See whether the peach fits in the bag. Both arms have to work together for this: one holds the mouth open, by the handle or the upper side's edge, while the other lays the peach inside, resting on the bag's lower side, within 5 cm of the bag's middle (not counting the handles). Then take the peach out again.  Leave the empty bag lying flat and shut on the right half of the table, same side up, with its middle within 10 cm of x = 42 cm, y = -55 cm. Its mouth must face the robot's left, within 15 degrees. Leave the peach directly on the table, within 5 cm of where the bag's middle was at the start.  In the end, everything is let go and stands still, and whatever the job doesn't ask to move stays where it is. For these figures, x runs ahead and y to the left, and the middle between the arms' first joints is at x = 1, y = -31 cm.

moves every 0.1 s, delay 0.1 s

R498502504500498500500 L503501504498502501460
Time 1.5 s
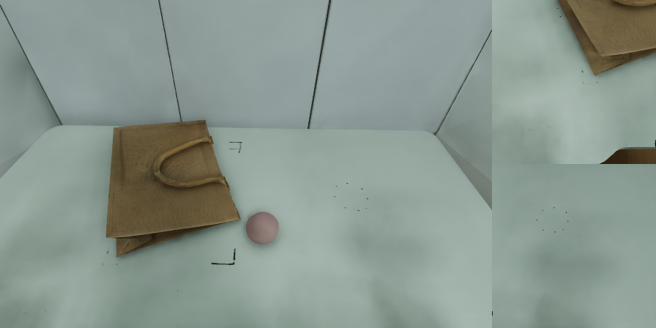C544 R573563274502553585600502496099 L419565273506563577600496495100

R496505508500497500500 L505502508497504501460
R490510518500493500500 L511505519493510502460
R486513526500490500500 L517507528491514502476
R481516531501488499500 L523509534489517503489
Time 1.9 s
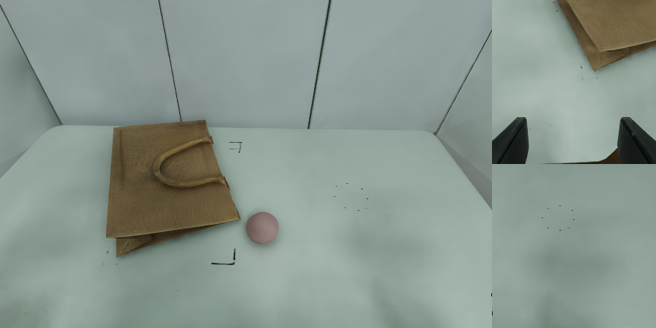C544 R570566278496555584600502503099 L421567277510569572599498488044

R479517532502487499500 L525510536489518503500
R478517532502488498500 L526511536490518503500
R475517531503487498500 L525511537491517503500
R475517530504488496500 L525510537492517503500
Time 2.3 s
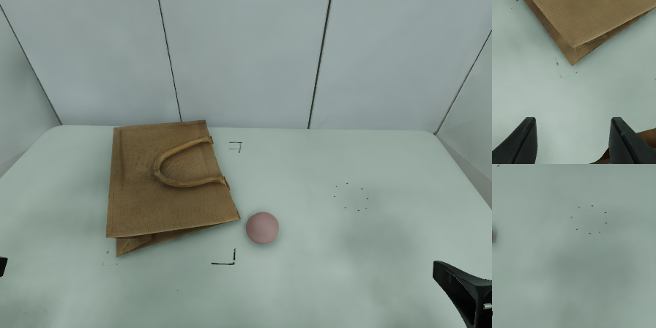C544 R563573288484555582598502518099 L429572288520579557595500468043

R473517529504487496500 L526508538493517503500
R471517527504486496500 L526508538493516503500
R470517526505486495500 L526509538494516503500
R470517525505485495500 L526510537494516502500
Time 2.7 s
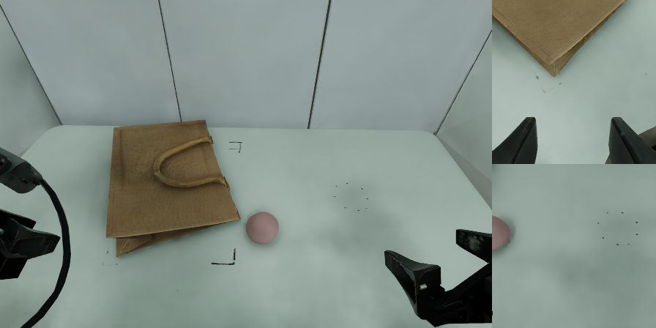C544 R555580295476555580595499530099 L435576297524586546588500453043

R469517525505484495500 L526511537494516502500
R468517524504482496500 L526511537495515502500
R467517523503480498500 L526512537495515503500
R464518521502478501500 L526513536495515502500
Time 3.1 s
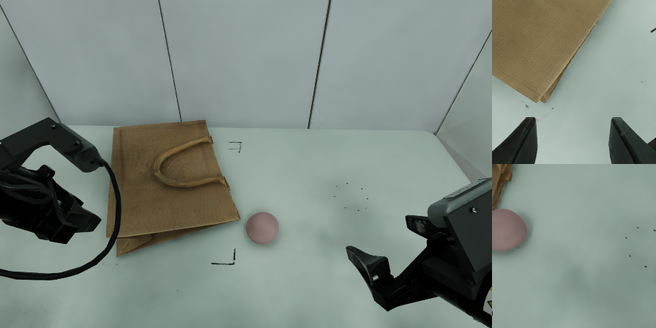C544 R545588304465555575588492547099 L444581310528591531577498436043

R464518521501477503500 L526513536495515502500
R466517524502476505500 L526514535495515502500
R468517524502476506500 L526515534494515502500
R470517522503474507500 L526516532494515502500
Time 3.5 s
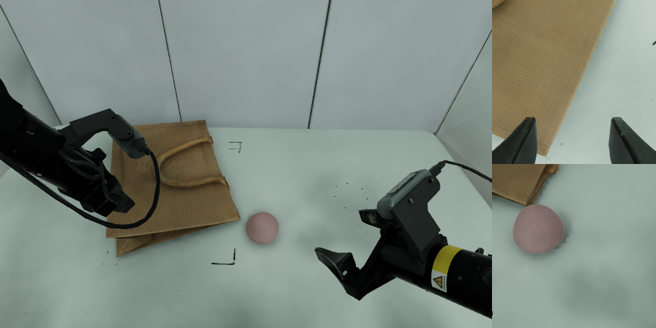C544 R535597311446556562574497567099 L451586322529593521565497424043

R473517521504474509500 L526516531493515501500
R476518518505475510500 L526517530494515501500
R478518516505475511500 L525517530494516501500
R482517513506477511500 L525518529494516500500
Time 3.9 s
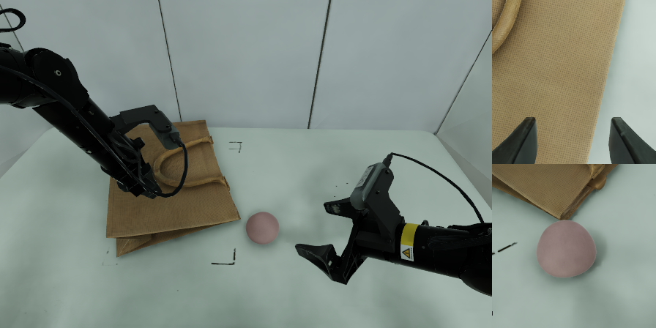C544 R527604318426548546554502584099 L459592333529595511552494415043

R485515510505480511500 L525517529494516500500
R490510505504485508500 L525517527494515500500
R494504502503491506500 L523516523495514500500
R497501500503494504500 L518512517496511500500
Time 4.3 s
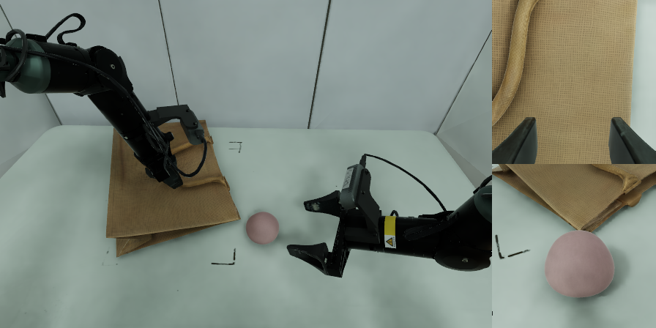C544 R523608321415540535539504592099 L465597342529596502539490408043

R499499500502497502500 L515510513497510499500
R500499500502498501500 L513508511498508499500
L512508509498507499500
L511507507498506499500
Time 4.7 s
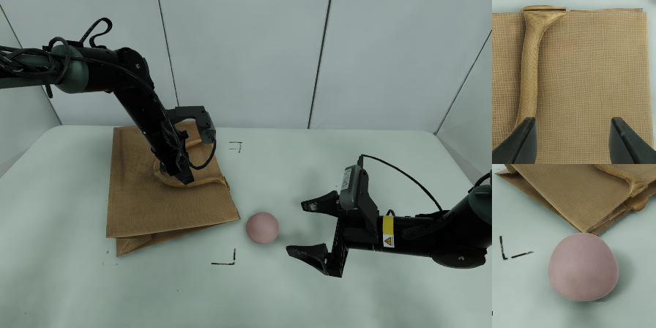C544 R522609321414538533537503593099 L469601348529596497529488405043

L510505505498505499500
L508504503498504499500
L508503503498504499500
L508503503499504499500
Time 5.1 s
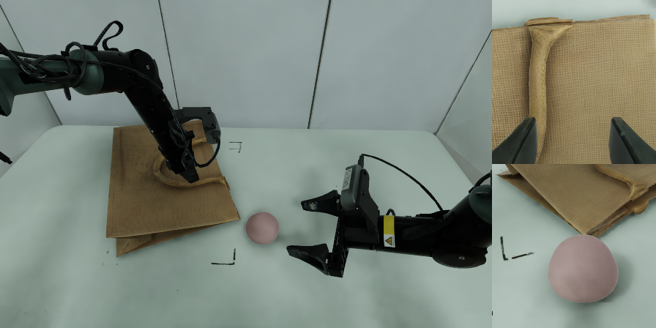C544 R522608321413538532536502593099 L471603350529596495525488404043

L508504504499504499500
L507503502499504500500
L506502500498503500500
L504501498
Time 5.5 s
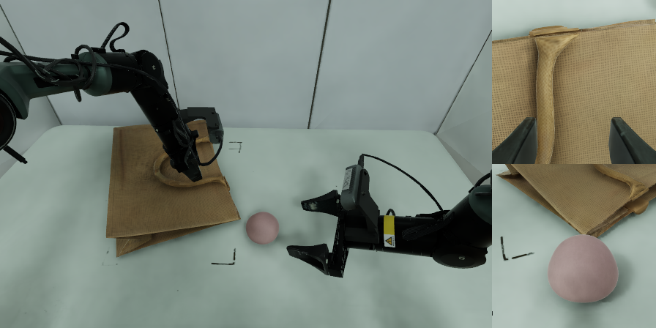C544 R522608321413537532536502593099 L473604352529596494522487403043

L503501498
L502501498
L502500498
L502500498
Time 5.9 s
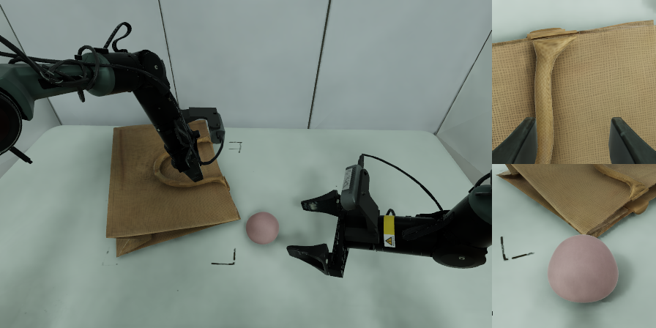C544 R522608321413537532536502593099 L473604352529596493521486403043

hold
hold
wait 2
R497503501 L500503503
R495505503 L500507505
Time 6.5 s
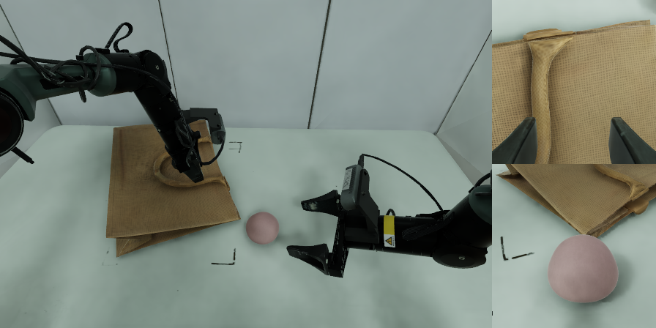C544 R522609321413537532536502593099 L473605352529596492520486403043

R488512507 L499515509499499500500
R481517510 L498521512498498501500
R476520512 L498524512
R477520513 L497523509
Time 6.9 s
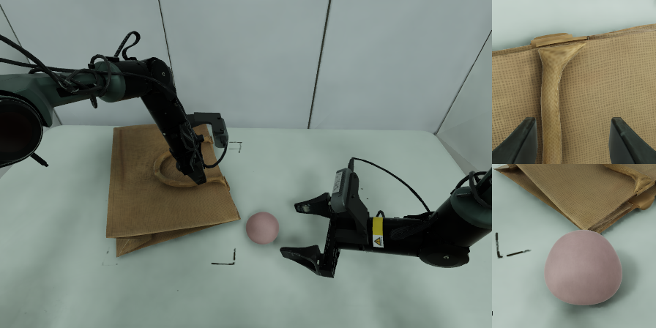C544 R519613323413538531535503594099 L474610354528596491520485403043

R483514510 L496516506
R485510509 L496512506
R485508508 L497509506
R485507507 L497508506501498500500
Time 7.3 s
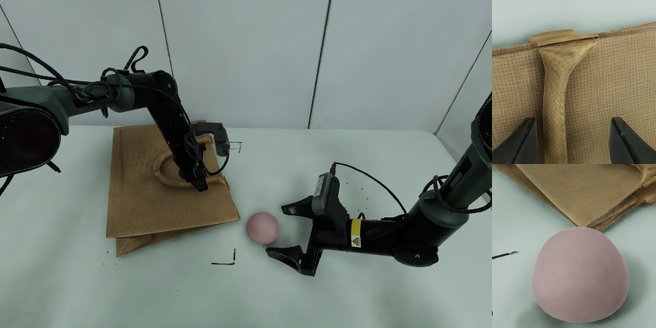C544 R513619326413538531535502594099 L474616354527596489520483404043

R490505505 L497507505
R491503504 L497505504
R492503504 L497503505
R490503504 L497503505
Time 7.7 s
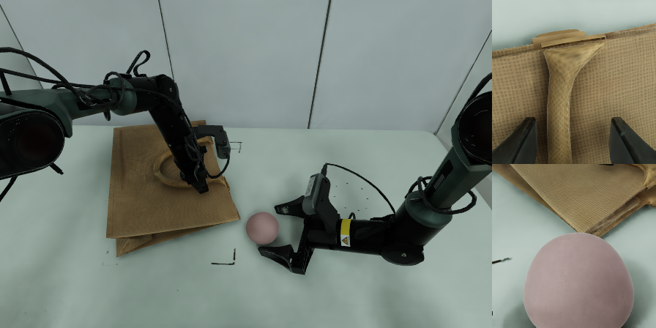C544 R510620327413538532535502594099 L474617355527596489520483404043

R490503504 L497504504
R493503503 L497504504
R494503503 L497504504
R495503503 L497504504
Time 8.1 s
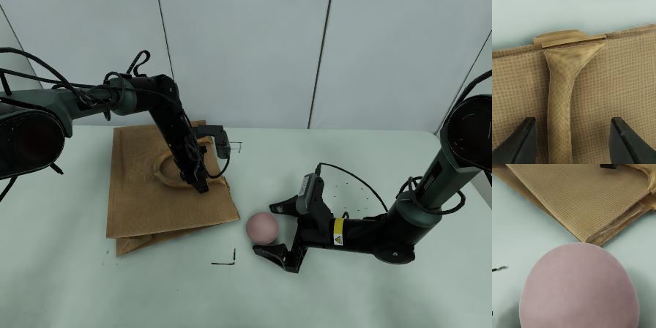C544 R507621328413537532535502594099 L474617355527596489520483404043

R496503503 L497504504
R497503502 L497504504
R498503501 L497503503
R499502501 L498503502
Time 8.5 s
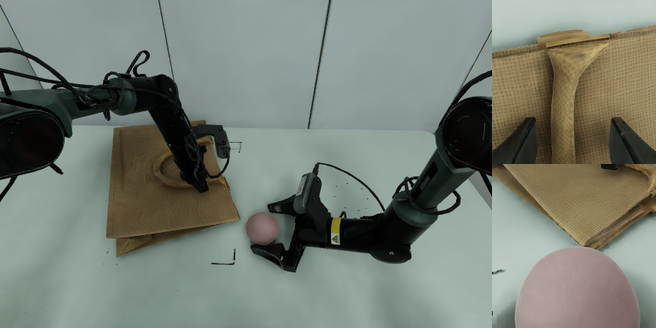C544 R506621328413537532535501594099 L474617355527596490521483404042

R499502501 L498503500
R499502501 L499503499
R499502501 L499503499
L499502498
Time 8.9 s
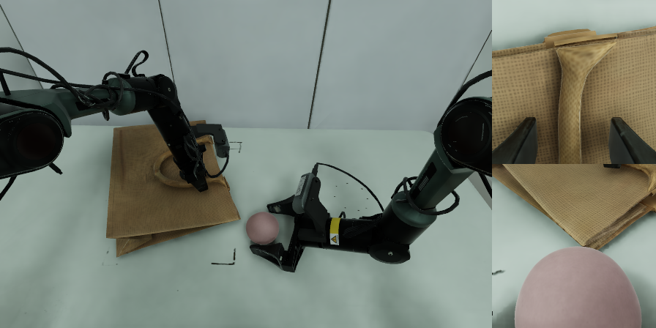C544 R506621328413537532535502594099 L474617356528596490521484404042

L499502498
L500502498
L499502498
L499502498
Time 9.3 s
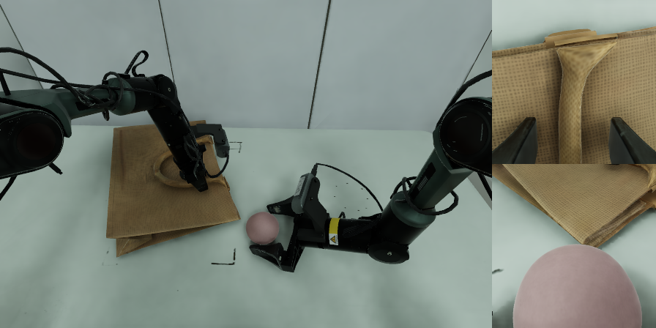C544 R506622329413538532536503593099 L474617356528596491522484404042

L500502498
L499502499
L499502498
L499501498
R500500500500500500460 L500501498499501501460
R500500500500500500460 L499501499499501501460
R500500500500500500460 L500500498499501500473
R500500500500500500460 L500499498499501500488
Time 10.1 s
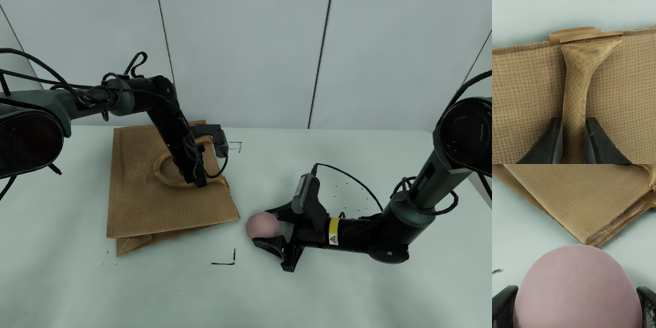C544 R506622329413538532536503593059 L473618357528596491522485404013

R501500499500500500460 L501499498499501501488
R500500499500500500460 L501499498499501500488
R500500500500500500460
hold
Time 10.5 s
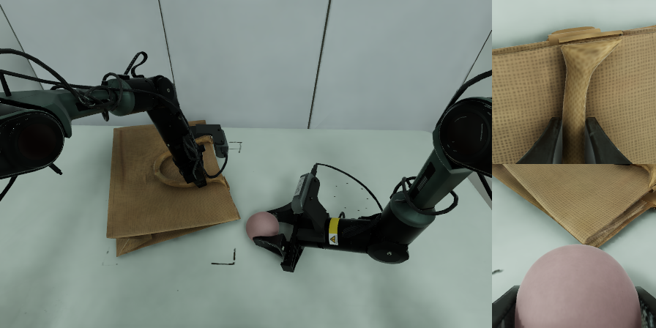C544 R506622329413538532536503593059 L473618357528596491522485404013

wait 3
R499496503 L501494498501500498490
R498492507 L502489498501500496490
R495486517 L502476497503500492490
R492479526 L504463498505499488490
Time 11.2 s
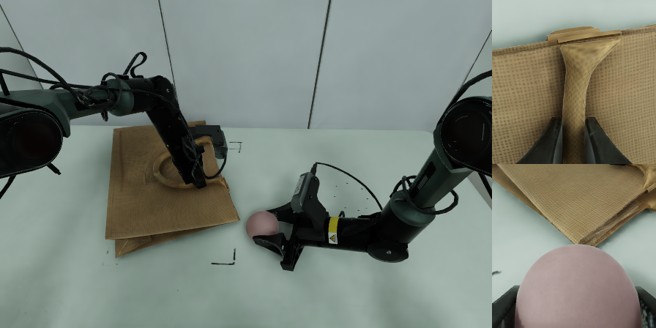C544 R506621330414539532536503593059 L473618355528595489520483403013

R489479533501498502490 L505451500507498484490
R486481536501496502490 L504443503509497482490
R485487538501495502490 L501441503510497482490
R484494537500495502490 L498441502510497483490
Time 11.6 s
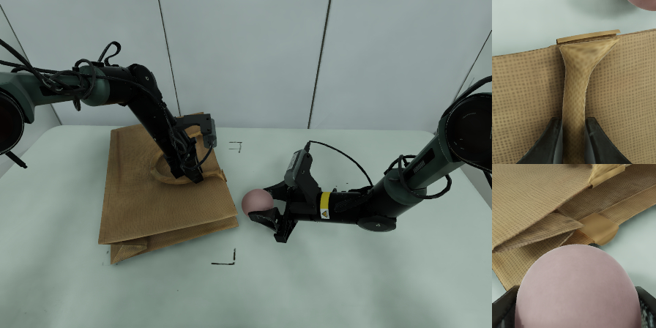C544 R503616342413538532536502593059 L473607352541591491516483403013

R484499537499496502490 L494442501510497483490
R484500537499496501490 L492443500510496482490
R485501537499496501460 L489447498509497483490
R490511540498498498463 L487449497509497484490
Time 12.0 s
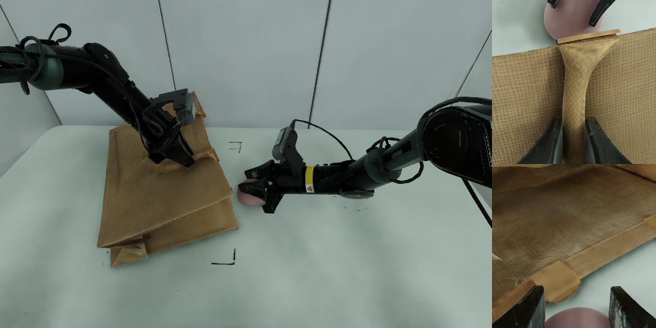C544 R496611354409532527529502596028 L470593350556582497515486402013

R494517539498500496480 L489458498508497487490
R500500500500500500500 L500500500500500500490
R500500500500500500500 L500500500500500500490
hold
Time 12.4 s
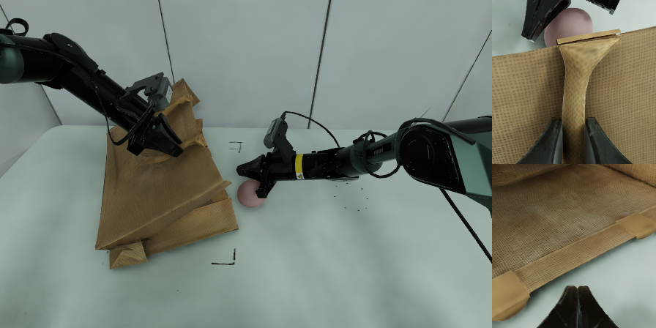C544 R494614363410534527529502596000 L467588348563578497513487402013

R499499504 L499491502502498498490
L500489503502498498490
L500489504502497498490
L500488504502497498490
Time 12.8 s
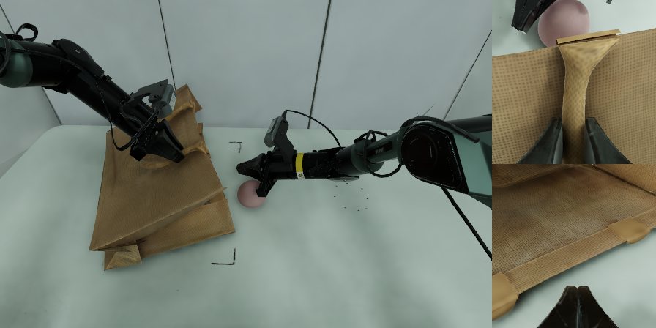C544 R494613364410533528530502595000 L467589348563578497512486402013

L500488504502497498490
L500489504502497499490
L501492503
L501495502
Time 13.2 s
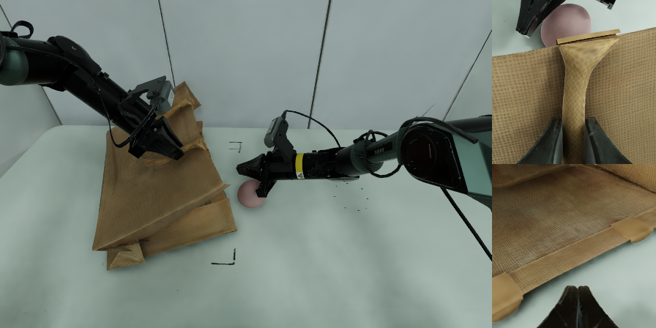C544 R494614364410533527530502596000 L467587348564577498513487402013

L501498502
L500500502
hold
hold
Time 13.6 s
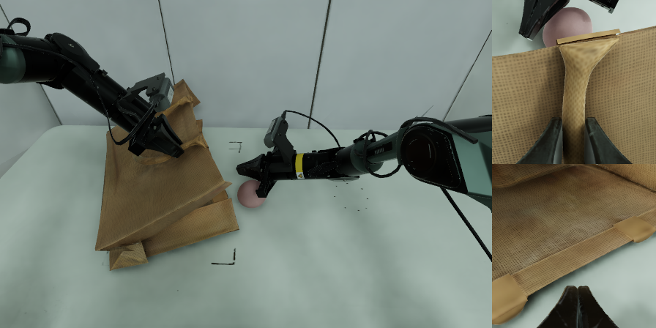C544 R494614364410533527529502596000 L467586349564577499514487402013

hold
hold
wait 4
R505497499500500500540
R509494498500500500540
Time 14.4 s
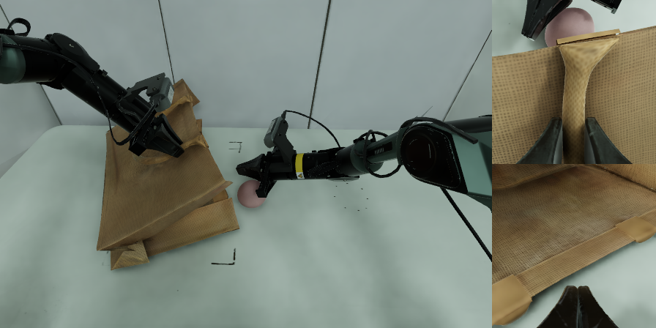C544 R494613364410533527529502596005 L467586349564577500515487402013

R518488494500500500540
R525484489499499500540
R531487483499498499540
R534491481500497498538
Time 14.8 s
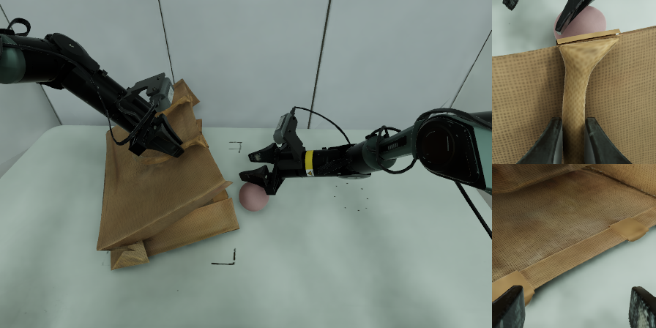C544 R499610362409533527529503596069 L467586349564577500515487402013

R534499478500496498522
R531502479500495498508
R524503482500496498500
R520502484501496498500
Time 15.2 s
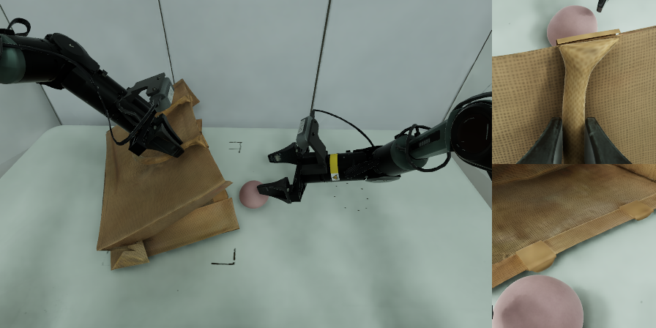C544 R510610356409535523526504597098 L467586349564577500515487402013

R516502486501497498500
R514501488501497499500
R513501490
R511500492
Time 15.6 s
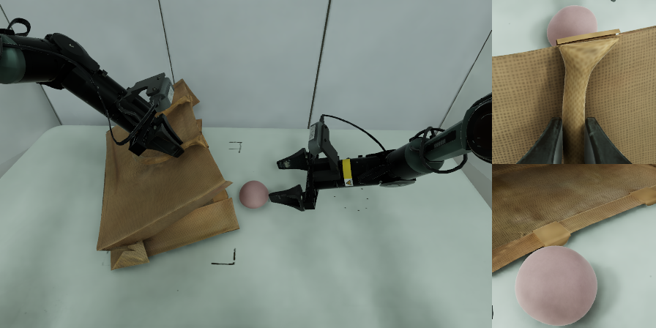C544 R515611352409536520523504597098 L467586349564577500515487402013

R508499493501499499500
R507499494
R507499493501498499500
R508500493
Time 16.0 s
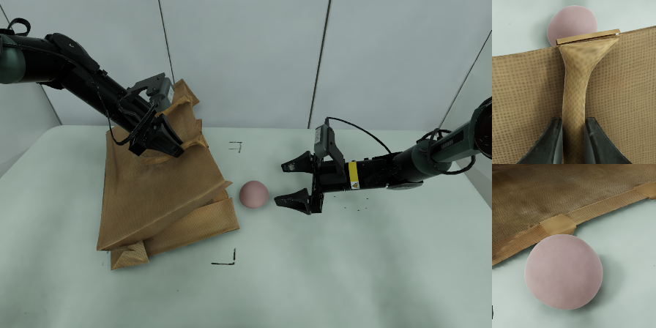C544 R517611350409536519522504598098 L467586349564577500515487402013

R508499494
R505499496
R503498497
R501497498
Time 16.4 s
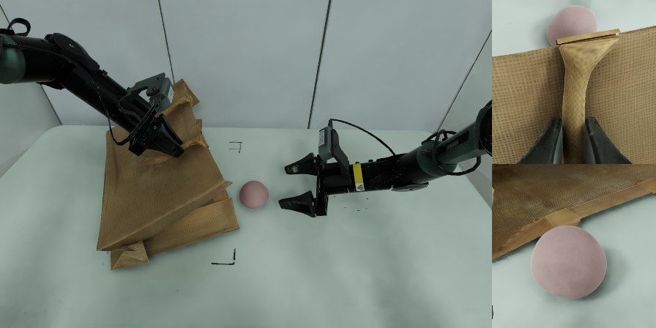C544 R519612349409537518521504598098 L467586349564577500515487402013

R501497498
R501498498
R501498498
R501498498
hold
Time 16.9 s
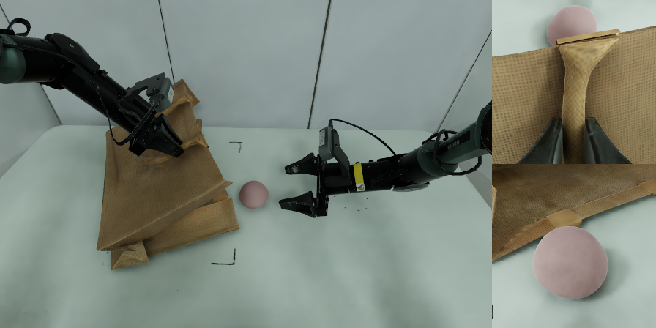C544 R519611348409537518520504598098 L467586349564577500515487402013

hold
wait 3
R497503501
R493505501
R484512502
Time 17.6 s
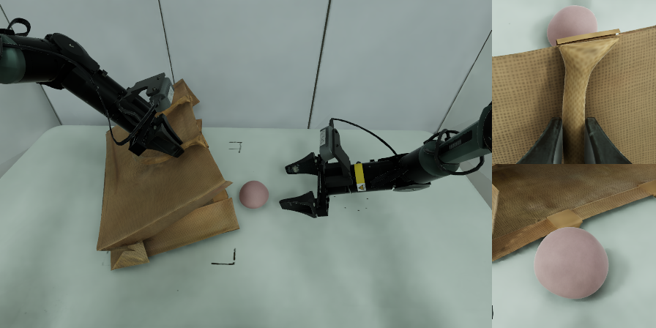C544 R519611348409536518520503598098 L467586349564577500515487402013

R476518504
R469523505
R469523507
R477518507
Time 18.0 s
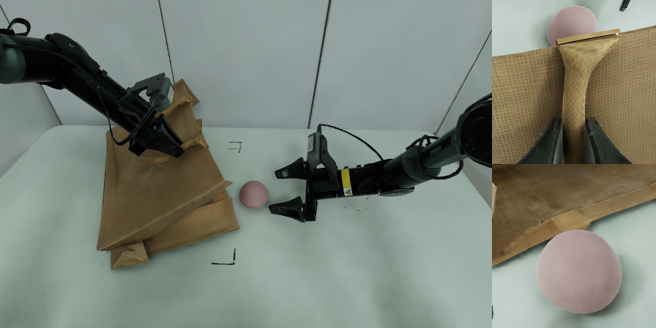C544 R512615348408536516519504598098 L467586349564577500515487402013

R481515508
R483513508
R484512508
R488510506
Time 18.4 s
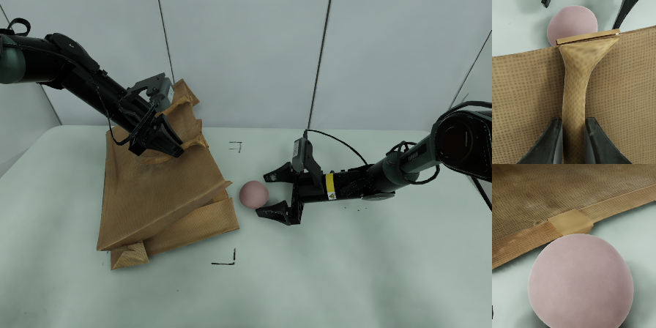C544 R507619349408536516519503598098 L467586349564577500515487402013

R489509506
R490508506
R489508506
R489508506
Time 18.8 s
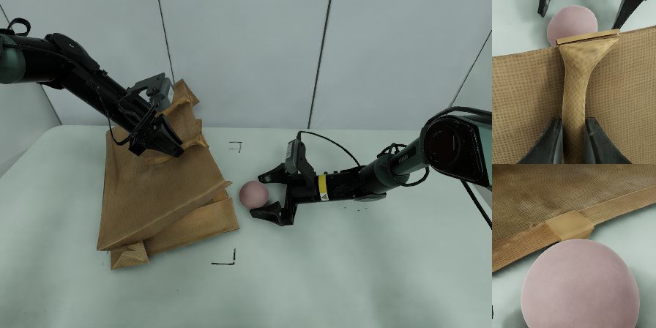C544 R504621349408536516519503598098 L467586349564577500515487402013

R491507505
R492507505
R492507505
R493506505
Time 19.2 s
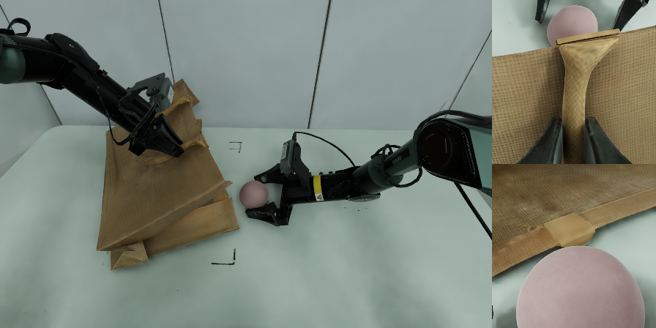C544 R501621350408536516519503598098 L467586349564577500515487402013

R495505505
R497505504
R497505504
R497505504
R498505504
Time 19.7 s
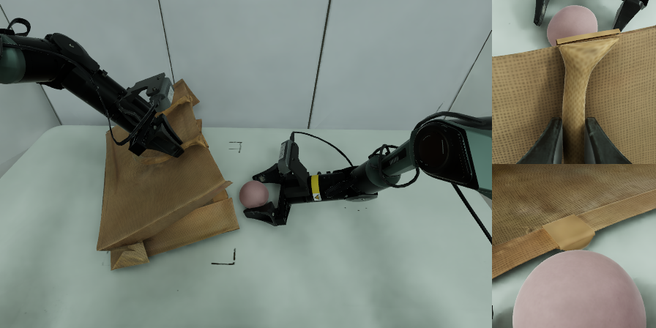C544 R500622350408536517519502598098 L467586349564577500515487402013

R498504503
R499503502
hold
hold
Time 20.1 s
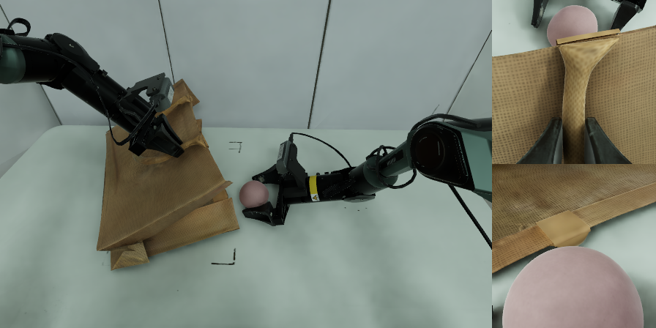C544 R500623351409537518520503598098 L467586349564577500515487402013

hold
hold
R500500499500500500460
R500500500500500500460
R500500500500500500460
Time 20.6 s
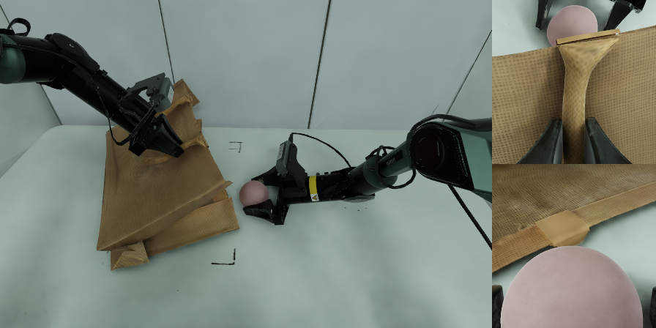C544 R500623351409537518520503598075 L467586349564577500515487402013

R500500500500500500460
R500500500500500500460
R500500500500500500460
R500500500500499500460
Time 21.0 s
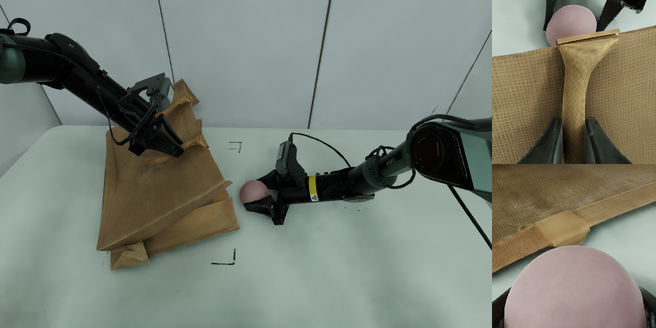C544 R500623351409537518520503598061 L467586349564577500515487402013

hold
R500499500
hold
hold
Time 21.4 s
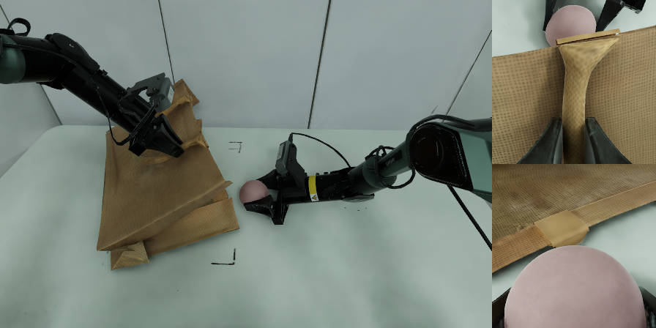C544 R500623351409537518521504598061 L467586349564577500515487402013

R499496503 L501495502501499499490
R498492506 L501490503502499498490
R495486515500501500490 L500481504504497496490
R491481523 L499472505506496495490
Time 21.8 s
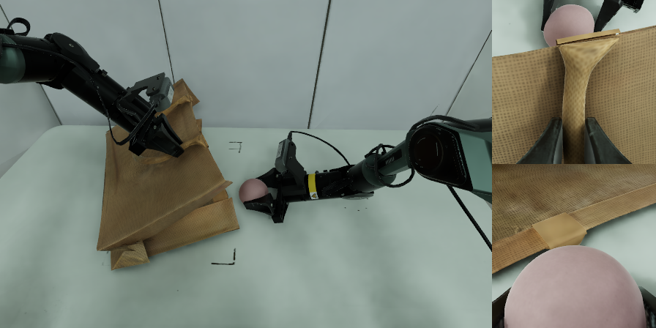C544 R500622353409537517520503598061 L467585349564577500515488402013

R487483531501503501490 L499473504506497494490
R485486535501504502490 L498478502505498494490
R481493532500504502490 L499487501503499496490
R478497529499504502490 L500492501502500498490
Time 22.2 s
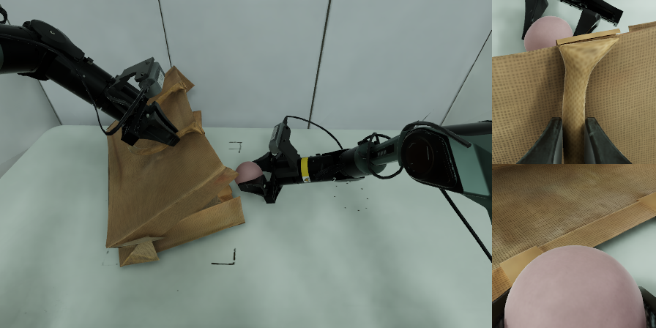C544 R496618363409536521524503597061 L466579350568574505518491402013

R471499517 L502494502
R464499507500499501490 L502495502
R458498498501497500490 L502495502
R456496495500496501490 L502495502
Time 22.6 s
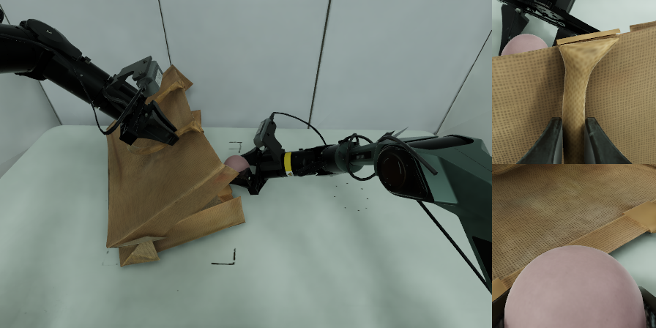C544 R485620369409536522525504597061 L466578350568573506518491402013

R455496493500496500490 L502495502
R456496493500496500490 L501495502
R457497494501496500490 L501496502
R460496494501496500490 L501497501
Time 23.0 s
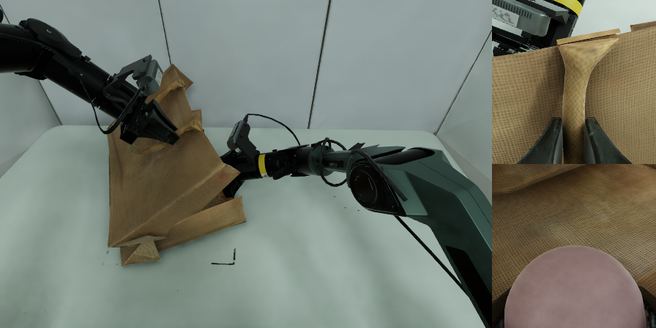C544 R472620367408536517520504598061 L466578350568573506518491402013

R471496496 L500498500
R476498497500498500490
R479498498
R480499498500499500490
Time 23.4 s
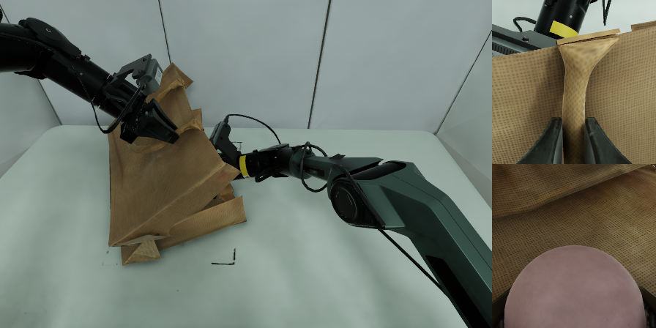C544 R462620365408535514516503599061 L466578350568573506518492402013

R481499497
R486499497
R488501497
R490503497500499500490
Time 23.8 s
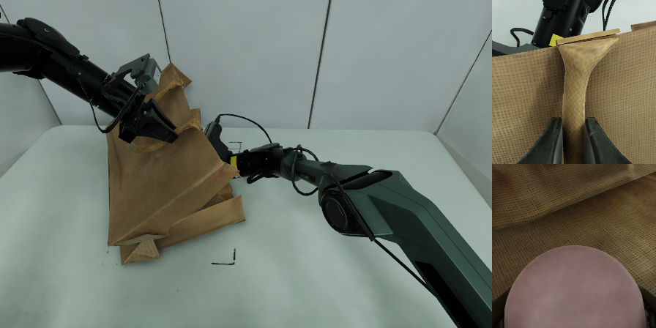C544 R458620365407535513515503599061 L466578350568573507518492402013

R489504497
R489505496
R491505495
R492507495
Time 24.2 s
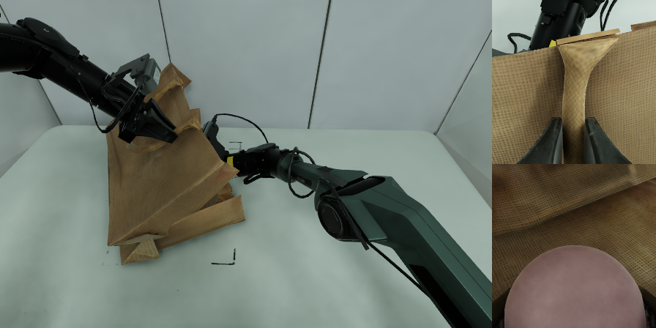C544 R456620366407534513515502599061 L465578350568573507519492402013

R492508495
R493508495
R495508495
R495508495
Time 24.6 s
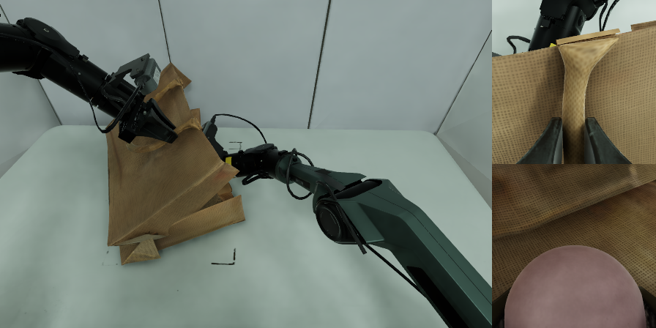C544 R455620366407534513515503599061 L465578350568573507519492402013

R495507495
R495507495
R496506495
R497506495
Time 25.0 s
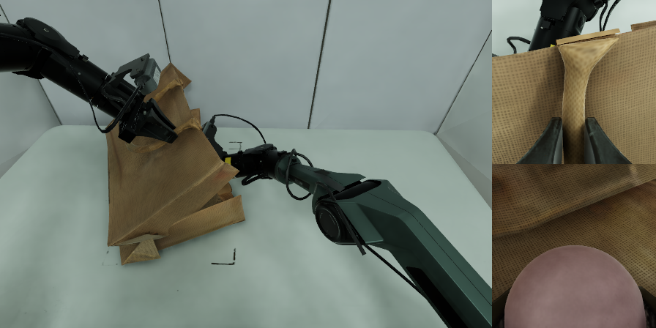C544 R455620366407534514515502599061 L465578350568573507519492402013

R497506496
R498505496
R499504497
R499504497
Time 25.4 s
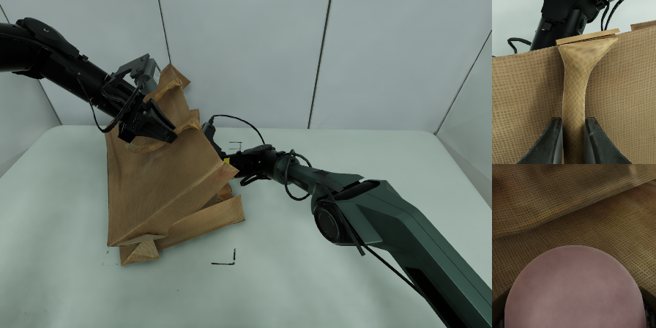C544 R454621365407534514515502599061 L465578350568573507519491402013

R500504497
R500504497
R500504498
R500503498 L502499500
R500502498 L502499500
R500502499
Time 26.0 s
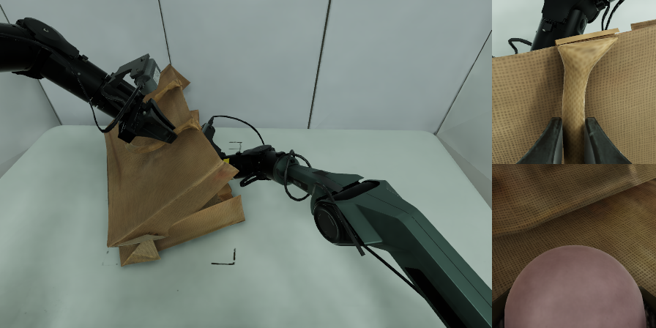C544 R454621365407535513515503599061 L465578350568573507519491402013

hold
hold
R500501499500499500539
R500501499500499500539
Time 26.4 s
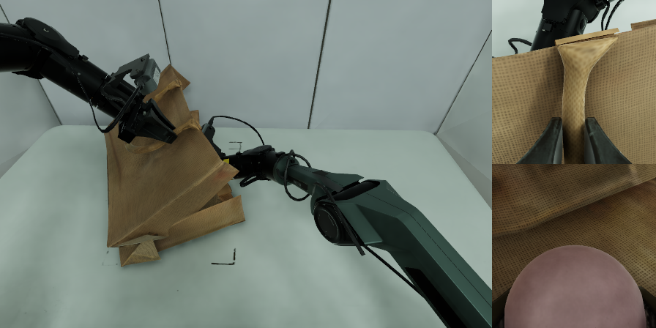C544 R454621365407535513515503599064 L465578350568573507519491402013

R500501500500499500532
R504501503500500500512
R508501507 L497500502
R509501507 L497499502
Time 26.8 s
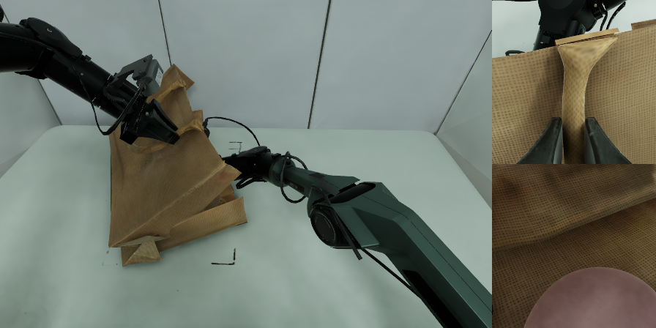C544 R452621363407535511512501599098 L466578350568573506517492402013

R508501507 L497500502
R506501506 L497500502
R506501506 L497500502
R505501505 L497500502
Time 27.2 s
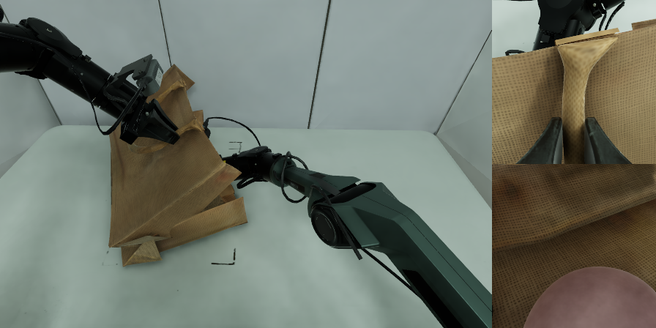C544 R452621362407534510512502599098 L466578350568573506517492402013

R504500505 L497500502
R503501504 L498500501
R502501503
hold
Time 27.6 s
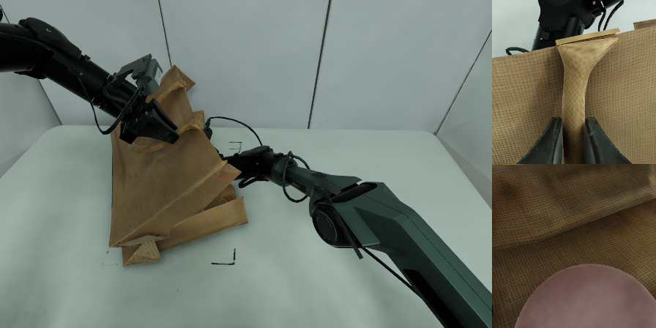C544 R453621363407534511512502599098 L466578350568573506517492402013

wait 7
L500502500
L500503500
L500506499
L500509498499501501490
L500510497
L500511497
L499511498
L499510497
L499510497
L499510497
L499510497
L499509497
L498508498
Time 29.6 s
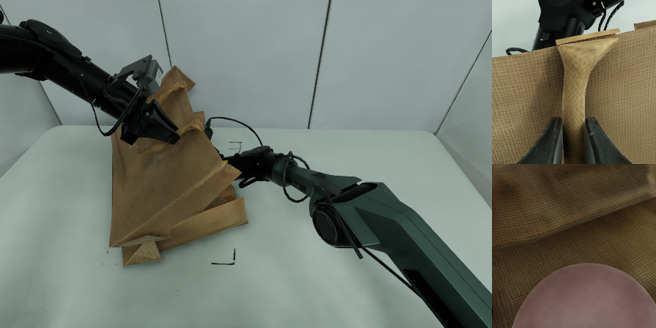C544 R453622363407534511513502599098 L467578350569572506517492402013

L498507498
R499498500 L499506498
R499498500 L499506498
R499498500 L499506498
L499506499
L499505499
L499504499
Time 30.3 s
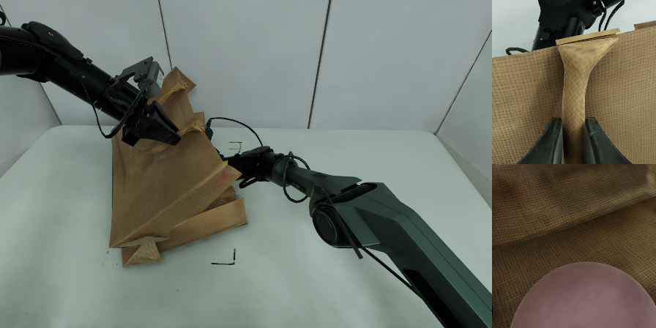C544 R453622363407535511513502599098 L467579350569572506517492402013

L499503499
L499502498
L499502498
L499502499
L500501499
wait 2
R503499500
R506498501
R505498501
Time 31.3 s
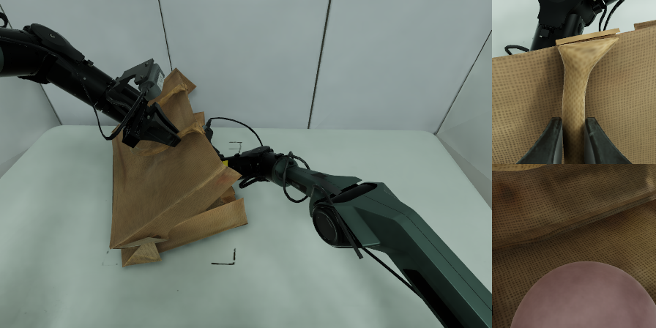C544 R453622363407535511513502599098 L467580350568573506517492402013

R507498502
R508497503
R507497503
R505498502
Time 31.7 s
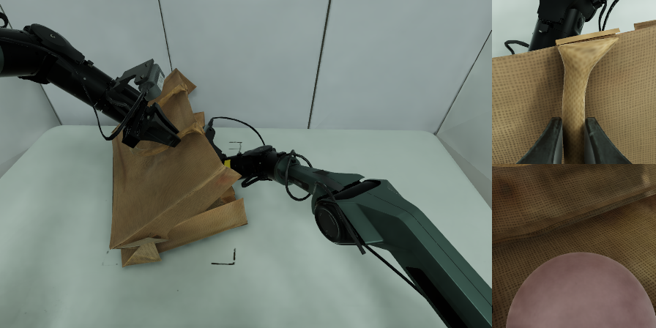C544 R455622364407536511513502599098 L467580350568573506517492402013

R503498501
R502497500
R502497500
R502498500
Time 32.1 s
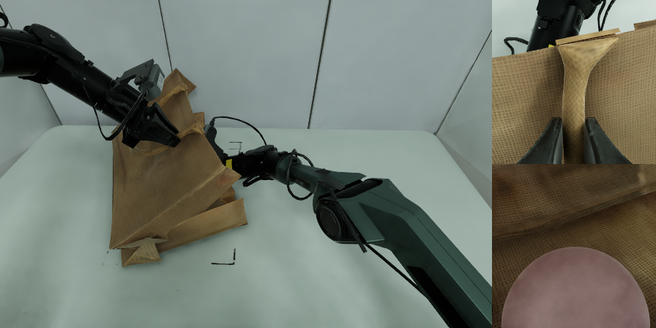C544 R456622364407536512513502599098 L467580350568573506517492402013

R501498500
R500497500
R500498500
R500498499
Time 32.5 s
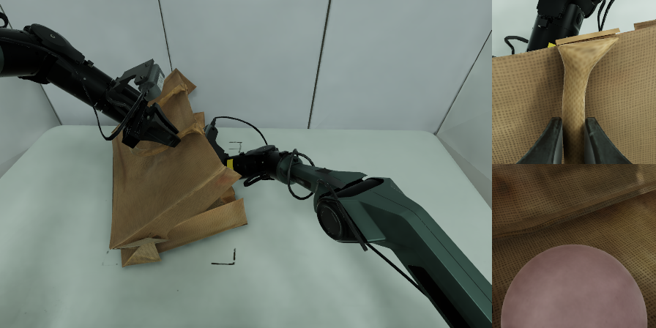C544 R456622364407535512513502599098 L467580350568573506517492402013

R500498499
hold
hold
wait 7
R499499500500500500460
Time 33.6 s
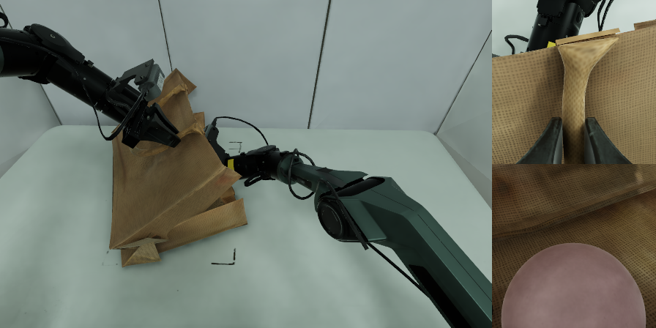C544 R456622364407535512514503599098 L467580350568573506517492402013

R499499500500500500460
R499499500500500500460
R499499501500501500460
R499499501501501500460
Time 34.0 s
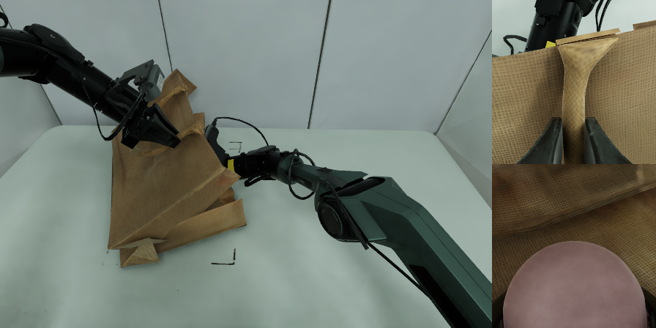C544 R456622364407535511513504599061 L467580349568573505516492402013

R499499501501500500460
R500499502501501500460
R500499502
hold
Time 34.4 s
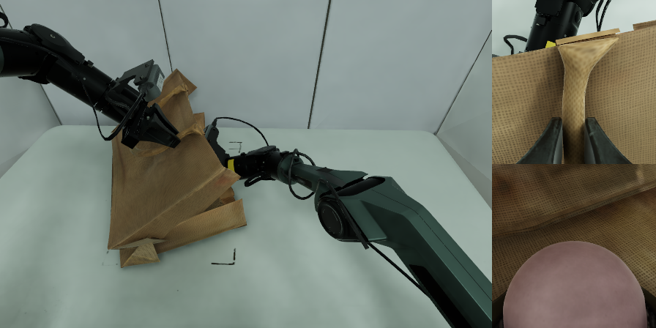C544 R456622364407535511513503599061 L467580349568573505516492402013

hold
hold
R504496501
R508494502
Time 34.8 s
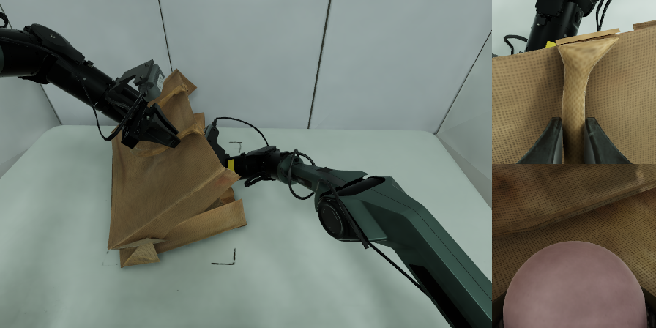C544 R457622364407535512514503599061 L467580349568573505516492402013

R519491503
R528488506500502500490
R538487509501503501490
R542486510501504501490
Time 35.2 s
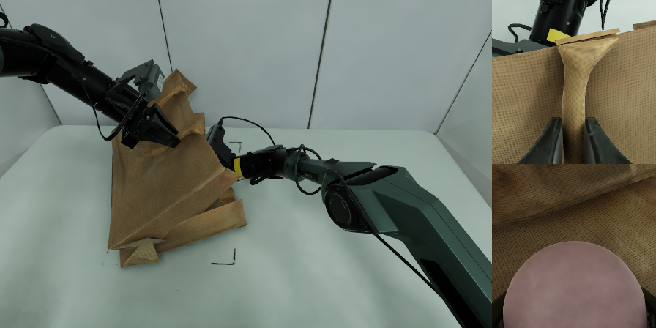C544 R464622365408538514517504599061 L467580349568573505516492402013

R543484510502504502490
R542483509502504503490
R540481508502503504490
R538480507502503504490
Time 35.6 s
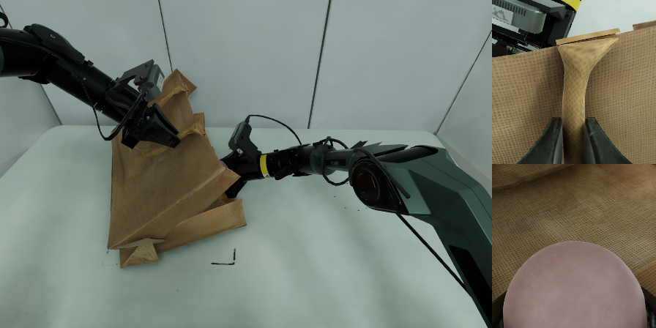C544 R480621368410539520524505597061 L467580349568573505516492402013

R537478506503503504490 L501502501499497501490
R537476505503503504490 L503505502499494502490
R536473501502503504490 L506511504498488503490
R535470498502503504490 L509516505497482505490
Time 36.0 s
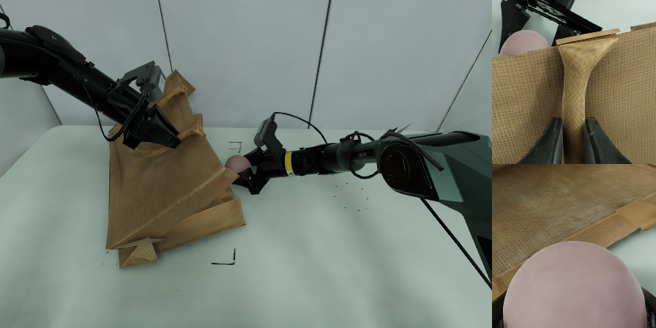C544 R492619369412540525529505596061 L467581350567574507519491402013

R534468494502504504490 L511518507496478506490
R532467491502504504490 L511518509496475506490
R532466490502505504490 L509518511496474505490
R532466490502506504490 L507518512496474505490
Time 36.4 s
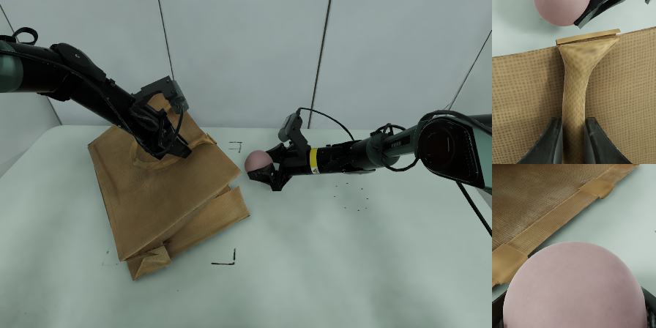C544 R506613366414540531537506593061 L471590352557580519544489411013

R533466490502506503490 L505518513496474505490
R533467491502506503490 L505519513495475505490
R533467491503506503490 L503521513495475505490
R533468490503507504490 L502522514494475505490
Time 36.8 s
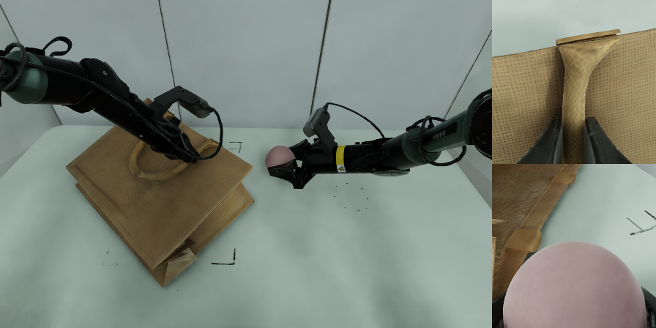C544 R518606363418541539545507589061 L472597355545585527567488427013

R533468490503507504490 L502521514494474504490
R533468489504507504490 L502518516495474503490
R533468489504507503490 L502516517496475502490
R533468489504508503490 L503515517496475502490
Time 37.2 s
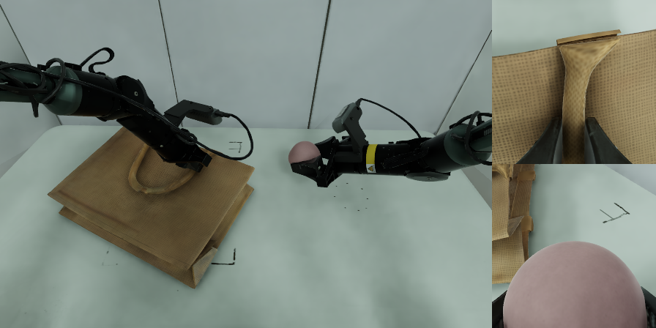C544 R531600359422541548555507583061 L472605357531590529585487449013

R533469490504508503490 L503514516496475502490
R533470490504508503490 L504513515496475501490
R533470489505508503490 L504513512495475501490
R533470489505508503490 L504512510494476500490
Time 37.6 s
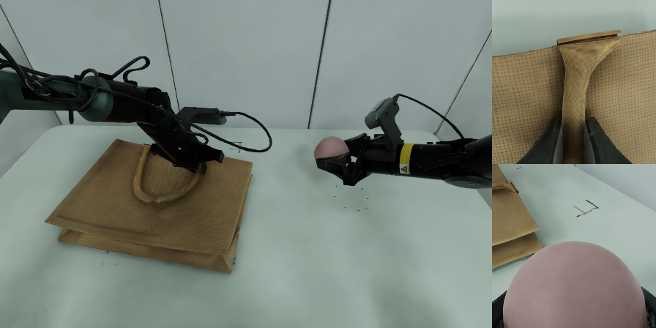C544 R542594355428541556563506577061 L473611361521593531595488472013

R532470488505508503490 L505511508494476500490
R532469489505509503490 L506509507494476499490
R532470488505509503490 L507507506494475499490
R531471488505509503490 L508506506494475499490
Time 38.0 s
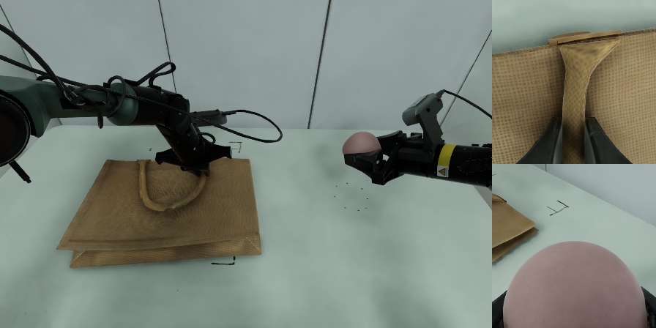C544 R554588351436540565572504569061 L474616363512595528599488499013

R524475490505507503490 L509503504493474498490
R518478492505505503490 L510502503493475497490
R508483496504501503490 L511500502493475497490
R501485499504499503490 L512499500493474496490
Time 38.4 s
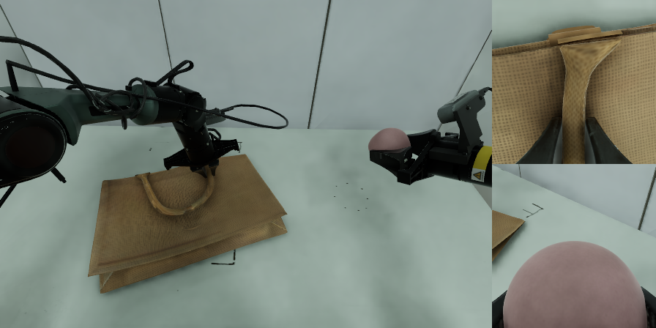C544 R564583348443539572579502561061 L477617365507597524596487526013

R497487500503498503490 L514499498493474496490
R495488500503498503490 L514499496493474495490
R495488500503498503490 L515499494493474495490
R495489500503497502490 L517498492492474494490
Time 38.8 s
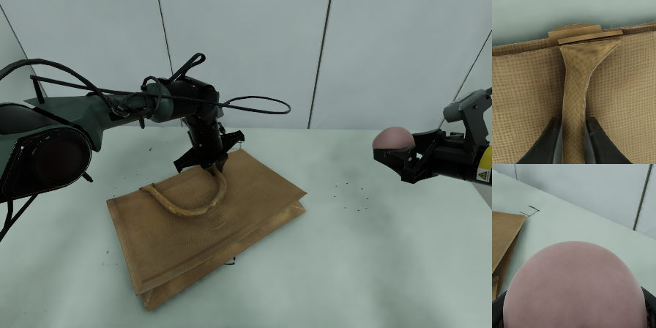C544 R565582348443538573579503561061 L481616365504598519583486554013

R496491500503498502490 L520498490492474493490
R498494500 L522497488492474492490
R500496501 L525497485492475490490
R501498501 L528496483491476489490
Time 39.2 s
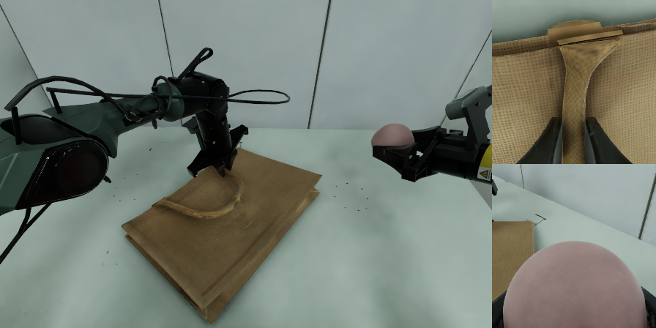C544 R563580347441535572578504562061 L487615363507599514564484575013

R501499501 L534495483491477487490
L539495483491479486490
L544494484492481484490
L547494486492483484490
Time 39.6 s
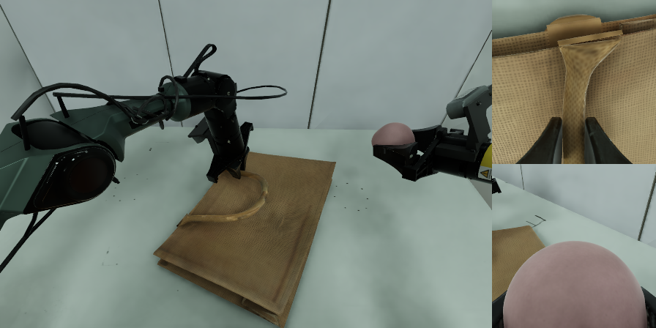C544 R564580348441535573578503562061 L496614360517598510545483588013

L550494488493485483490
L550494490494486482490
L549494491495488482490
L546494493496489483490
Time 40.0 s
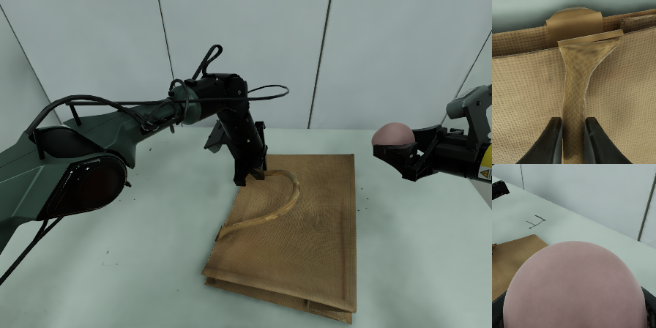C544 R564580348441535573578503562061 L511611357534594508525483595013

L539495494497491486490
L533496495497493488490
L528496496498494489490
L525497496498495491490
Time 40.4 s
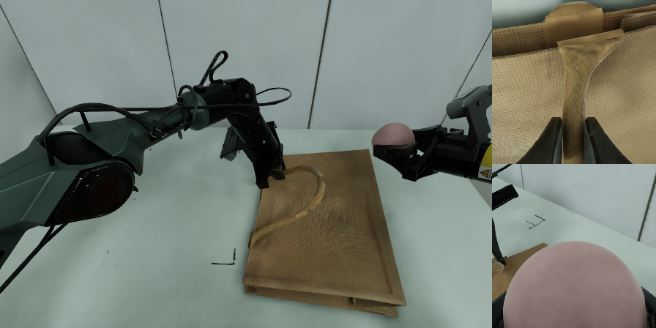C544 R564580348441535573578503562061 L519610356544589509516482597013

L522497496498495492490
L519498496498496493490
L516498497498497494490
L515498497498497495490
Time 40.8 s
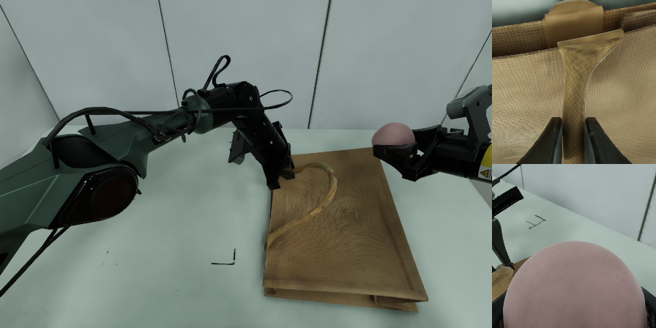C544 R564580348441535573578503562061 L524610356550586510511482598013

L515498496499497495490
L516498496499497495490
L515499496499497495490
L511499496499498497490
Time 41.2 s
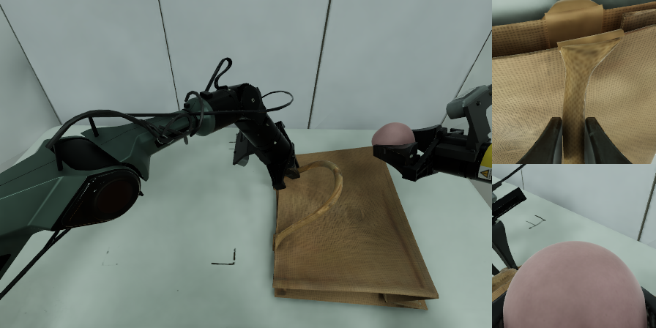C544 R564580348441535573578503562061 L527609356553584511508482598013

L508499496499498498490
L506500497
L506500497
L506500497
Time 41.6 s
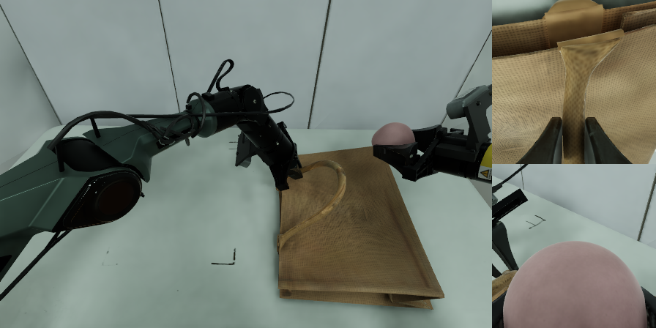C544 R564580348441535573578503562061 L528609356554584512507482598013

L505500497
L503500498
L502500498
hold
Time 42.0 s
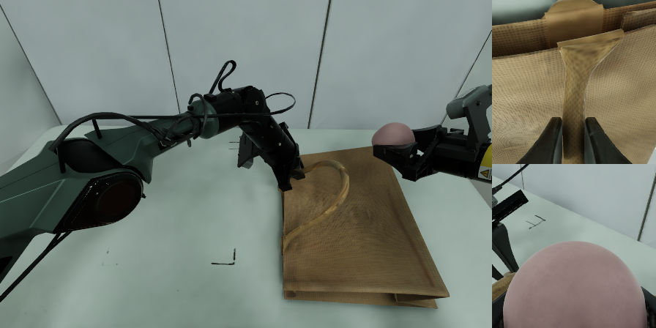C544 R564580348441535573578503562061 L529609355554583512505482598013

hold
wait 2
L500500499499500500538
L500500499499501500538
L499500500500501500529
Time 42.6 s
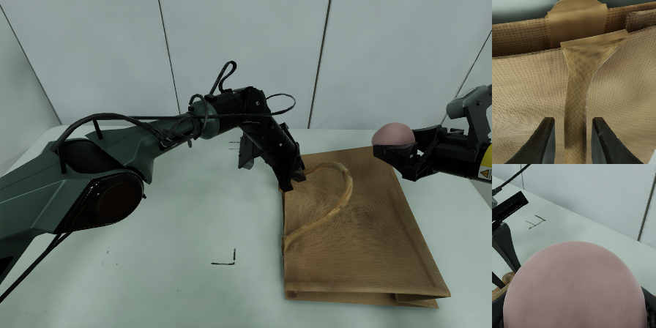C544 R564580348441535573578503562061 L530610354554583510505485599041

L498498503501501500509
L497497504
L497497504
L497499503
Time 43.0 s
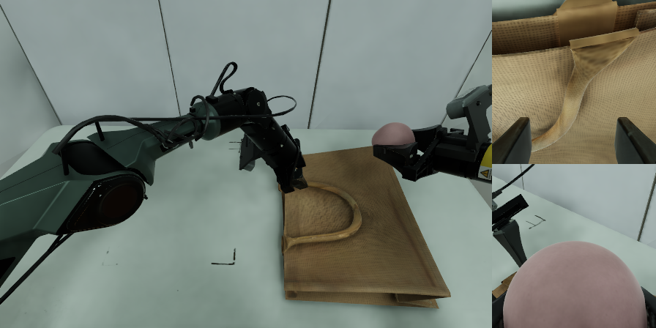C544 R564580348441535573578503562061 L530610354555583510505485599050

L498498502
L499498501
L497493501
L495488500
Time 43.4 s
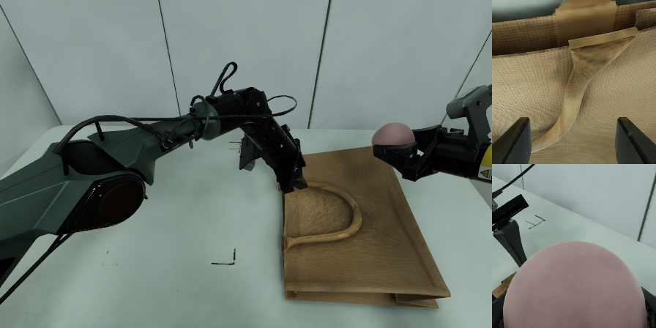C544 R564580348441535573578503562061 L530610354555583510506484599050

R498500501 L491477499
R496501501 L487468498
R487504503500498500490 L481467497
R478507505499497500490 L475470497
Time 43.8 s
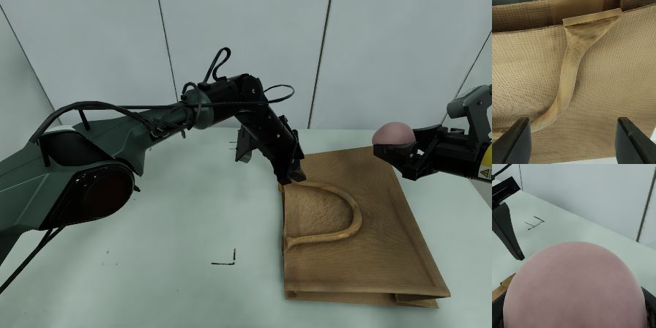C544 R563580348441535573578503562061 L528602354555583510506484599050

R467511507498496500490 L467480496499501502500
R461516508498496500490 L462488496498501503500
R459518509497496499490 L458493495497501503500
R458519509497496499490 L456494495497501502500
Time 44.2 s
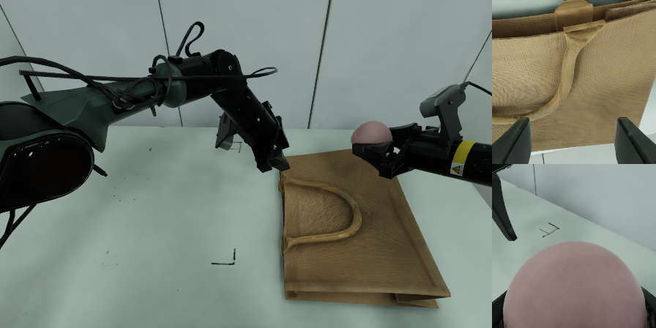C544 R553581350437534570575503566061 L517595354553584510507484599050

R459518509497497499490 L456494494
R459518509498497499490 L457494494498501501500
R458518508498497499490 L457495493
R458518508498497498490 L458495493
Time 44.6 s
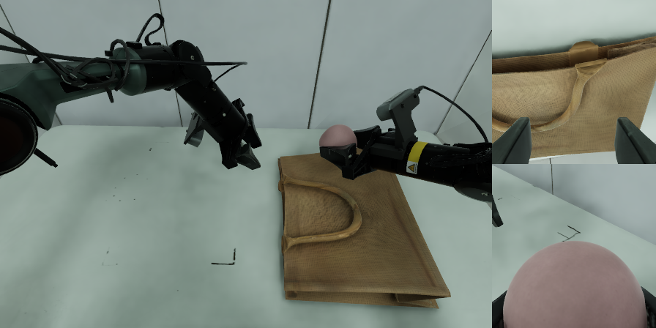C544 R539585353434535567572504569061 L502592352552585507508487599050

R458518507497497498490 L458495493500500501500
R458518507497497498490 L458495494
R458518507498497498490 L458495494
R457518506498497498490 L457495494
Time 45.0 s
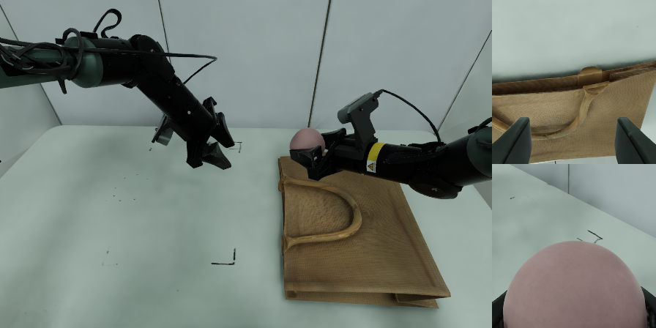C544 R526590356432536564570504571061 L488590350551586506508488599050

R457518506498497498490 L457495493501499500500
R457518506498498498490 L457496492
R457518505499498498490 L458496492501499500500
R457518505499498498490 L458496491
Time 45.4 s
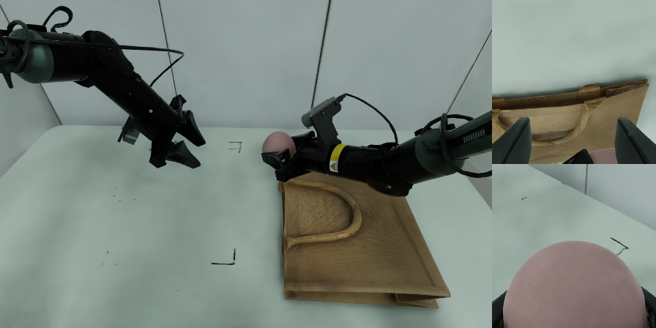C544 R510594359431537562568504573061 L472588349551585509507486599050

R458517505499498498490 L458496490501499500500
R457517505499498498490 L459497490
R457517504 L459497490501499500500
R457518504499498499490 L459497489
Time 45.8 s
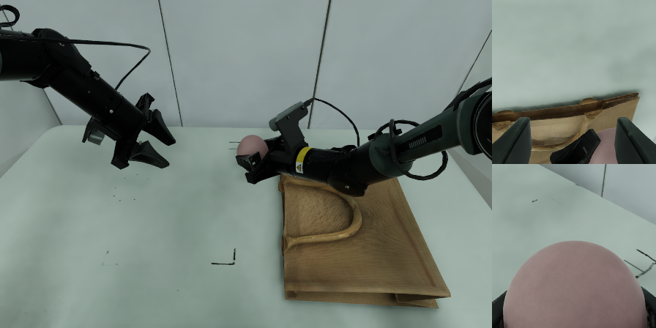C544 R498598362430537561567504575061 L459587348551585511505484599050

R457518504 L458497489501499500500
R457518503499498498490 L459497489502499500500
R456517503500498498490 L459497488
R456517502 L459497488502499499500
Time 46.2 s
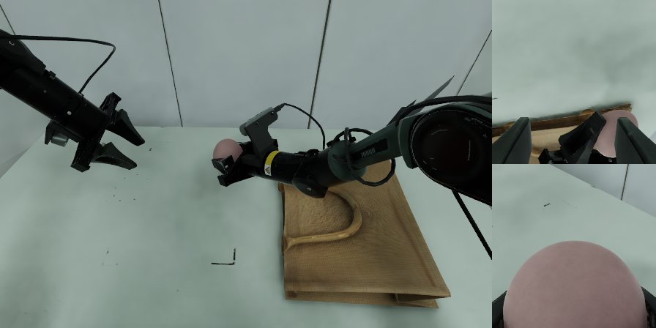C544 R484603364429537560566504575061 L445585346550585514504481598050

R456517502500498498490 L459497488
R456517501500498498490 L460497488502499499500
R457518501501498499490 L460497488502499499500
R457518501 L460497487503499499500
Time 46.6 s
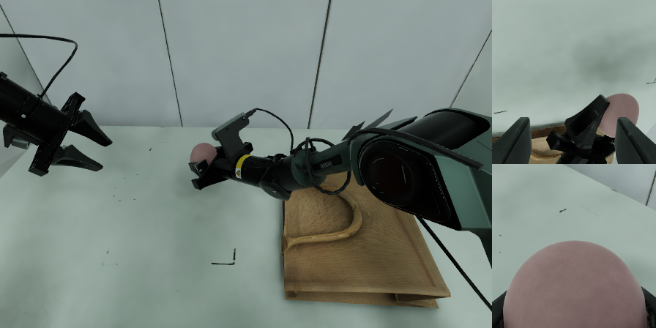C544 R469608367428536559564502576061 L428583343551584518501478597050

R459522501 L464498488502499499500
R462523500 L471499489502499500500
R473519499 L482499491
R478518498 L491500493
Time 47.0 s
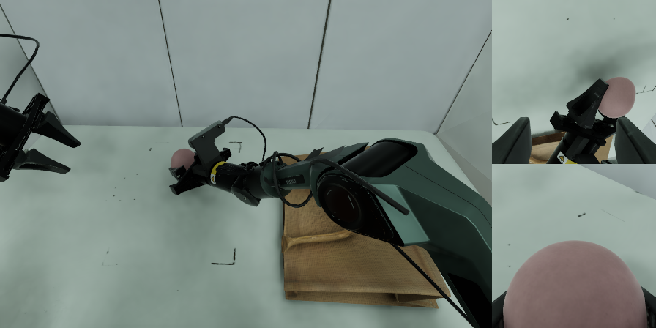C544 R457614368428536559564502577061 L416582341550584523499474597050

R481516499 L497501495
R482514499 L499501495
R484513498 L499501496
R488509497 L499501496
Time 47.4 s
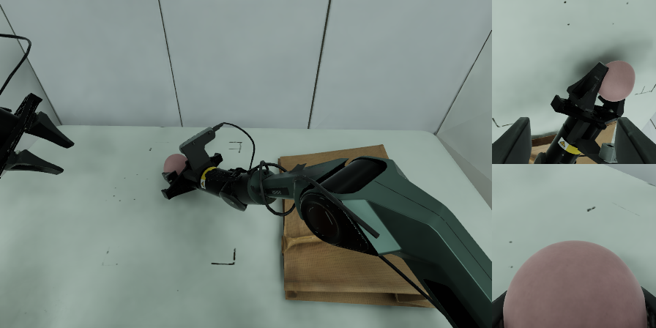C544 R453619369428536560564502576061 L416582340550584522500474597050

R491509496 L500501496
R492509496 L501501497
R492510496 L501501497
R492511496 L501501497
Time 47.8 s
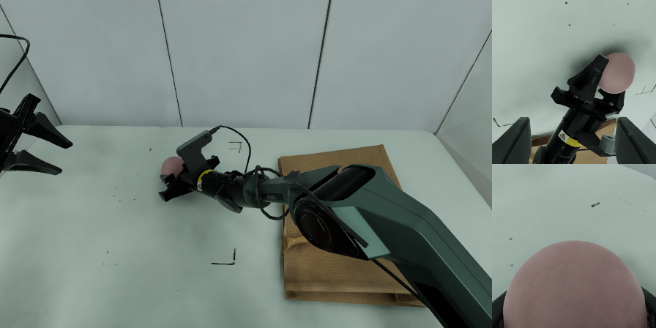C544 R452621369428536560565502576061 L415582340550584522500474597050

R493509495 L501501497
R494508495 L501501498
R495507495
R495505495
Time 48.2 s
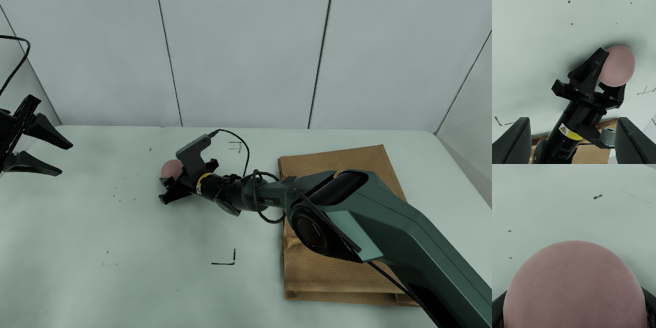C544 R451623369428537560565502576061 L416582339551583522500475597050

R495504495
R495504495
R495504495
R495504495
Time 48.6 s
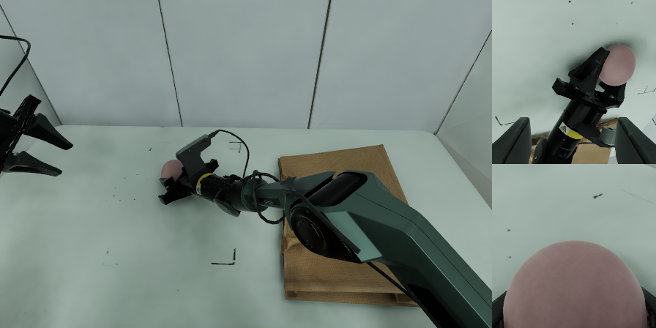C544 R451623370429536560565502576061 L416582339551583522500475597050

R496504495
R496503495
R497504495
R498503496
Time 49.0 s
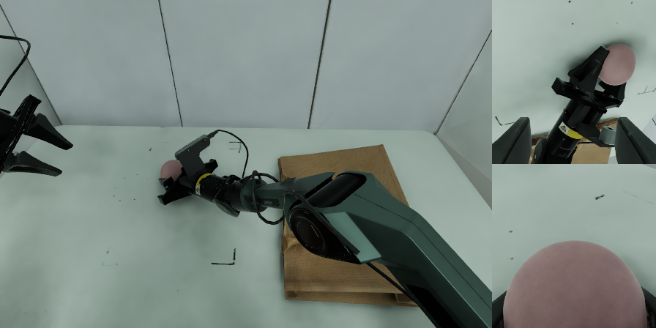C544 R450623369428536559564502577061 L416582339551583522500475597050

R499503498
R500503499
R501503499
R501502499
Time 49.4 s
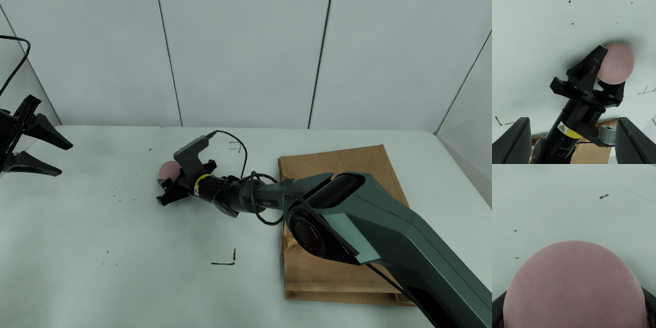C544 R450623369428537559564502577061 L416582339551583522500475597050

R501502499
R501502499
R501502500
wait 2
R500501500500500500539
R500501500500500500539
R500501500500500500531
R501501500500500500511
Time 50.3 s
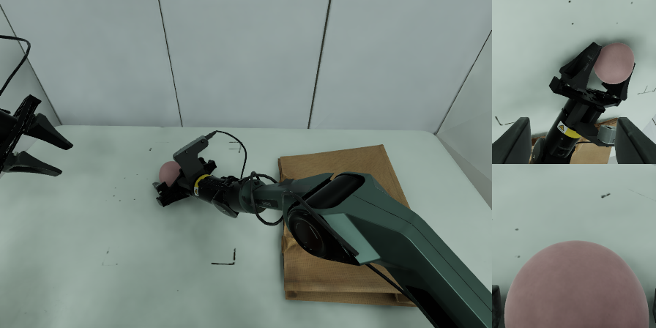C544 R449624368428537559564502577098 L416582339551583522500475597050

hold
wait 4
R502500500
R502499499
R508493495
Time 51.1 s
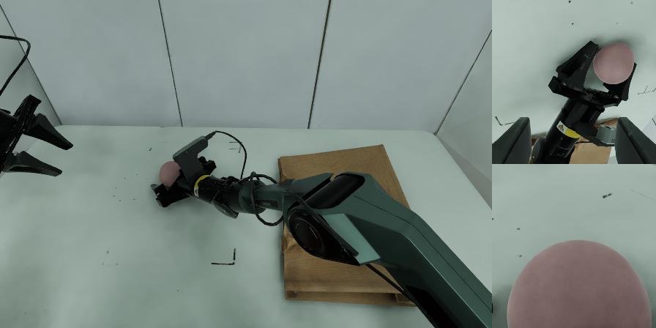C544 R449624368428536559563501577098 L416582339551583522500475597050

R513488491
R520480487
R524471486
R524462487501502503500
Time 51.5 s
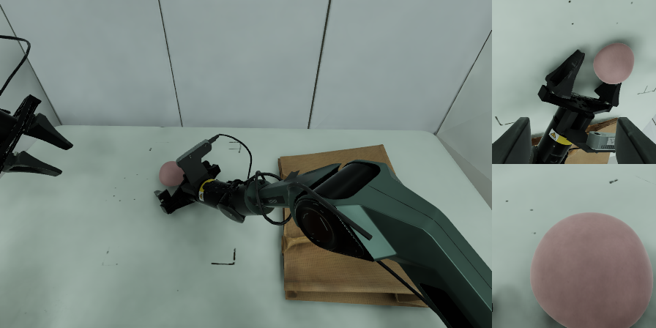C544 R454623362428540557562501578098 L416582339551583522500475597050

R524457489502502503500
R520455492502502503500
R517455494502502503500
R512462498502502503500
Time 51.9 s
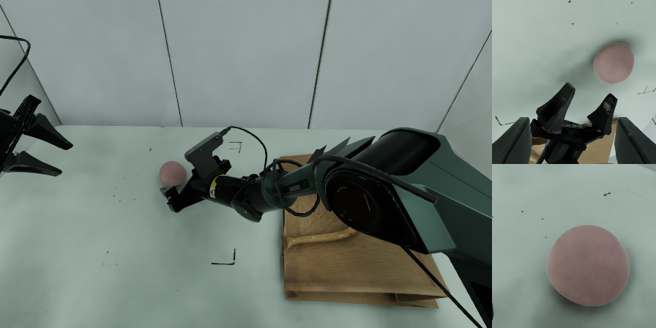C544 R461612357428540557562501578098 L416582339551583522500475597050

R508470500502502503500
R505480502501501502500
R504487503
R503490505
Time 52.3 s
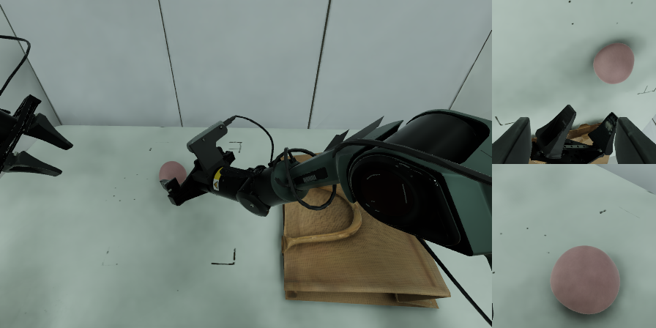C544 R463605355428538558563501578098 L416582339551583522500475597050

R502493504
R502493504
R501493504
R501494503
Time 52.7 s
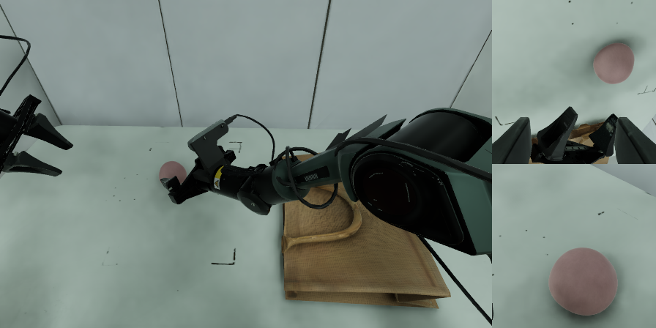C544 R463604356428538558563502578098 L416582339551583522500475597050

R501495503
R500497502
R500498501
hold
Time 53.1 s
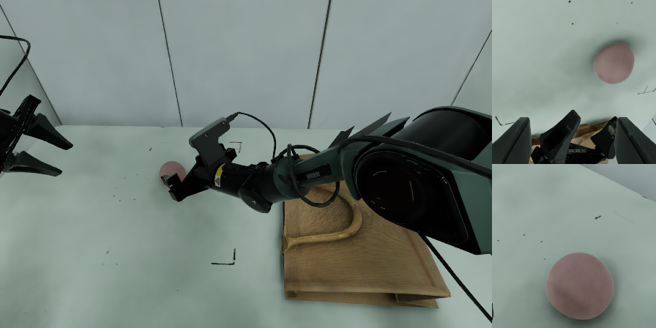C544 R464603356428537558563502577098 L416582339551583522500475597050

hold
hold
hold
hold
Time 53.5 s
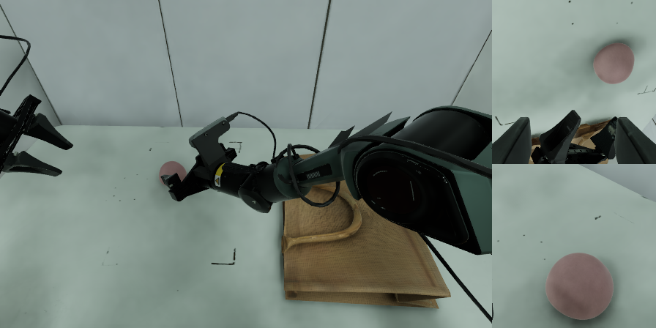C544 R464603356428537558564502577098 L416582339551583522500475597050

hold
hold
hold
hold
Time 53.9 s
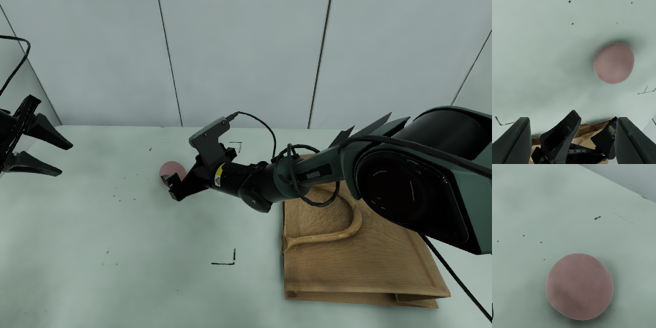C544 R464603356428537558564502577098 L416582339551583522500475597050

hold
hold
hold
hold
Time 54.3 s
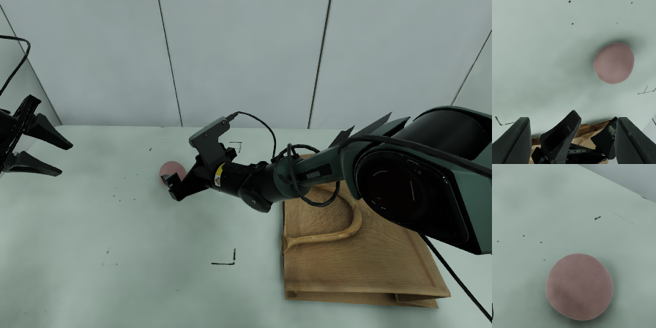C544 R463603356428537558564502577098 L416582339551583522500475597050

done
